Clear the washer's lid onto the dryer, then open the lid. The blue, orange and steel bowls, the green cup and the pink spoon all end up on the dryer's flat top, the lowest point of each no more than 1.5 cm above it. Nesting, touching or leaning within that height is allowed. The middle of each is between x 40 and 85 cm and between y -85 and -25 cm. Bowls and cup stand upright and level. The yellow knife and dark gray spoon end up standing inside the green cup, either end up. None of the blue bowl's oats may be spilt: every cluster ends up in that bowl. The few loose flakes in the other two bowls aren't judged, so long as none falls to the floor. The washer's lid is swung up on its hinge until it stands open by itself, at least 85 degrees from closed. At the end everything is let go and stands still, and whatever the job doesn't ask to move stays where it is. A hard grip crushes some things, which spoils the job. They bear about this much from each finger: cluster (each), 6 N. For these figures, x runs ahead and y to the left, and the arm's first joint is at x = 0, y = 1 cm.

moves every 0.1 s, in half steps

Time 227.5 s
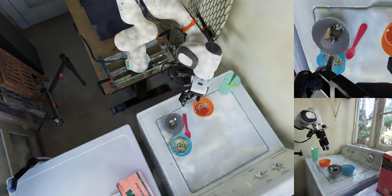C572 R551744323489593465590524537088e483659436

R514500510502484500500
R527498520502468500500
R541498530504454497492
R546496535505448495492
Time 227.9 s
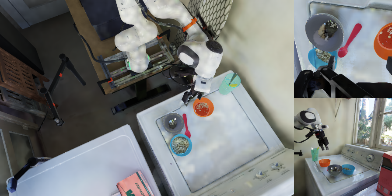C572 R556744325494593465583524550083e482659436

R544494538505446495491
R542492538505444495500
R542492538505442493493
R542492538505442493500
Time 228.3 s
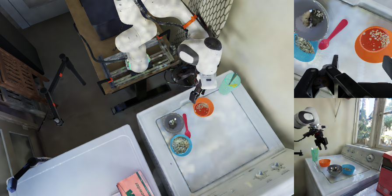C572 R563744330504595468566521572074e479659436

R542492538505442493493
R542492538503444495500
R543492540503442493493
R545492540503442493500
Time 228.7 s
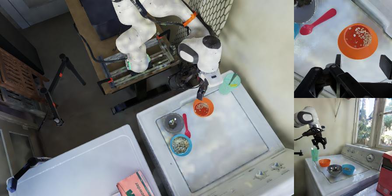C572 R570744336514595473544518588066e476659435

R544492538505442493493
R544492536505444493500
R546492535505444493493
R550490533505442493500
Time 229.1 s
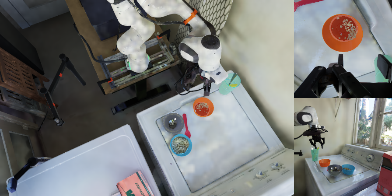C572 R576743342522596481518515597058e474659432

R552490532505442495493
R555490530505442495500
R555492530506442497493
R555492530508442497500
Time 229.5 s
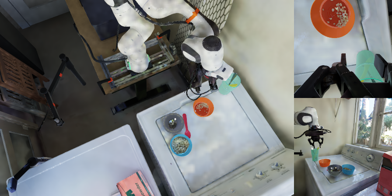C572 R583743347528595489490514598050e474659429

R553490530508442499493
R553490530508442499500
R555488530508442499493
R556488532510442496500
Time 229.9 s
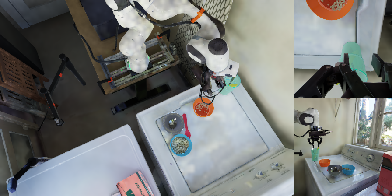C572 R590743353530595500463512592043e477659425

R556488532510442496493
R555490530510442496500
R541490518506458499500
R541490516506462499500
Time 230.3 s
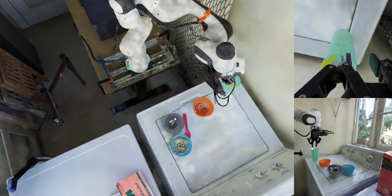C572 R596743358529595510441510580037e481658421

R537490516506464499500
R535488517508464497500
R528488512506474497500
R526488508506478499493
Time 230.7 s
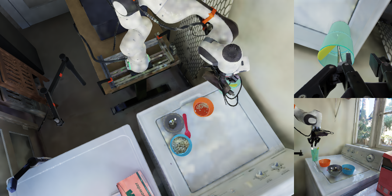C572 R600743360528595515430509571036e485658418

R524490508506478499493
R524488510506478499495
R524490510506478497500
R524490508506478497500
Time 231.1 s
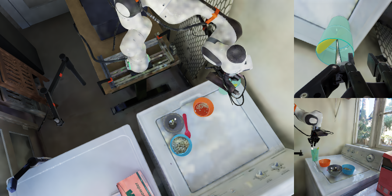C572 R602742362526595518423509564030e487659417

R522490509506480497500
R517488503506486499500
R514488502506492499500
R510488498504494499500
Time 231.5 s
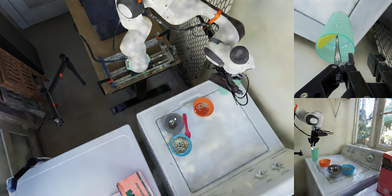C572 R604742363525595520420508560030e489659416

R508490499504496497500
R506490499504496497500
R506490501
R506492499
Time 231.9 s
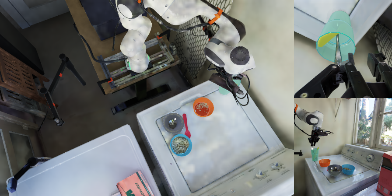C572 R604742363526594522420508559030e490659416

R506494499
R504498499
hold
hold
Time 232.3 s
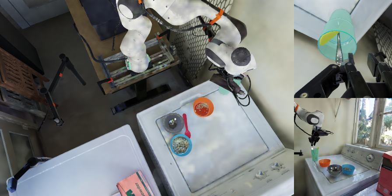C572 R605741363526594523419508558030e490659415

hold
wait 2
R503528506502500498500
R508558513501500494500
R510570513501500492500
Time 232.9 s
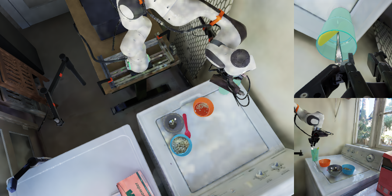C572 R606744364526593524419508558030e491659415

R514584514499502492500
R517586516
R517572516
R514558514
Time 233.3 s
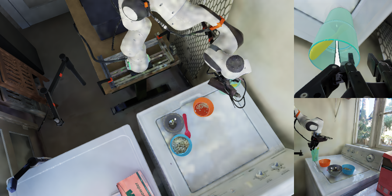C572 R608755366528593526419508558030e494660414

R511540508
R509528505
R504518501
R502512502
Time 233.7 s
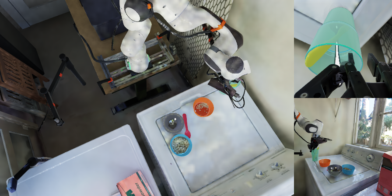C572 R609759367528593525419508558030e496660413

R500508502495502497470
R500508502495502497470
R500508502495502497474
R500508500495502497484
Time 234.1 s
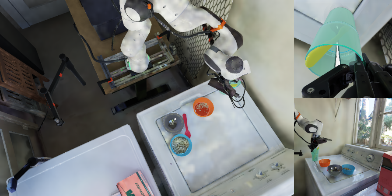C572 R610759367528593525419509558006e496660413

R498506502496500499493
R496506501498500498495
R494504501498500500495
R492504501500500500495
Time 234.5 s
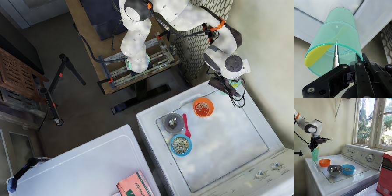C572 R610759367529593523419511558005e496660413

R494504499
R494504499
R494504499
R494504499
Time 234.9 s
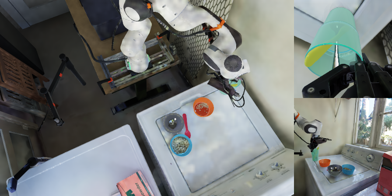C572 R610759367530593523419511558005e495660414

R494480499
R494456499
R494430499
R498406500
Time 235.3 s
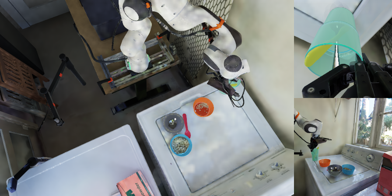C572 R609757367530592524419511558005e494660414

R502412500
R504432497
R504456497
R504470497
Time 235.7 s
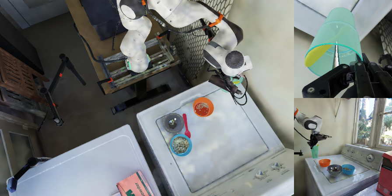C572 R609751368531592524419512557005e492659415

R506474497
R505474495
R505476495
R505482495
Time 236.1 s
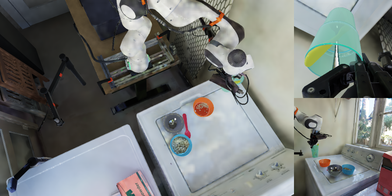C572 R609748367529593524419511558005e492659415

R504492497
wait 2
R502504500
R502504500
R502504500
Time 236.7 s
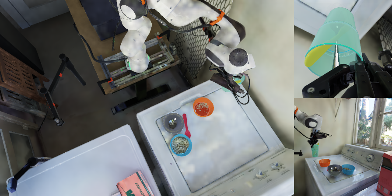C572 R609747367529593524419510558005e492659415

hold
hold
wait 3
R486488488500506500495
R470478476500512500495
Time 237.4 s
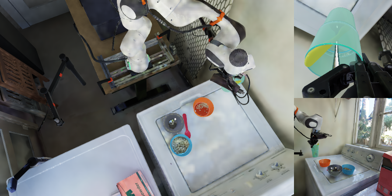C572 R609747367529593524420510559005e492659415

R447466462500518498495
R430454454500522498495
R418448454500524498495
R410452457502526498495
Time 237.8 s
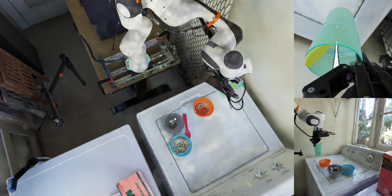C572 R602741358532593520427511567005e487659416

R407458462502526498495
R405466462502528500495
R421476476502522500495
R423482476502522500495
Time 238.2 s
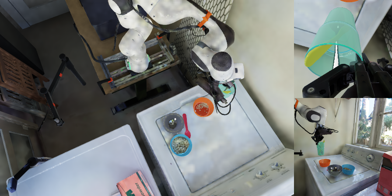C572 R592736350534593516436511576005e481658419

R421488472502522498495
R414488465502524498495
R425492473502520498495
R423496474502520498495
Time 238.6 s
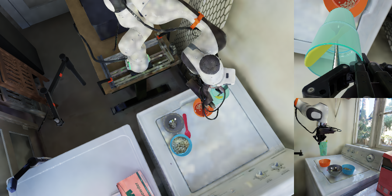C572 R582733342536592512445511583005e476659422

R421500472502522498495
R414502465502524500495
R427502475502520498495
R427504473502520498495
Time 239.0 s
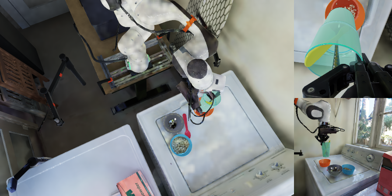C572 R572733335537592509454510588005e473659424

R425506471502522498495
R417508464502524498495
R431508472500520498495
R431508470499520496495
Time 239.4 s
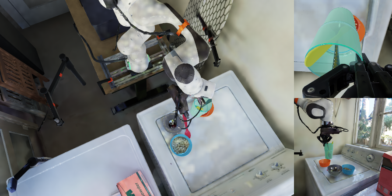C572 R561734328538592505464509593005e471659425

R430508468499522496495
R423508461499524496495
R436508468497520496495
R436508466497520496495
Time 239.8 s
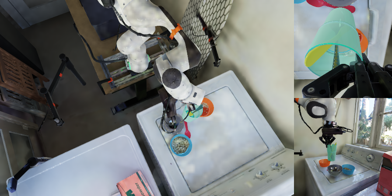C572 R551734322538592502473509596005e470659426

R436508464497522496495
R426510457497526496495
R440508465497522496495
R438510463497522496495
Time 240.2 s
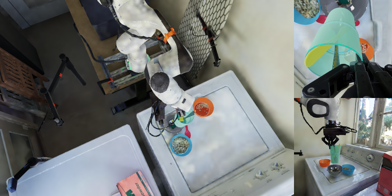C572 R541735315539592498484508598005e469659426

R437510459497522496495
R429512450497524496495
R441512459497520496495
R440512455498522498495
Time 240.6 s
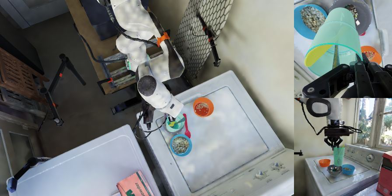C572 R531735309539592494495508599005e469659426

R440512451498522498495
R432510442498524498495
R444508450498520498495
R441508447498522498495
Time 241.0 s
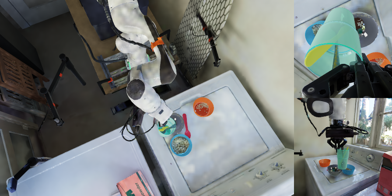C572 R521736302539592490505508600005e469659425

R438508443498524498495
R431508436498526498495
R443508446498520498495
R443508444498520498495
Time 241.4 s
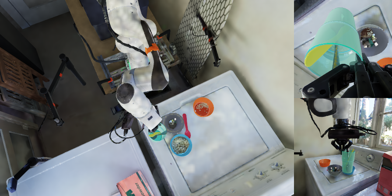C572 R511737295537592486516509598005e470659422

R442508440498522498495
R435506435500526498495
R447506444499522496495
R446506442499522496495
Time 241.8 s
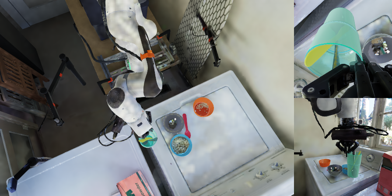C572 R502738289535592483525509597005e472659419

R444506438497524494495
R435506433497526494495
R447506444497522494495
R444506442497522496495
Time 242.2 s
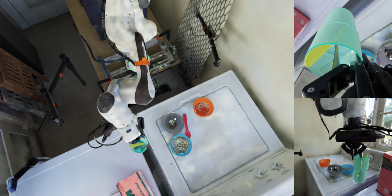C572 R491739281533592479536508593005e474659413

R441506436497524496495
R434506429497526496495
R444506440497522496495
R442508438497522496495
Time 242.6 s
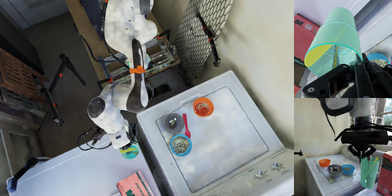C572 R482739274531592475546508589005e477660408

R437508435497524496495
R430506430497526496495
R442506440498522498495
R440506439500522498495
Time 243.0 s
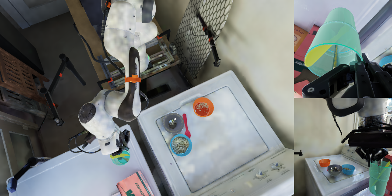C572 R472740266529592472555508583005e479662401

R437506437499524496495
R429506432499526496495
R438506443499522496495
R436506443500522498495
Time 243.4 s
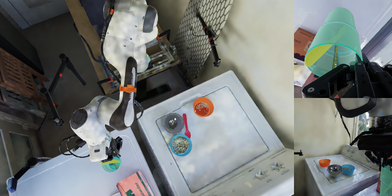C572 R462741259525591468564509576005e481664393

R436504441501522496495
R429504436501524496495
R441502447501520496495
R436504443501520496495
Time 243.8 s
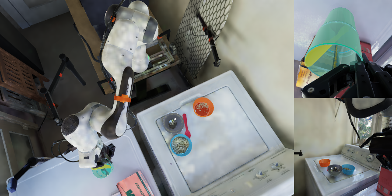C572 R453742252522591466572508569005e482668385

R434504440499522496495
R425502433499526496495
R439502445500520498495
R436504443500520498495
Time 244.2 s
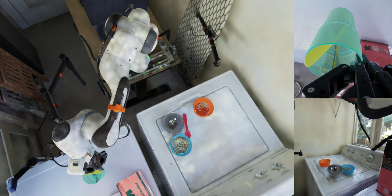C572 R443743245519592464579508561005e481673377

R435502437499522496495
R429502432499526496495
R438502441499520496495
R438506439499520496495
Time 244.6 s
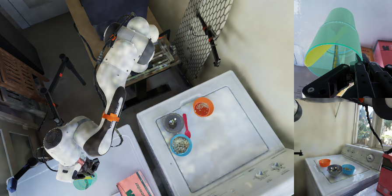C572 R433744238515592463585507552005e479679369

R435508435499522496495
R428510430499524496495
R440508441497520496495
R454528451497522496495
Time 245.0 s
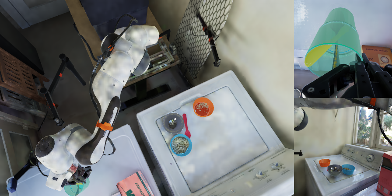C572 R424746231511592462590507543005e474687361

R469542460497522496495
R479546467497522496495
R483538468495520497495
R486530474494518499495
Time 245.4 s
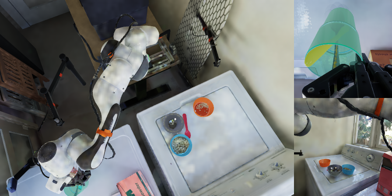C572 R421754228509593464594505534005e473692358

R488522478492514499495
R491516481492510499495
R494514487491508497495
R494510489493508497495
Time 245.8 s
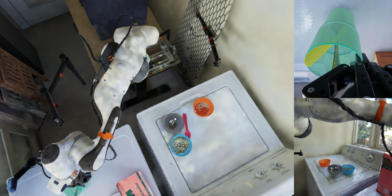C572 R420758227507593463595505531005e474694357

R495510493493506497495
R495510493494506499495
R497512492492504499495
R497512492491504497495
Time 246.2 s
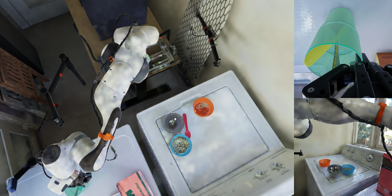C572 R420759226506593463595506530005e474694356

R497510494493504497495
R497510496493504497495
R498510498493504497495
R498510498495504497495
R500510498496502499495
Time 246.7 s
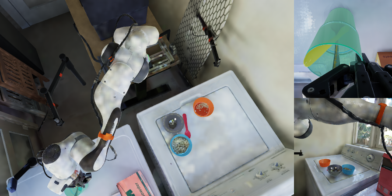C572 R420759226506592462595506529005e474694356

R500510498
R500510500
R500510502
R503510504
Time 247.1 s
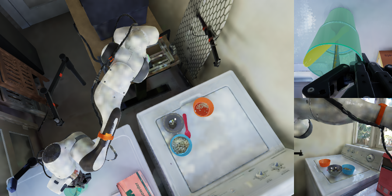C572 R419759225506592460596506528005e474694356

R503510504
R503510504
R503510504
R503510504
R503510504500500498525
R503510504500500498525
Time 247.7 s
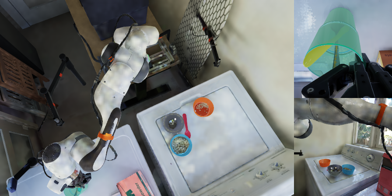C572 R419760225506592460596505528011e474694356

R503508506500500498523
R500498502498498500513
R500486498
R502484498
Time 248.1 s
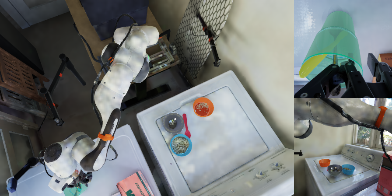C572 R419762226507592460596505528030e474694356

R502484500
R502488500
R502492502
hold
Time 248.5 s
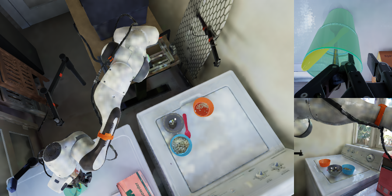C572 R420760225507591459596506528030e474693357

hold
R500504502
R498482512
R497462521
R497434535
R498412551504500501500
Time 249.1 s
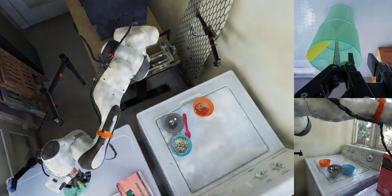C572 R419754226507590458596506528030e474691359

R524426563507500503500
R551448569507502503500
R571474568509502503500
R585496564507504503500
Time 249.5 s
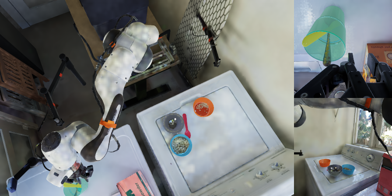C572 R424745232507591459595507530030e477683365

R586508559505506505500
R584514558505506505500
R582514558505506503500
R582512558503506504500
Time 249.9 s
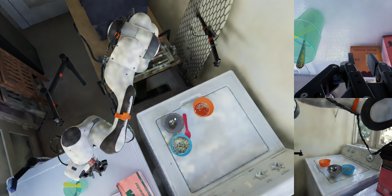C572 R440747239505592461595508530030e484675374

R577508555501506504500
R577506555501506504500
R579504554501506504500
R577504553501506504500
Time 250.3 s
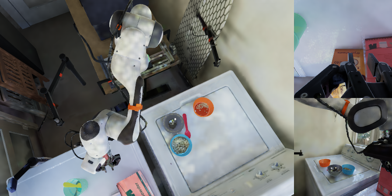C572 R454749245503592462595509530030e487669382

R579502550501506504500
R578502548501506504500
R576502547499506504500
R576502545499506504500
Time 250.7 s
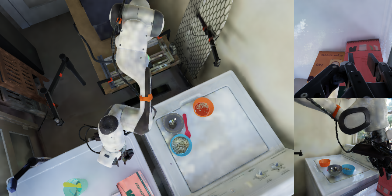C572 R467751252501593463595510530030e487666390

R576502545499506504500
R575500541498504502500
R577498539496504503500
R579498536496504503500
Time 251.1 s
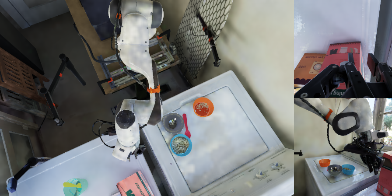C572 R480753257500593464595512530030e486663396

R579498536496506503500
R580498534496506503500
R580498532497506505500
R576498531497506505500
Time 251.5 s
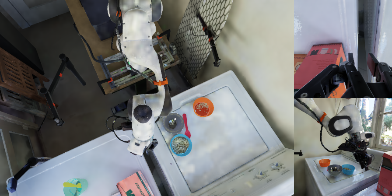C572 R494754263499594465594513530030e485662400

R577498528497506505500
R577498528496506503500
R575498527496506503500
R575498525496506503500
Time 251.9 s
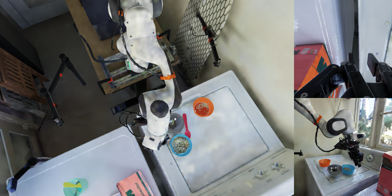C572 R508756268497594465594514530030e486661402

R577498524497506505500
R574498523497506505500
R577500524499506504500
R575500525499506504500
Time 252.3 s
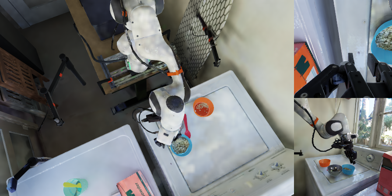C572 R522757273497593464594515531030e488661403

R572500523499506506500
R570502523501508506500
R572504521501508508500
R572504519501508508500
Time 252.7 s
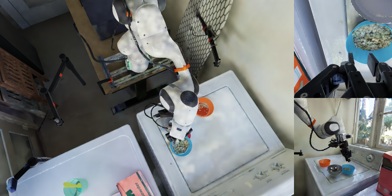C572 R536758279497594465594515531030e490661404

R573506515499508508500
R570504507500508510500
R563504500498510510500
R549500492498510510500
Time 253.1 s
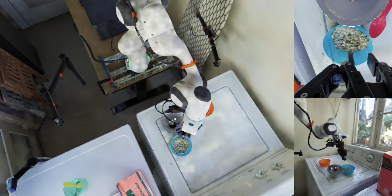C572 R548760284496594466594515532030e493661403

R539500488497510509500
R530498485497508509500
R524498484497508509500
R520496483497508509500
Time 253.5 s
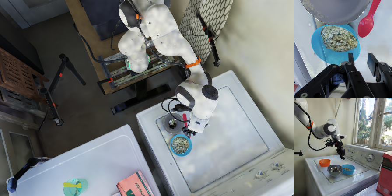C572 R554761286495594466594516531030e495662402

R516496483497508509500
R513496482497508509500
R513496482497508507500
R513496482497508507500
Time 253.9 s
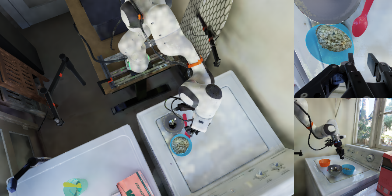C572 R557761287495594466593516531030e497662402

R511496482497508507500
R505496481497508507500
R501494478497508509500
R496494476497508509500
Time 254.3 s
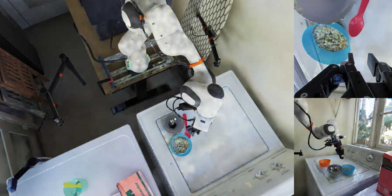C572 R559761287495594466593517532030e497663402

R494494477497508507500
R494494477497508507500
R495494479497508507500
R497496480499508506500
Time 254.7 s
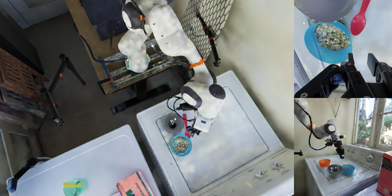C572 R559761286492594466594518529030e498663401

R498498484499506504500
R500500490
R499500496
hold
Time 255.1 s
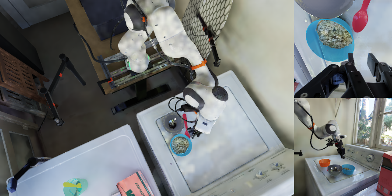C572 R559761284490593465594520527030e500664400

hold
R498498502
R498498502
R498498502
R498498502
R498498502
R498498502
R498498502
R495526493
R491554481
R490568477500498502500
R495582470
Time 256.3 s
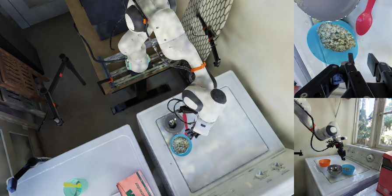C572 R557765283488593466594521526030e502665398

R499586468
R503574469
R504562473
R505544479
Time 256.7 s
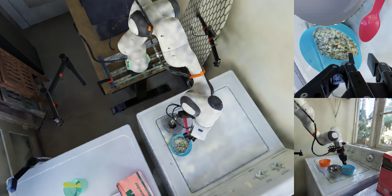C572 R555775279487593466594523527030e506667394

R507532483499496496500
R508520487499496494500
R510514488499496494500
R511510490499496494470
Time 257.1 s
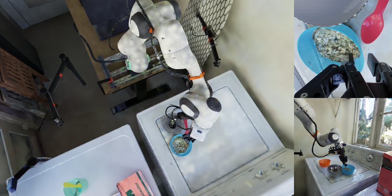C572 R555777279487593466594523526028e507668393

R511510492499496494470
R513510492499496496474
R511512494499496496484
R509512494499498496494
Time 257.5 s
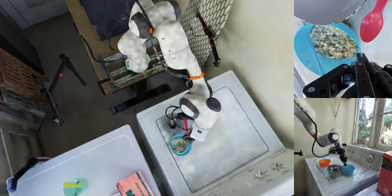C572 R555777278488593466594522527003e507668393

R508510497
R506510497
R504510499
R502510502
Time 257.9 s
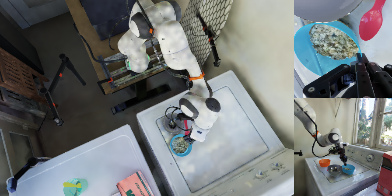C572 R556777277490593465594521528003e507668392

R502510502
R502510502
R502510502
R502486502
R502462502
R502422502
R498384502
R493366505
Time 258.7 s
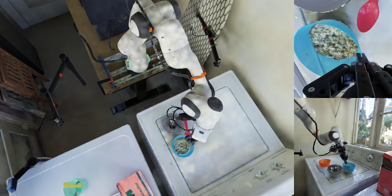C572 R558771276491593464594520528003e506668393

R487362510
R484398515
R484434517
R484462515
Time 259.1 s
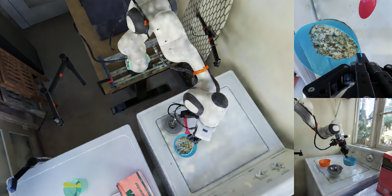C572 R558759276491593464594520528003e502665396

R484476515
R484478513
R487476510
R491478507
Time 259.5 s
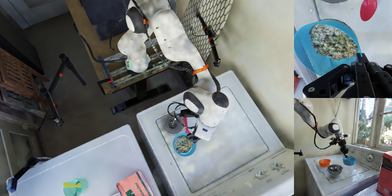C572 R557757277490593466594520528003e502665397

R495486505
R496494503
hold
R498506498
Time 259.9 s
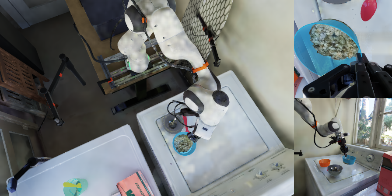C572 R556755278490593466594520527003e501664398

R498506498
R498506498
R500506498
R500506498
R500504498
R500504498
R502502498
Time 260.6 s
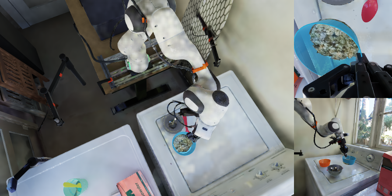C572 R556756278489593466594521528003e501664398

R501502496
R503500495
R503500495
R503498495
R503498495
R472502492
R444506489500498500496
R431508489
R418508491
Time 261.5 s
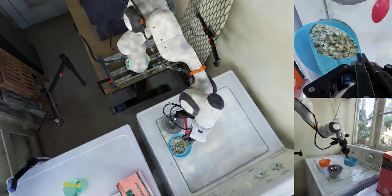C572 R550758275488593466594522527003e499664397

R410506496500494498496
R407504500500494498496
R402504505500492498496
R402504507500492498496
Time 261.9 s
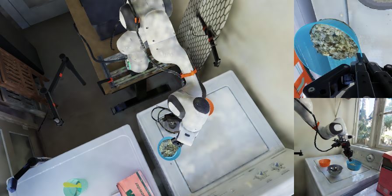C572 R536760272488593465593522528003e496663398

R404504507500492498496
R404504507500494498496
R406506505500494498496
R408506504500494498496
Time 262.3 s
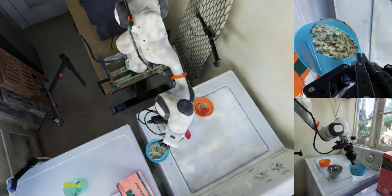C572 R521761270488593465593523529003e491662399

R408506504500494498496
R408506504500494498496
R410506504499494496496
R412506504501494496496
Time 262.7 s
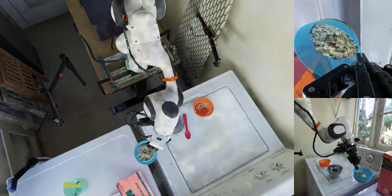C572 R506763268487592464592525531003e488662399

R412506504501494494496
R415506503501494494496
R413506501499494494496
R413508501499494496496
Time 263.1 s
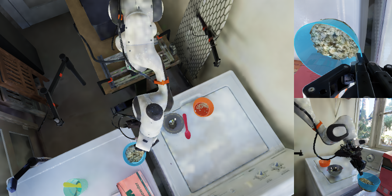C572 R492764266488593464591525532003e486662399

R415508499499494496496
R416510495499496496496
R415510489499496494496
R415514485499496496496
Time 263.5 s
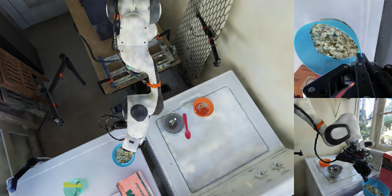C572 R478765266489593464591524534003e484662398

R413516477
R412514469500496498496
R415512463
R419510448498494500496
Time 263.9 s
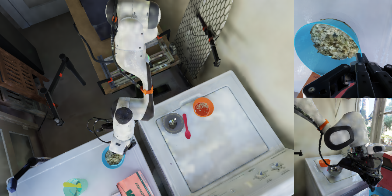C572 R464768263490593464591523535003e484664394

R421510437498494500496
R426512431498494500496
R444512414
R462510401498494500496
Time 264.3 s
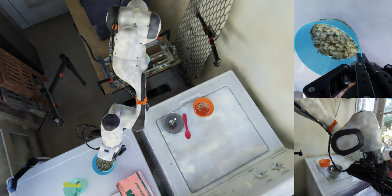C572 R453769255490592463590524536003e484667386

R477510394
R489522403502494500496
R495530416
R497532430
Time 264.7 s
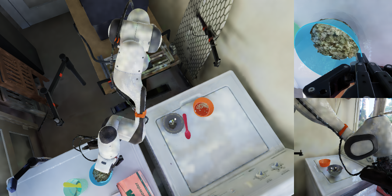C572 R450772243489592462589526538003e485674375

R499530443
R501520455
R504516471
R505514481501496496496
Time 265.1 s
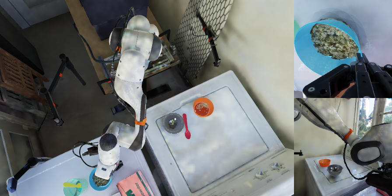C572 R449777238489592463589526538003e486679369

R506512489501496496496
R507512491
R507506491
R507508491
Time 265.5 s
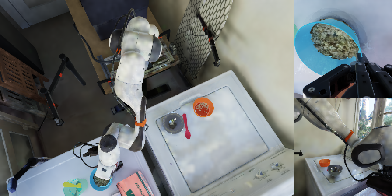C572 R449779238489592463589526539003e485679368

R507512491
R507514491
R507514491
R507514491
R507514491
R507514491
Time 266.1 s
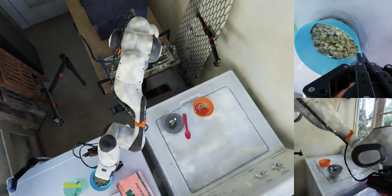C572 R450779237490592463589525539003e485680368

R505514493
R505514495
R504514499
R502514502
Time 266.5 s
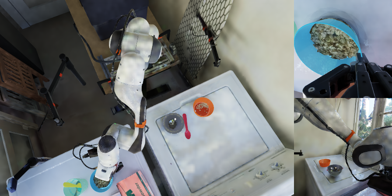C572 R450779236491592462589525539003e485680367

R503514504
R503514506
R501514506
R501514506
R501514506
R503514506
R501514506502500500526
R501514506502500500526
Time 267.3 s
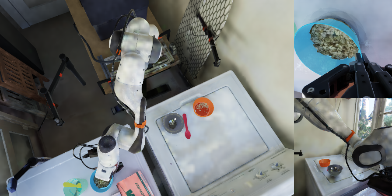C572 R450780236491592462589525539010e485681367

R501512506502500500525
R498494502500500500515
R498474498496500501505
R497470496
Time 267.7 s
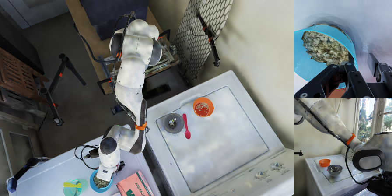C572 R450784236491593464589524540030e486682366

R498472500
R499480504
R499488506
R499498508
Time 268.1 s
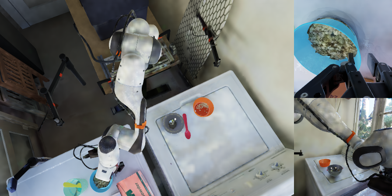C572 R450780235491592462589525539029e485681367

R500504510
R500506510
R502484516
R505460521
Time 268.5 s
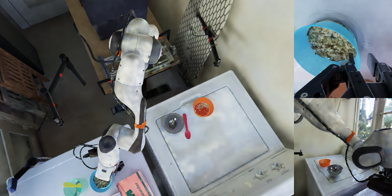C572 R450780236491592462589525539029e485680368

R507424529
R512398537504500499500
R524392549506502497500
R535394555507504495500
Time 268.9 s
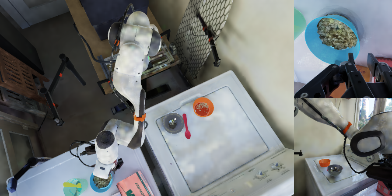C572 R451766240491592462588525541029e485674375

R555424564507504495500
R568452570508504497500
R574474571508504497500
R578490573506504497500
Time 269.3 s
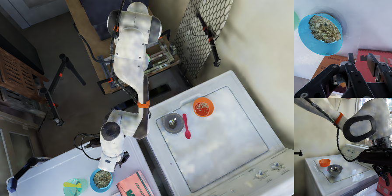C572 R460757248493593464588523542029e485668385

R578498573506506497500
R576500571506506497500
R578498569504506497500
R578496569502506498500
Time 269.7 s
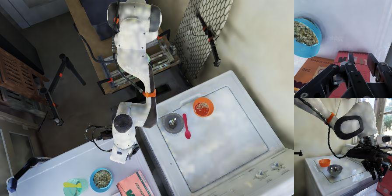C572 R472758257494594467589520542029e485664393

R577496567
R579494565502504498500
R579494563
R576494561
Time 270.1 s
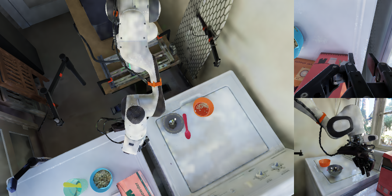C572 R484758266495595468589519542029e483662401

R577494563502506498500
R577494563502506498500
R574494561502506498500
R575492563502506500500
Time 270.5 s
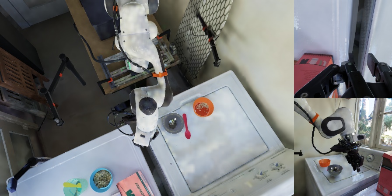C572 R496758275496595469589518542029e482660407

R573492563502506500500
R573492563502506500500
R573492563504506499500
R571494564504506499500
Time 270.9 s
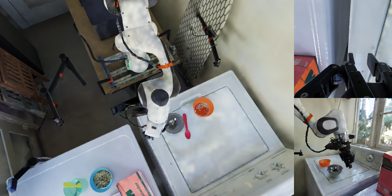C572 R508758284497595470589516543029e481659413

R570494560504506499500
R570494560502506500500
R570492560502508500500
R568492560502508500500
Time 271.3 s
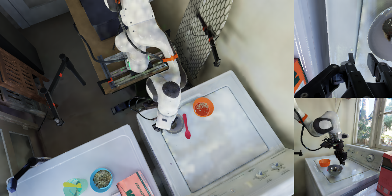C572 R520758293498596471589514543029e480659417

R568492560502508500500
R568492558502506500500
R568492558502506502500
R568492556502506502500
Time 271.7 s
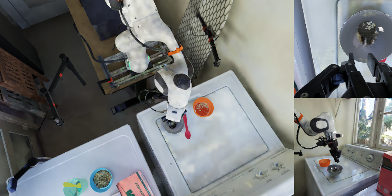C572 R530758301499596472589513543029e480658420

R565492553502508502500
R556494546502508500500
R546494537502508500500
R528494524502506502500
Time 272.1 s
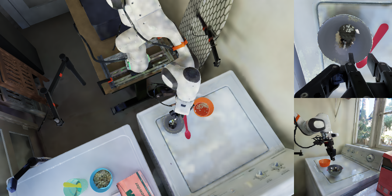C572 R541759309499596473590512543029e480658422

R523494519502506502500
R521492517502506500500
R521492515500508500500
R521492515502508500500
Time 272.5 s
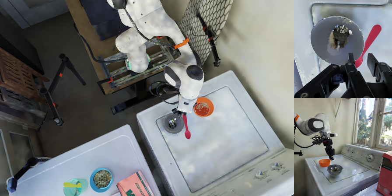C572 R544759312499596474590512543029e481658423

R519492515502508500500
R519494515502506500500
R518494513502506500500
R518494513502506500500
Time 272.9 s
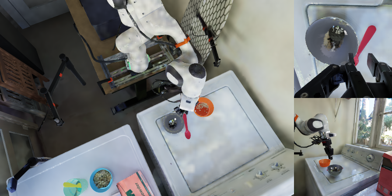C572 R546759313499596474590512543029e481658423

R514494510502508500500
R509492509502508500500
R505492505502508500500
R505492503502506500500
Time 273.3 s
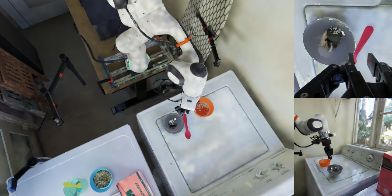C572 R547759314499597474590512542029e481658423

R505492503502506500500
R505494503502506500500
R504494501
R504494499
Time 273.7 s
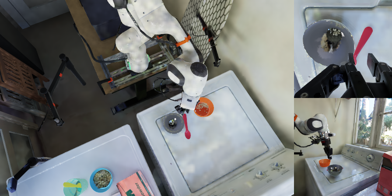C572 R547758315499597474591512541029e481658424

R504494497
R503496495
R503498495
R504500497
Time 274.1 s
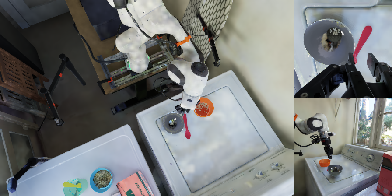C572 R547757315499597474591512540029e481658424

R504502497
R502504498
R502504498
R502504498
R502504498
R502504498
hold
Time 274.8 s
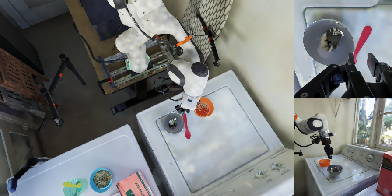C572 R547758315499597475591512540029e481658423

hold
hold
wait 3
R498528490498500500500
R497556482494500499500
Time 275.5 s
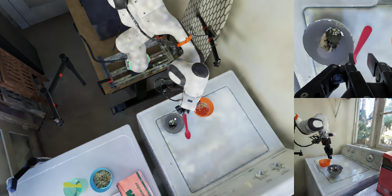C572 R548759314499597475591512540029e482658422

R496568476494500499500
R492582473494500501500
R487584470494500501500
R487572472494500501500
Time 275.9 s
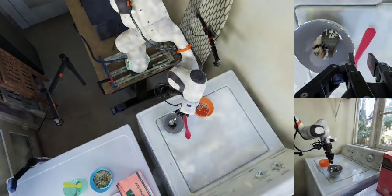C572 R548768312499597475591511541029e485659417

R488558476494502501500
R489540481494502501500
R490526485494500499500
R490514489494500499500
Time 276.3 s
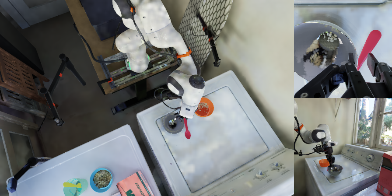C572 R548776310499597475591511540029e488659412

R489506492494500499500
R487502494494500501470
R487502494494500501470
R487502494494500501474
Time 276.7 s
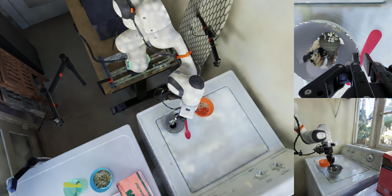C572 R548776309499597475591512540010e489659412

R487502494494500499484
R489502496494500499494
R492504499496500501495
R493504505
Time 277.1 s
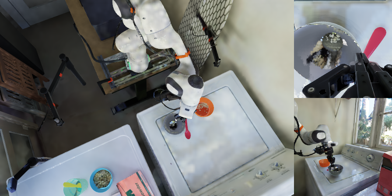C572 R548776308499596472591513540004e489659412

R495502507
R495502507
R495502507
R497502505
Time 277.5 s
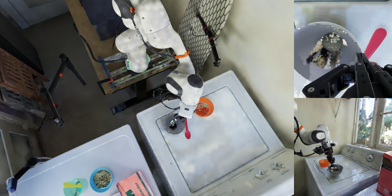C572 R547776308499596472591513540004e488659412

R497502505
R499478504
R498454502
R500428502
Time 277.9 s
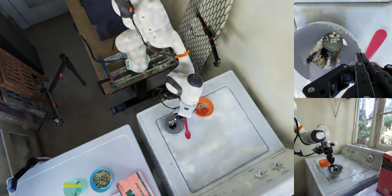C572 R546775309498596472591513540004e487659413

R502406500
R506416499
R512438500
R514462502
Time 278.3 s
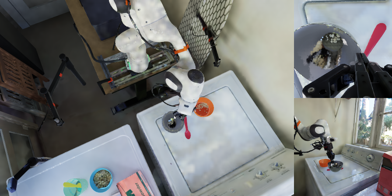C572 R545767309498595470592514538004e484658418

R516476501504496499496
R518482499506496499496
R518482499504496499496
R518482497
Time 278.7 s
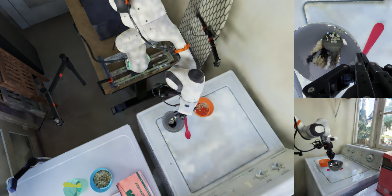C572 R546765309498596471591513539004e484658418

R514486498
R508494497
hold
R500504498
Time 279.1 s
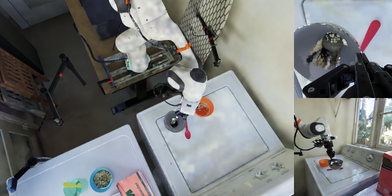C572 R547764309499596472591513540004e484658418

R498504498
R500504498
R500504498
R500504498
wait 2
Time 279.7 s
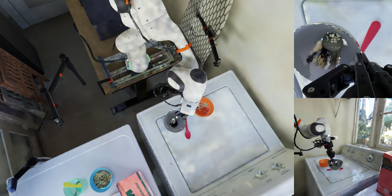C572 R547764309498596472591513540004e484658418

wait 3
R470500489
R442500479
R431502476
R417502475
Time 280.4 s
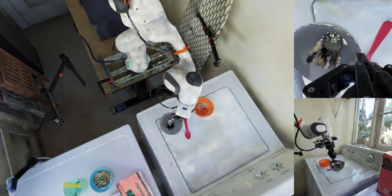C572 R540764305497596473591514539004e484658418

R414502479
R412502481
R408502484500498498496
R406500484
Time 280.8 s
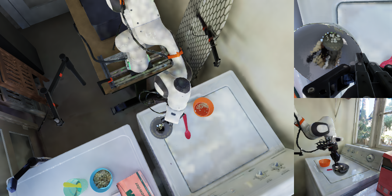C572 R527765300496596474591514539004e482659417

R409500486
R409500486
R411500486497496496496
R413500485497496496496
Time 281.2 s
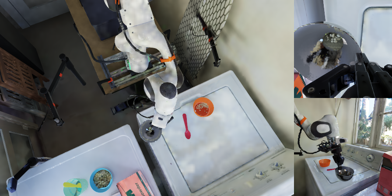C572 R513765296496597475591514539004e480659417

R413500485
R412500483
R414500481
R414500479
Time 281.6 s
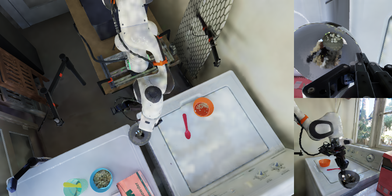C572 R499766293496597475591513539004e478659417

R413502475
R415502473
R414502469
R411504463496498501496
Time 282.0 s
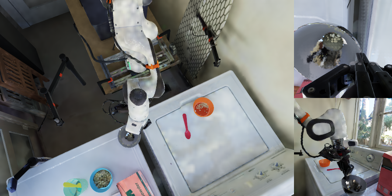C572 R485766290497597475591513540004e477659416

R413504461
R411506459
R410506457
R412506457498498502496
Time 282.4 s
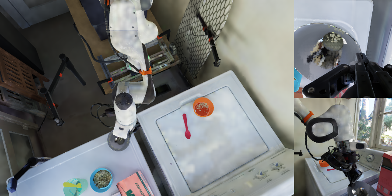C572 R471766285498597475591513540004e476659412

R410504455
R410504453
R412506453
R409506451
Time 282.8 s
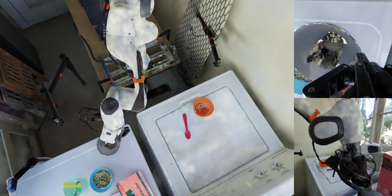C572 R458766280498597474591513540004e477660406

R409506450
R411506449501500504496
R413506447
R414508445
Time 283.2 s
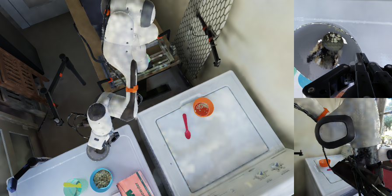C572 R445767273497596473591514539004e479663397

R416508442
R415508438
R417508434505498503496
R420508432
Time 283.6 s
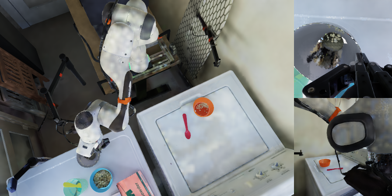C572 R433767265496596473591515540004e479667387

R445506446
R456520452
R466530461
R468534466
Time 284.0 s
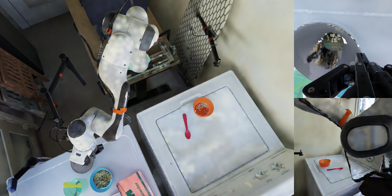C572 R427769259495596474590516540004e479671379

R469534470
R474526476
R483522482
R490518489
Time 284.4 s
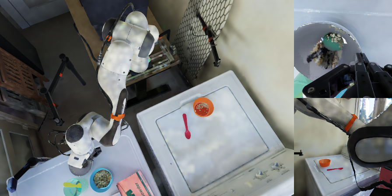C572 R424774256494597475590516540004e478675374

R495518495
R497518496
R495512497
R495514497
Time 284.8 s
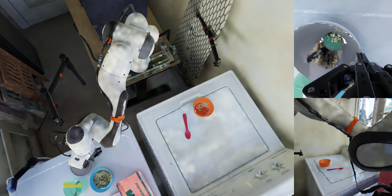C572 R424776256495597476590515541004e478676373

R493514495
R493512495
R493508495
R493506495
R493506495
R493506495
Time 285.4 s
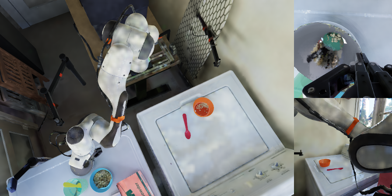C572 R424777256495597476590514541004e478676372

R493506495
R493506497
R493506497
R496506499
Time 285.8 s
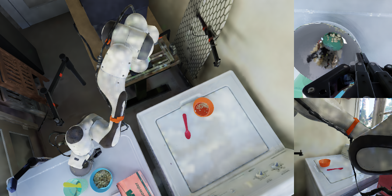C572 R423777256495597475590515541004e478676372

R500506500
R500504502
R500504502
R500504502
R500504502
R500504502
R500504502
R500504502
R500504502
R500504502502502502526
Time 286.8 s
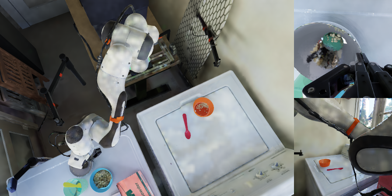C572 R423778255495597474590515540005e477676372

R500504502502502502526
R500504502502502502523
R502492500500502500514
R501480496498502500505
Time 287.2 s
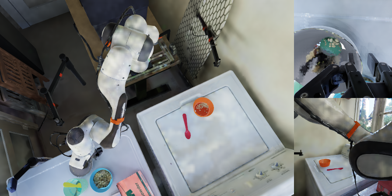C572 R423781256495597476590514541029e478677371

R501478496
R502480498
R503486504
R503492506
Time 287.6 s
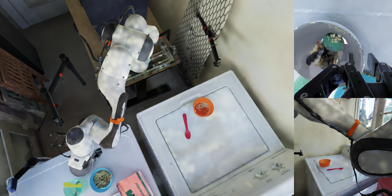C572 R423778255495597475591515540030e478677371

R503496508
R501500508
R502502510
R502482516
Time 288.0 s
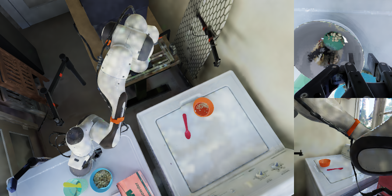C572 R423778255494597475591516540030e478676372

R505460519
R510428527500498500500
R513406532500496498500
R541416540498494498500
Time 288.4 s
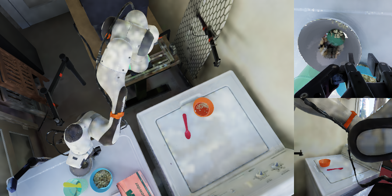C572 R423768257493597475590517540030e478673377

R564436547
R580460548
R593482548500496498500
R596494544
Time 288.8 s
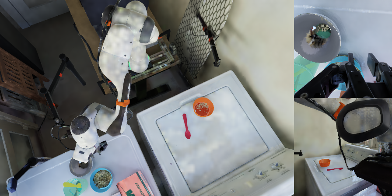C572 R434761263494597475589516542030e479667387

R593500540498496498500
R593502536494496501500
R593500536494494501500
R592498534494494501500
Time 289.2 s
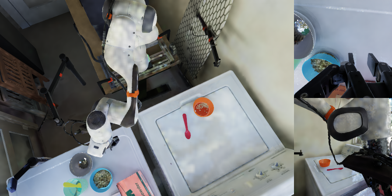C572 R448762268494597475588516544030e480664394

R592496534494496499500
R592494532492496499500
R590494532492496499500
R590496532492496499500
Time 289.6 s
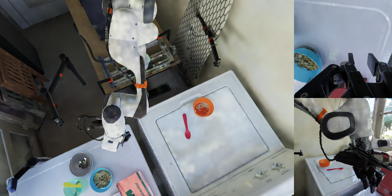C572 R462762273495597475587517546030e480661402

R592496532492496499500
R590494532492496499500
R590494532492496499500
R588494535494494499500
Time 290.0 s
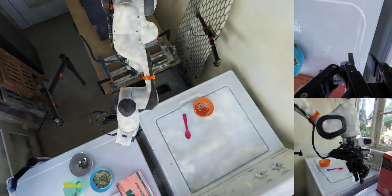C572 R476762278495596473586518548030e479660408

R586494535494494501500
R586494535494496501500
R586494535492496499500
R586494535492496499500
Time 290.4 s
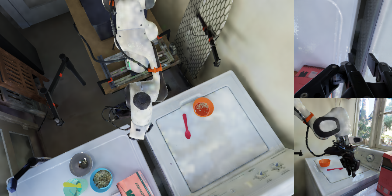C572 R489762284495596472585519549030e479659413

R585496537494496499500
R585494539494496499500
R585494537494496499500
R583494540494496499500
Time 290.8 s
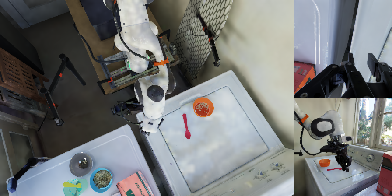C572 R503762290495596471584520551030e479659417

R583496540494496499500
R581496540494496499500
R583496540494496499500
R583496542494496499500
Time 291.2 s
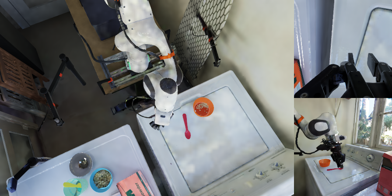C572 R514762296495595470583521552030e479658420

R583496542496496499500
R581496542
R582494544496496499500
R580494544
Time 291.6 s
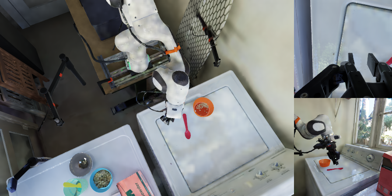C572 R529762304496595468581521554030e480658423

R578496546496498501500
R578496546498498502500
R576496547498498502500
R576496549
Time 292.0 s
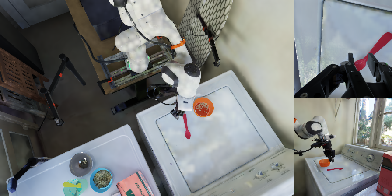C572 R541762311497594467581522555030e481658425

R576496549498498502500
R576496547
R576494547498496502500
R578494546
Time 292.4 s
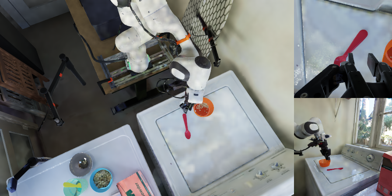C572 R552762318497594466580523556030e483658426

R578494544
R580494544
R584494544500498502500
R585496541
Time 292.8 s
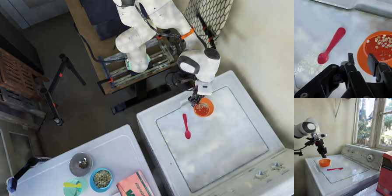C572 R564761328498593464579524557030e484658427

R589498541501498504500
R591500540501498504500
R591502536
R568504522
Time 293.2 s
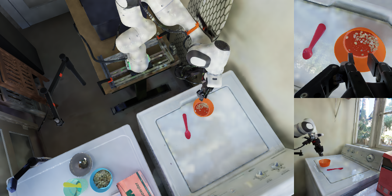C572 R575761336498593463578525558030e487658426

R561504517502498502500
R557504513
R555502516
R553502516
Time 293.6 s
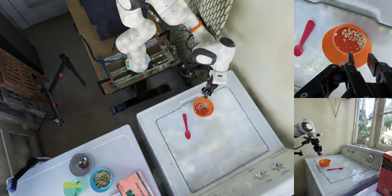C572 R582761340498593463577525559030e489659424

R547502513
R542502510503498504500
R537502506
R535502505
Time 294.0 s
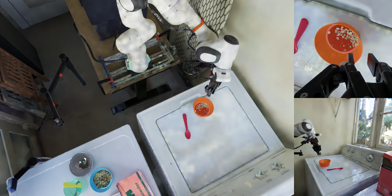C572 R586761342498593463576526559030e490659423

R529504502
R529504502
R529504504
R529502504
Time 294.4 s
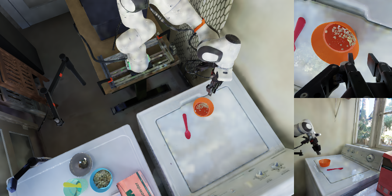C572 R587761343498593463576526559030e491659423

R525502502
R522502499
R518502497
R517502495
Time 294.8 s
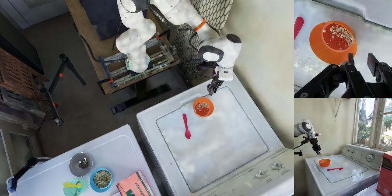C572 R588761343498593463576526559030e492659422

R518502497
R516504498
R512504496
R506502497
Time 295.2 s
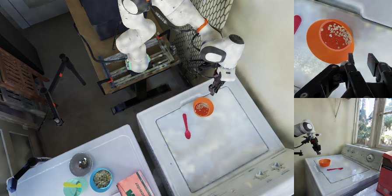C572 R590762343497593464576526560030e493659421

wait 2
R496498501
R496498501
R496498501
R496498501
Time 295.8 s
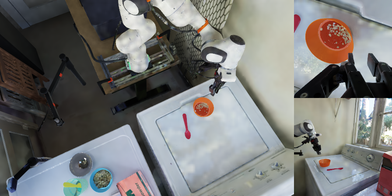C572 R591762343497593464576526560030e494659420

R496498501
R496498501
R496498501
R496498501
R496526488
R494552477
R495566470
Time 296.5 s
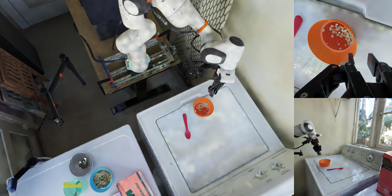C572 R589763342496593464576526559030e494659419

R503582467
R507588467
R510578472
R511566478
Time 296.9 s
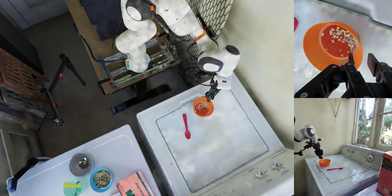C572 R588774337495593464576527559030e498660413

R512548484
R512536488
R513524492
R511518492
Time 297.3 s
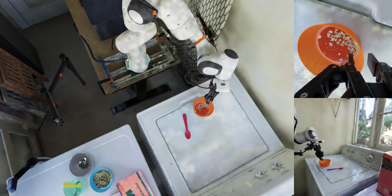C572 R588778336495593464576527559030e500661410

R511514494501498496470
R511512494501498496470
R511512494501498496474
R511512494501498496484
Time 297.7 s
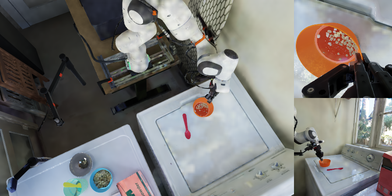C572 R588778336495593464576527559005e500661410

R509512494502498498493
R508510497
R506510499
R506510501
R506510501
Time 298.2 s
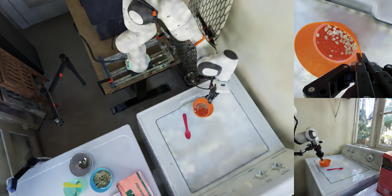C572 R589778335496593464577526559003e500661410

R506510501
R504510501
R504510501
R503486504
R503462504
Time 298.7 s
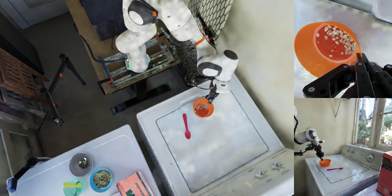C572 R589778335496593464576526559003e500661410

R503436504
R501412506
R493422507
R488438512
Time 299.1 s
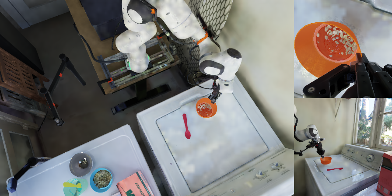C572 R592771333498593464576524560003e499661411

R484460515
R482472517
R482476517
R482476517
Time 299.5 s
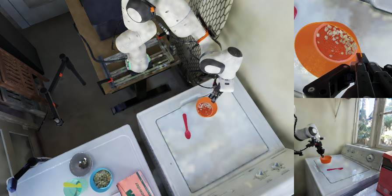C572 R591770334498593464576525560003e499661412

R486476514
R489482510
R493490505
R496500503
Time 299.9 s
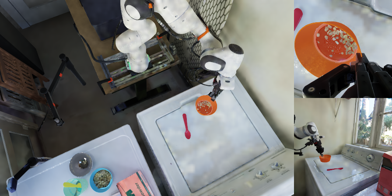C572 R590766335496593464576526560003e497660415

R498506500
R498508500
R500508500
R500506500
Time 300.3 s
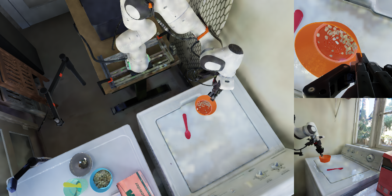C572 R589767335496593465576526560003e497660415

R502504498
R504502497
R504500497
R504500497
R504500497
R477502485
R449502474
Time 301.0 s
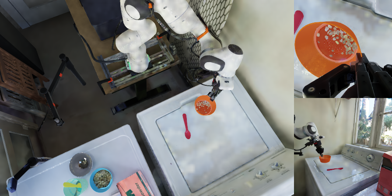C572 R588767335496594465576526560003e496660415

R438502469
R421498464
R414496465
R410494468
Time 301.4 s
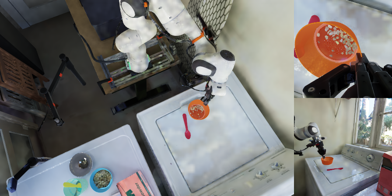C572 R578768329495594466576526559003e493659417

R406494468
R406494468
R406496468
R406496468
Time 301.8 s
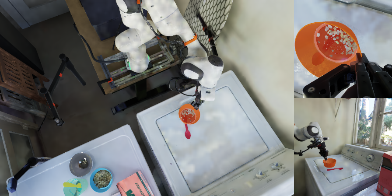C572 R564768323495594465576526559003e489659420

R406496468500498498496
R410496468
R410496468
R410496468
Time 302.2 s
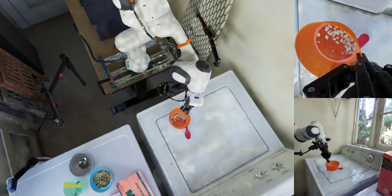C572 R551769317495594466576525559003e486658422

R412498467
R412498467500498500496
R412498467
R414498467
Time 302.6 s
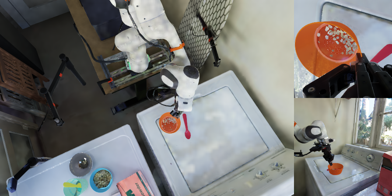C572 R537769311494594467576526559003e483658423

R414498465
R412498465
R414498467
R414498467
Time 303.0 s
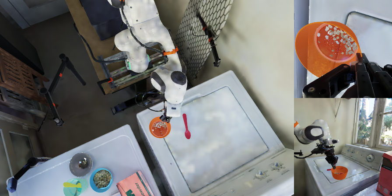C572 R523770305494594467576526560003e481658423

R414498465
R415498465
R415498465500498498496
R415500463
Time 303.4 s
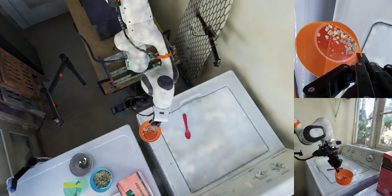C572 R510769300495594467576525560003e479658422

R417502460
R416502456
R415504451
R417504446500498502496
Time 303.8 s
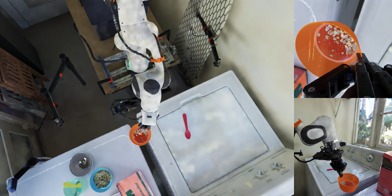C572 R497769296496594467576524560003e478658421

R416504444
R416504442
R416506440
R414506441
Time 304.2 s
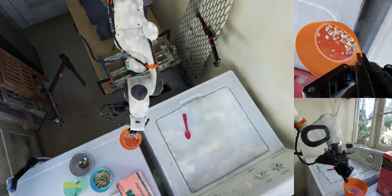C572 R484770290496594467576524560003e477659417

R411506439
R412506441
R411506439501498504496
R409506439
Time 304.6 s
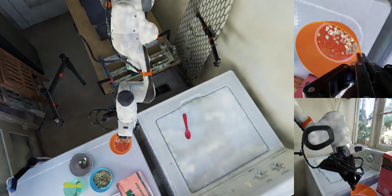C572 R471770284496595468576524560003e478659411

R411504439
R409508439
R412510441
R419512446
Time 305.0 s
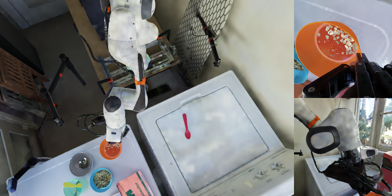C572 R458771278496594467576524560003e478661404

R436510453
R456522464
R473530472
R484536478
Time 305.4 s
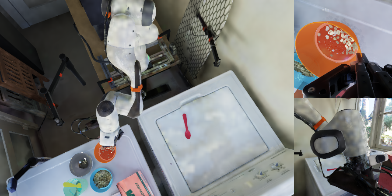C572 R452774275496595468576524560003e479662399

R486534478503498504496
R489524480
R491518479
R491516481
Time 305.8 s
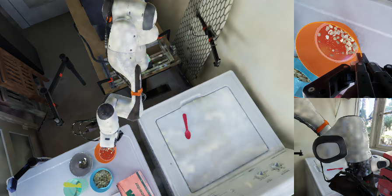C572 R451778274495595469576524561003e480663395

R493518483
R493520483
R496522485
R496520486
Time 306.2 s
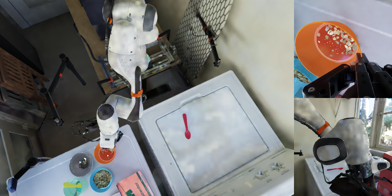C572 R451779273495595468576524561003e480664394

R496520490
R496518490
R497518492
R497518492
R497518492
R497518492
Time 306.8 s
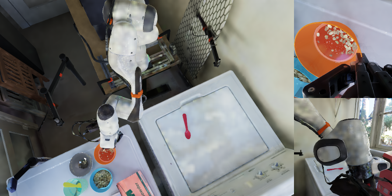C572 R451779273495595468575525561003e480664393

R497516494
R498516498
R498516500
R498516502
R498516502
R498516502
R498516502
R498516502
R499516504
R499516504
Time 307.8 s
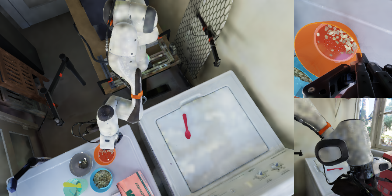C572 R451779272495594467575525561003e481664392

R499516504502500500526
R499516504502500500526
R499514504502500502524
R500500500500500500514
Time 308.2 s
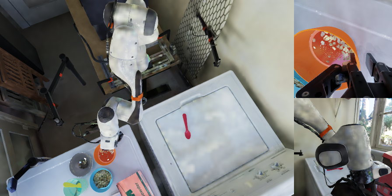C572 R450784273494595470575524561027e481665390

R503484495498500500505
R503478495
R502478498
R502484502
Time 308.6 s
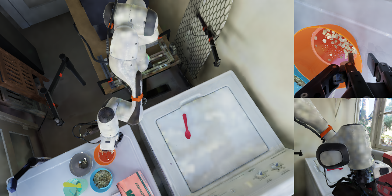C572 R450782272494595469575525561030e481665390

R503488504
R503494506
R501500508
R501504508
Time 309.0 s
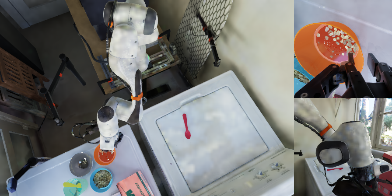C572 R450781271494594468575525561030e481665391

R502484516
R503462522
R509430531504506497500
R510408541505512495500
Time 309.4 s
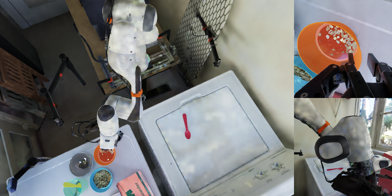C572 R450776273493595469576525560030e480663395

R537416545507516493500
R564436545507518493500
R581458542507516493500
R595484538509516494500
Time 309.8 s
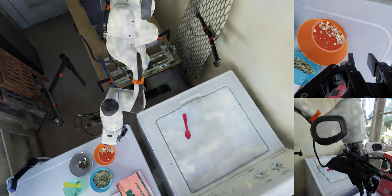C572 R458765279493596473581521554030e478660405

R598498533509516494500
R596504529509514494500
R595506528507514495500
R593504528507516495500
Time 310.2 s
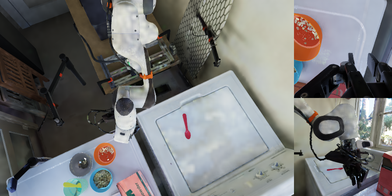C572 R473765282494597477585517549030e479660409

R593502528507516495500
R593502528508516497500
R593502528508516497500
R593502528510514496500
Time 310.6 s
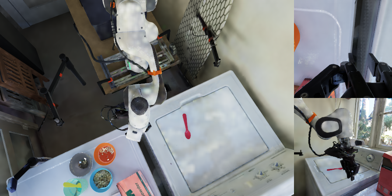C572 R487765286494598481589514543030e480659410

R593504528509514494500
R593502528509516494500
R593502524507516495500
R597502523509516494500
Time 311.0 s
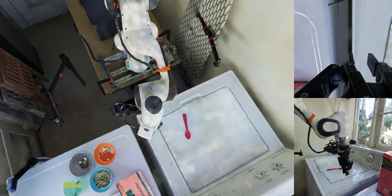C572 R500765290495599484592511537030e482659411

R599500523509516494500
R598500521509516494500
R602500518509516494504
R604502516511518492500
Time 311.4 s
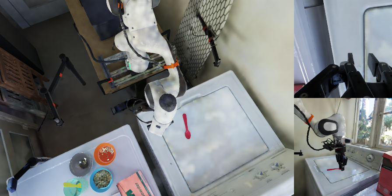C572 R514765295495599487595509530032e484659411

R603504514511518492500
R605508512513516492500
R607510512513516494500
R607512512513516494500
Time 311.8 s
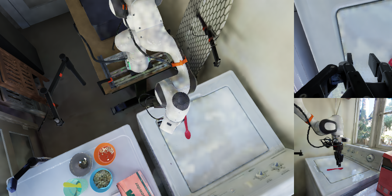C572 R526764298496599490597506524034e486659410

R609512511513518494500
R607512510513516494500
R596512507511516494500
R584512505511512494500
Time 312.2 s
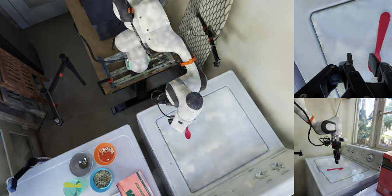C572 R540765301497600494599504516034e490660407

R571512503511510494500
R561510503509510494500
R553510502509508494500
R549510500509508494500
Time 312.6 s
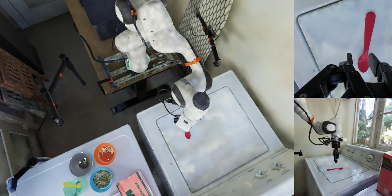C572 R547765303498600496599502513034e492661405

R545510501509506494500
R543510501510506496500
R541510502508504497500
R543510501508504497500
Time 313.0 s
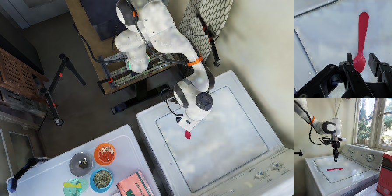C572 R550765303499600497599502511034e493661404

R538510500507504495500
R532510499508504497500
R526510498508504497500
R524510498508502497500
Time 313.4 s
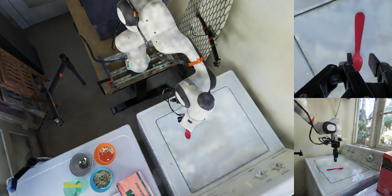C572 R552765303499600497599502510034e493661403

R524510498508502497500
R524510498508502497500
R520510497506502497500
R514508496
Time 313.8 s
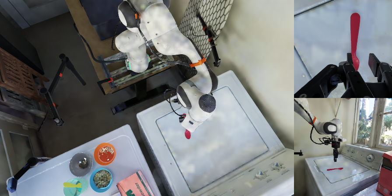C572 R554766303500600499600500509034e495662402

R506504497
hold
hold
R496496503
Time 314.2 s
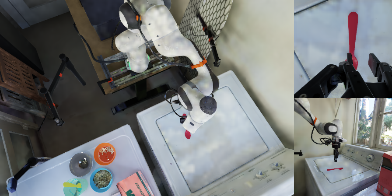C572 R555766303500600500600500509034e495663401

R496498503
R496498503
R496498503
R496498503
R496498503
R496498503
R497498505
R499498504
R499500504
R499500504
R497502505
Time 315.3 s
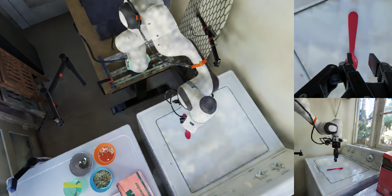C572 R555766303500600500600500509034e495662401

R496502503
hold
hold
hold
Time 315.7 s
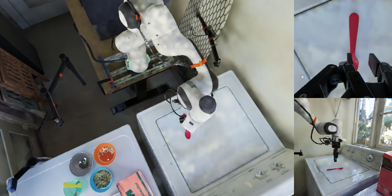C572 R554766303500600500600500509034e495662401

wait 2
R500530498
R498560498
R497572496500498500500
R501590492
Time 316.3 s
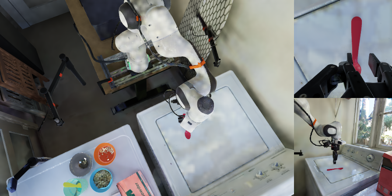C572 R553772305500600501600500509034e496663400

R504598485
R505578483
R507564483
R507548483
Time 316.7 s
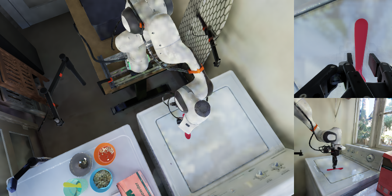C572 R553782305499600502600501509034e498664397

R507536483
R506532485
R506524485
R506518485
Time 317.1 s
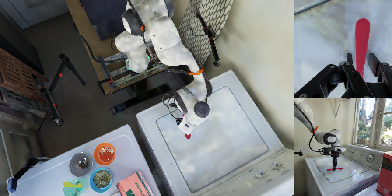C572 R553786305499600502600501509034e499665395

R506514485497498496466
R506512485497498496466
R504510487498498498470
R503508491498500498480
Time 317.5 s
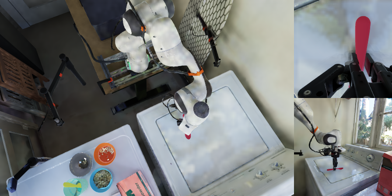C572 R554786304500600500600500510018e499665395

R501508494500500500482
R501508496500500500482
R502508498500500500482
R502508498
R502508498
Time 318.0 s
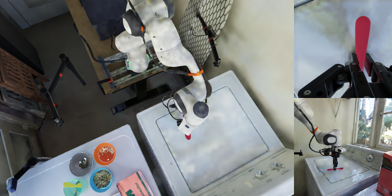C572 R554786303501600500600499510018e499665395

R502508498
R502508498
R500484500
R500460500
R500434500
R502408502
R499416508
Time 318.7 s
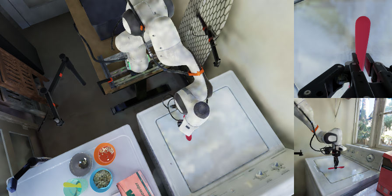C572 R554782301501600499600499510018e498665395

R498432512
R495454517
R495468517
R495472517
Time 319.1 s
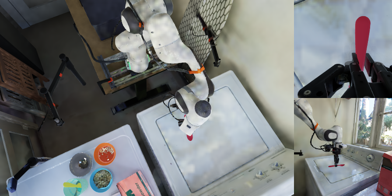C572 R554778301501600499600499510018e497664397

R495472517
R496472515
R497478509
R497488505
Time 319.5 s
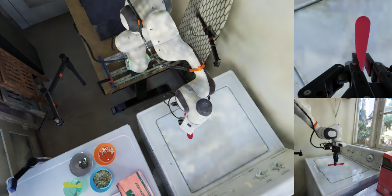C572 R554775303501600500599499510018e496663398

hold
R498504500
R500506500
R500506500
R500506500
R500506500
R500506500
R500506500
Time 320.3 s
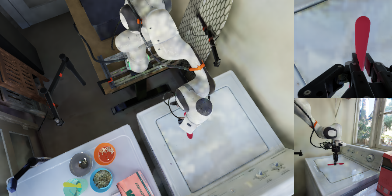C572 R554774303501600500600499510018e496663399

R502504498
R502502498
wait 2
R501500496
R475486486500496500490
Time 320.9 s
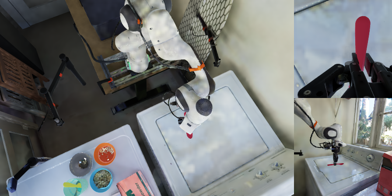C572 R553775303500600500600499510018e496663399

R452474477500494500490
R443468473500490500490
R424464469500488502490
R417466473500486502490
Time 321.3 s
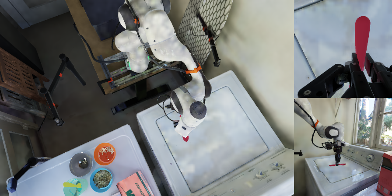C572 R546773299501600500599499512018e494663399

R411468474500486502490
R407476472502486502490
R405484472502486502490
R407490472502486502490
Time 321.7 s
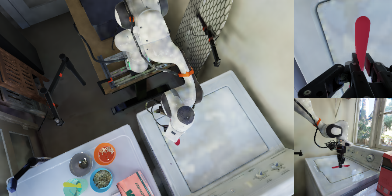C572 R532771293500600500599500517018e492663399

R409494472502486502490
R409498472502486502490
R410502472502486502490
R410504470502486502490
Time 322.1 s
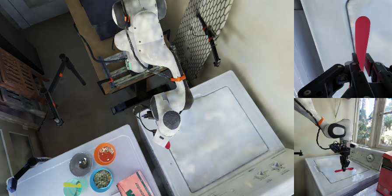C572 R518771289499600500598501522018e489663398

R412508465502486502490
R413508463502486502490
R415510459502486502490
R414510455502486502490
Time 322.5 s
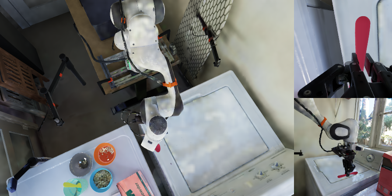C572 R505773285498600500596501527018e488663395

R414510455500486502490
R414510453500486500490
R414508453500486500490
R416508453500486500490
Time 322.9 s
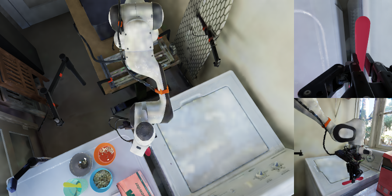C572 R491775280497600501595503532018e486665391

R417510450500486498490
R417510450500486498490
R422510452500486498490
R445506460500490498490
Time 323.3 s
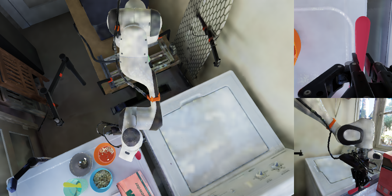C572 R478776275496600501593503537018e485667387

R462518465500490498490
R475528471502490498490
R482534475500490498490
R482532475500490498490
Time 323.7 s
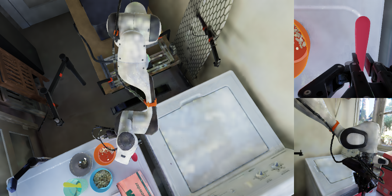C572 R473781273496600502592503540018e484669383

R484528476498492498490
R488516478497494496490
R493512479495496497490
R497512480495496497490
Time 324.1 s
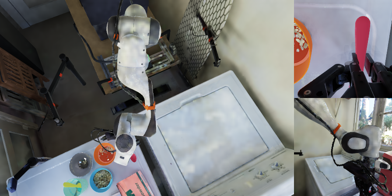C572 R471784272496600502591503541018e484670380

R499514482495496497490
R500516486
R500518486
R500512488
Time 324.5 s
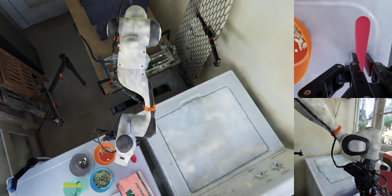C572 R471787271496600502591503542018e484671379

R500508488
R500502490
R500500490
R500500490
R500500490
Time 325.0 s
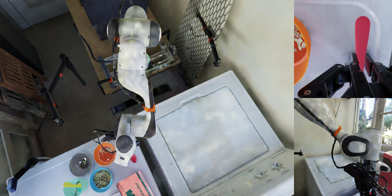C572 R471787271496600502591503542018e484671379

R499500492
R497500494
hold
hold
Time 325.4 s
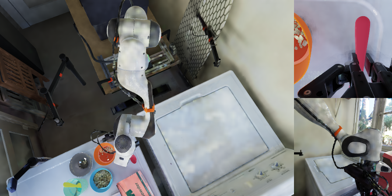C572 R471787270497600500590502543018e484672379

hold
hold
hold
R502500500500500500514
R502500500500500500510
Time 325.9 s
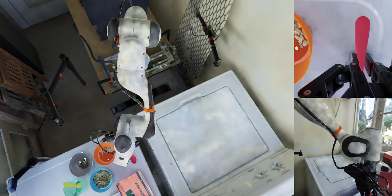C572 R471787270497600500590502543018e484672379

R502500500500500500510
hold
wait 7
R500478500
R500456500
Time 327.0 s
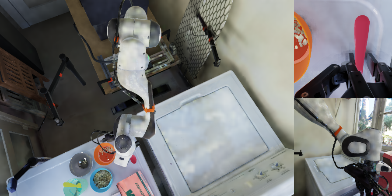C572 R471787269497600500590502543027e484671379

R502428502501512496500
R506406509501524492500
R520402525502538486500
R534408539501546484500
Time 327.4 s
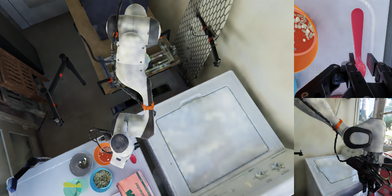C572 R472776268502600498594499533027e484669382

R555430556501546484500
R570450570503544483500
R580468583503544483500
R583476590503544483500
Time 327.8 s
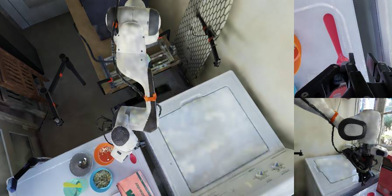C572 R482769273509599496599491512027e484666389

R583478592501544484505
R583478588499544484505
R580480587498544484500
R580480587498544486500
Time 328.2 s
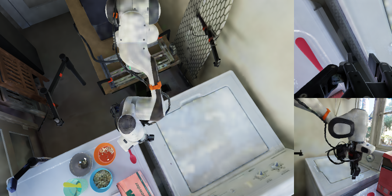C572 R494766281516598494598483492033e483662399

R578482587498544486500
R580480587496544486500
R578480587496544485500
R578480587496544485500
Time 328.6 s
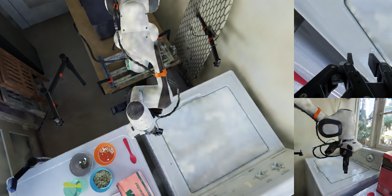C572 R506764290522597488593476472033e482660409

R576482587498544484500
R574482586498544486500
R574482586498544486505
R572482584498544486505
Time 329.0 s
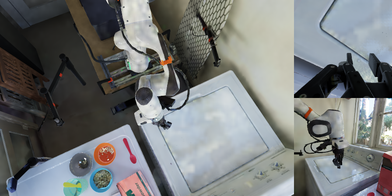C572 R519761298526595482583468454036e481658420

R572484584496546485500
R570484584496546485500
R568486584496546486500
R568488582498544486500
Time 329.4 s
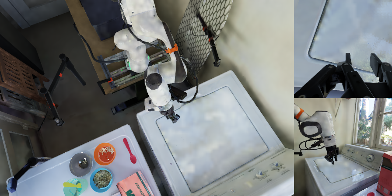C572 R531759307530592475568461438038e481659430

R566494583498546486500
R563500581498548484500
R559512580496550485500
R557522580496550485500
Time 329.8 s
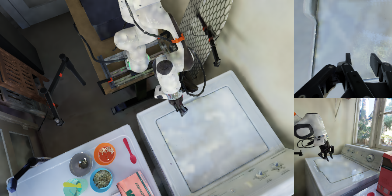C572 R544759316531589467549455426038e482660438

R551536579492536485500
R544546576488522486500
R537552571484512488500
R530562564484506490500
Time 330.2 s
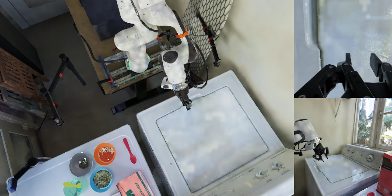C572 R553764326534584458537447424038e481660441

R525564557485504492500
R522564547489502492500
R516558538491502493500
R510548527493500497500
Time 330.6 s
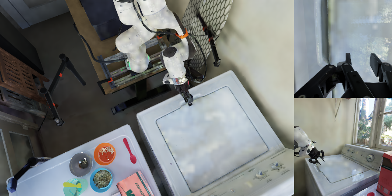C572 R557772332538579452533440427038e480659434

R505540519494500499500
R504534514
R502528514496500499500
R504524514
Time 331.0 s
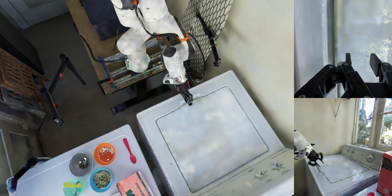C572 R558776334539577450533438429038e481658426

R504522515496498499500
R507522517e507500465
R507522519497498496500
R505518517
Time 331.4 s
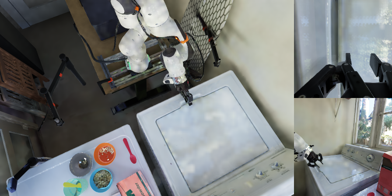C572 R559779335539576448533436431038e483658420

R504512514
R502506512
R502502510
R502500510
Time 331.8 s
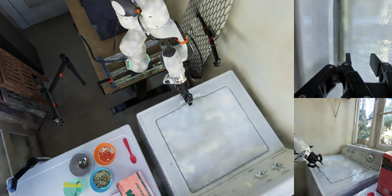C572 R559780335539576448533436431038e483658419

R502500512
R500500510
R499500508
R499498506
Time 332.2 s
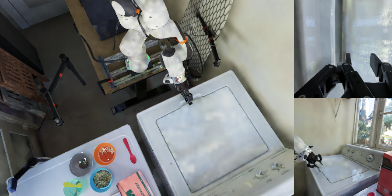C572 R559780336540576449533436431038e483658419

R499498504
R500496502
R500496502
R500496500
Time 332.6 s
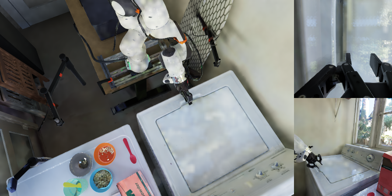C572 R559780336540576448532436431038e483658419

hold
hold
hold
hold
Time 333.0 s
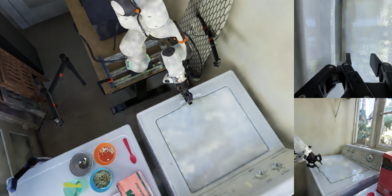C572 R559780336540575448532435431038e483658419

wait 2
R502510500
R502520498
R504528497
R503534493
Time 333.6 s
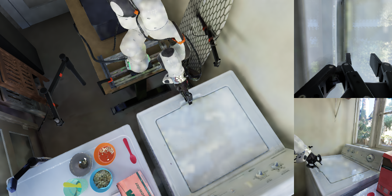C572 R560781337542576449532436431038e483659417

R504538489
R504538487
R506534485
R505530483
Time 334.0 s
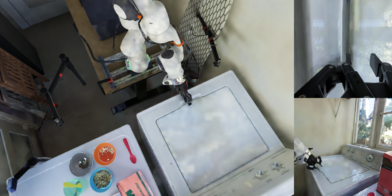C572 R560785336542576450532436431038e487659414

R507526483
R507526481
R509528480
R509532480
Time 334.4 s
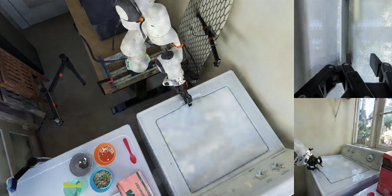C572 R560786335542575449532435431038e489659412

R509530478499502506500
R509530478
R508526476
R510524476
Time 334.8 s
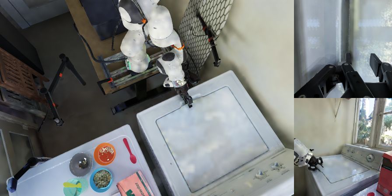C572 R561788334541575449532435431038e492660410

R510520474
R512518474
R510516476
R509514478
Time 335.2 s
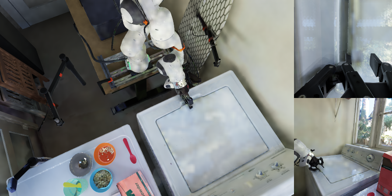C572 R562788332541575449533435431038e494660409

R507512483
R505512483
R504512485
R504512485
R504512485
R504512485
R504512485
R504512485
R504512485
R504512485
R504512485
R507500481
R508490476500500500500
R510472472
R513454468502498498500
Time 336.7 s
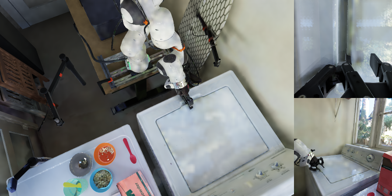C572 R562788332541576449533436431038e494660409

R513428468501496494500
R513404468498494490500
R513378466496492486500
R515354465491490483500
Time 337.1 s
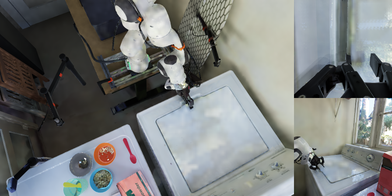C572 R562786332541579455535441427038e488659412

R513364466489492483500
R514354461487492482500
R514348461485492480500
R516340457485492480500
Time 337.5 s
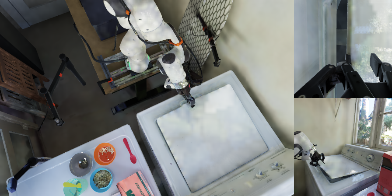C572 R562777332545579458535441427038e477659418

R516358457485494482500
R517354455485494482500
R519350451483496484500
R517368453484496486500
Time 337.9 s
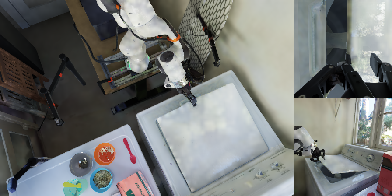C572 R563768331549577459534440428038e469660423

R520360448484496486500
R521352442482496487500
R520366444482498489500
R523356440482498487500
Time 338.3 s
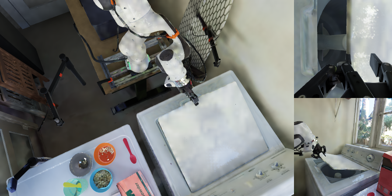C572 R564760330551576460534439428038e464661428

R526350433482498487500
R525366437482498489500
R526358431480498489500
R529354427480500489500
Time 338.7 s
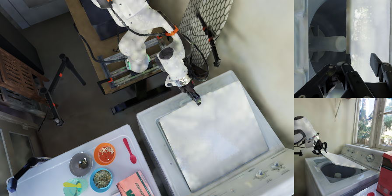C572 R565752328553575460533438429038e461662430

R526372431480500491500
R529366425480500491500
R532364420480500491500
R529380425481502493500
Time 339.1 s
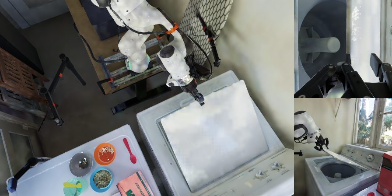C572 R566742324555573459533436430038e460662432

R530378420481502493500
R533376414481502495500
R536372407483502495500
R533392416483502497500
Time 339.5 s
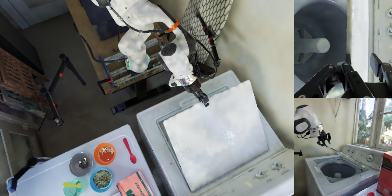C572 R569731319557570457531434432038e460662432

R536392407483502497500
R539392403485502496500
R545382388483502497500
R539404401486502498500
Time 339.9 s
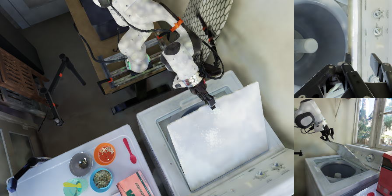C572 R572719312558568455530431434038e463661430

R542402394484502499500
R546402383482502499500
R554394370479504497500
R545416388482502499506
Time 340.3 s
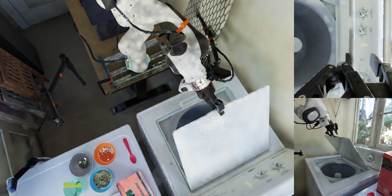C572 R577708302558565451528427438039e469660425

R552416378482504499506
R556412370480504499500
R560414367479504497500
R560420367480504499500
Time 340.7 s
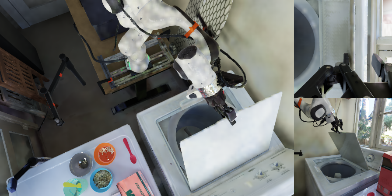C572 R582697289558561445526423442044e477659418

R559430371482504499500
R547450399486502498500
R545456402488502500500
R547460401490502500500
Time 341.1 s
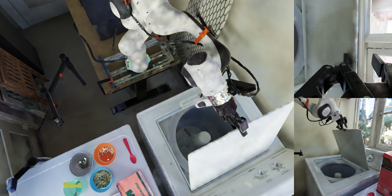C572 R587690278557557441524420446044e486659411

R550458393490502500500
R543466410492502501500
R546470408490502502506
R548472403490502502506
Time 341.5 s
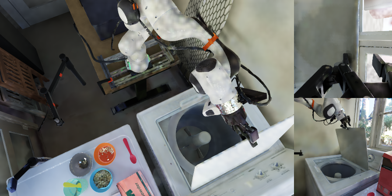C572 R592685267556555437523417448048e495661405

R551472397492502501500
R556476390492502501500
R557480384492502501500
R554486394492502501500
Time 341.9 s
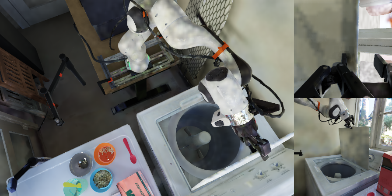C572 R598682255554553434522416450050e504666396

R554492394492500501500
R556496392492500501500
R545500416
R543502424
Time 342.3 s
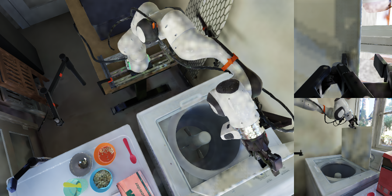C572 R603680244552551431522414453050e513673387

R540504431496498499500
R537502441
R535502450
R517494479500496498538
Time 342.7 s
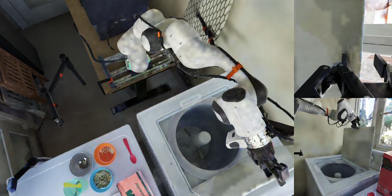C572 R606680236551549430522413455052e517679381

R502486502501496496538
R493480519503496495534
R490476528503496495525
R489478534504496497516
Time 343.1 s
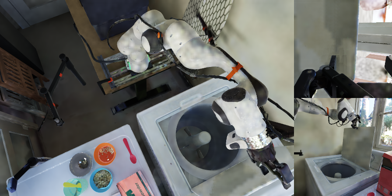C572 R605678236551548429521413456082e517680380

R487486536506496497506
R490494538506494499500
R492498538506494499500
R492500538504494499500
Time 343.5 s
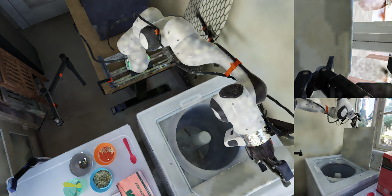C572 R602675238552548429520413456088e515677382

R494500539504494501500
R495500535504494501500
R499502531
R500506526
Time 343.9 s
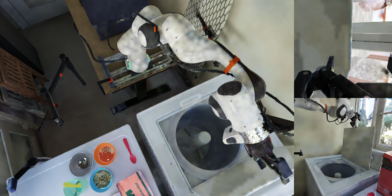C572 R601674240552548430520413455088e514675384

R502508524
R503508522
R503506520
R502502514
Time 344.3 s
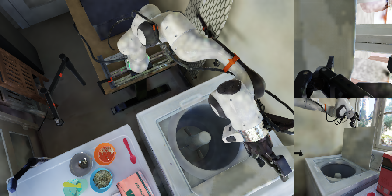C572 R602675242553549431521413455088e513674385

R499502508
hold
hold
hold
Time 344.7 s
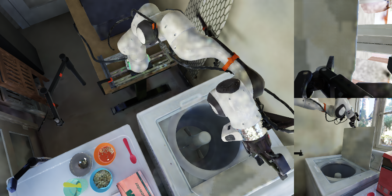C572 R601675243553550431522414455088e513673386

R504498499
R504498499
R504498499
R504498497
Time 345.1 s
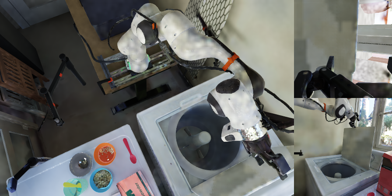C572 R601675243553550431522414454088e513673386

R504498497
R504498497
R504498497
R504498497
R502498498
R501498496
R501498496
R501498496
R501500496
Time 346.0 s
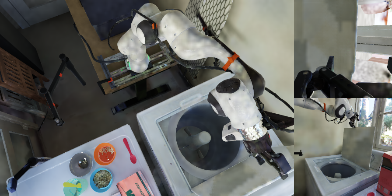C572 R602674243554550432522414454088e513673386

R501500496
R501502496
R499502496
R499502496
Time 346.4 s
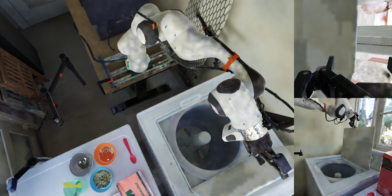C572 R602675243554550432522414454088e513674386

done
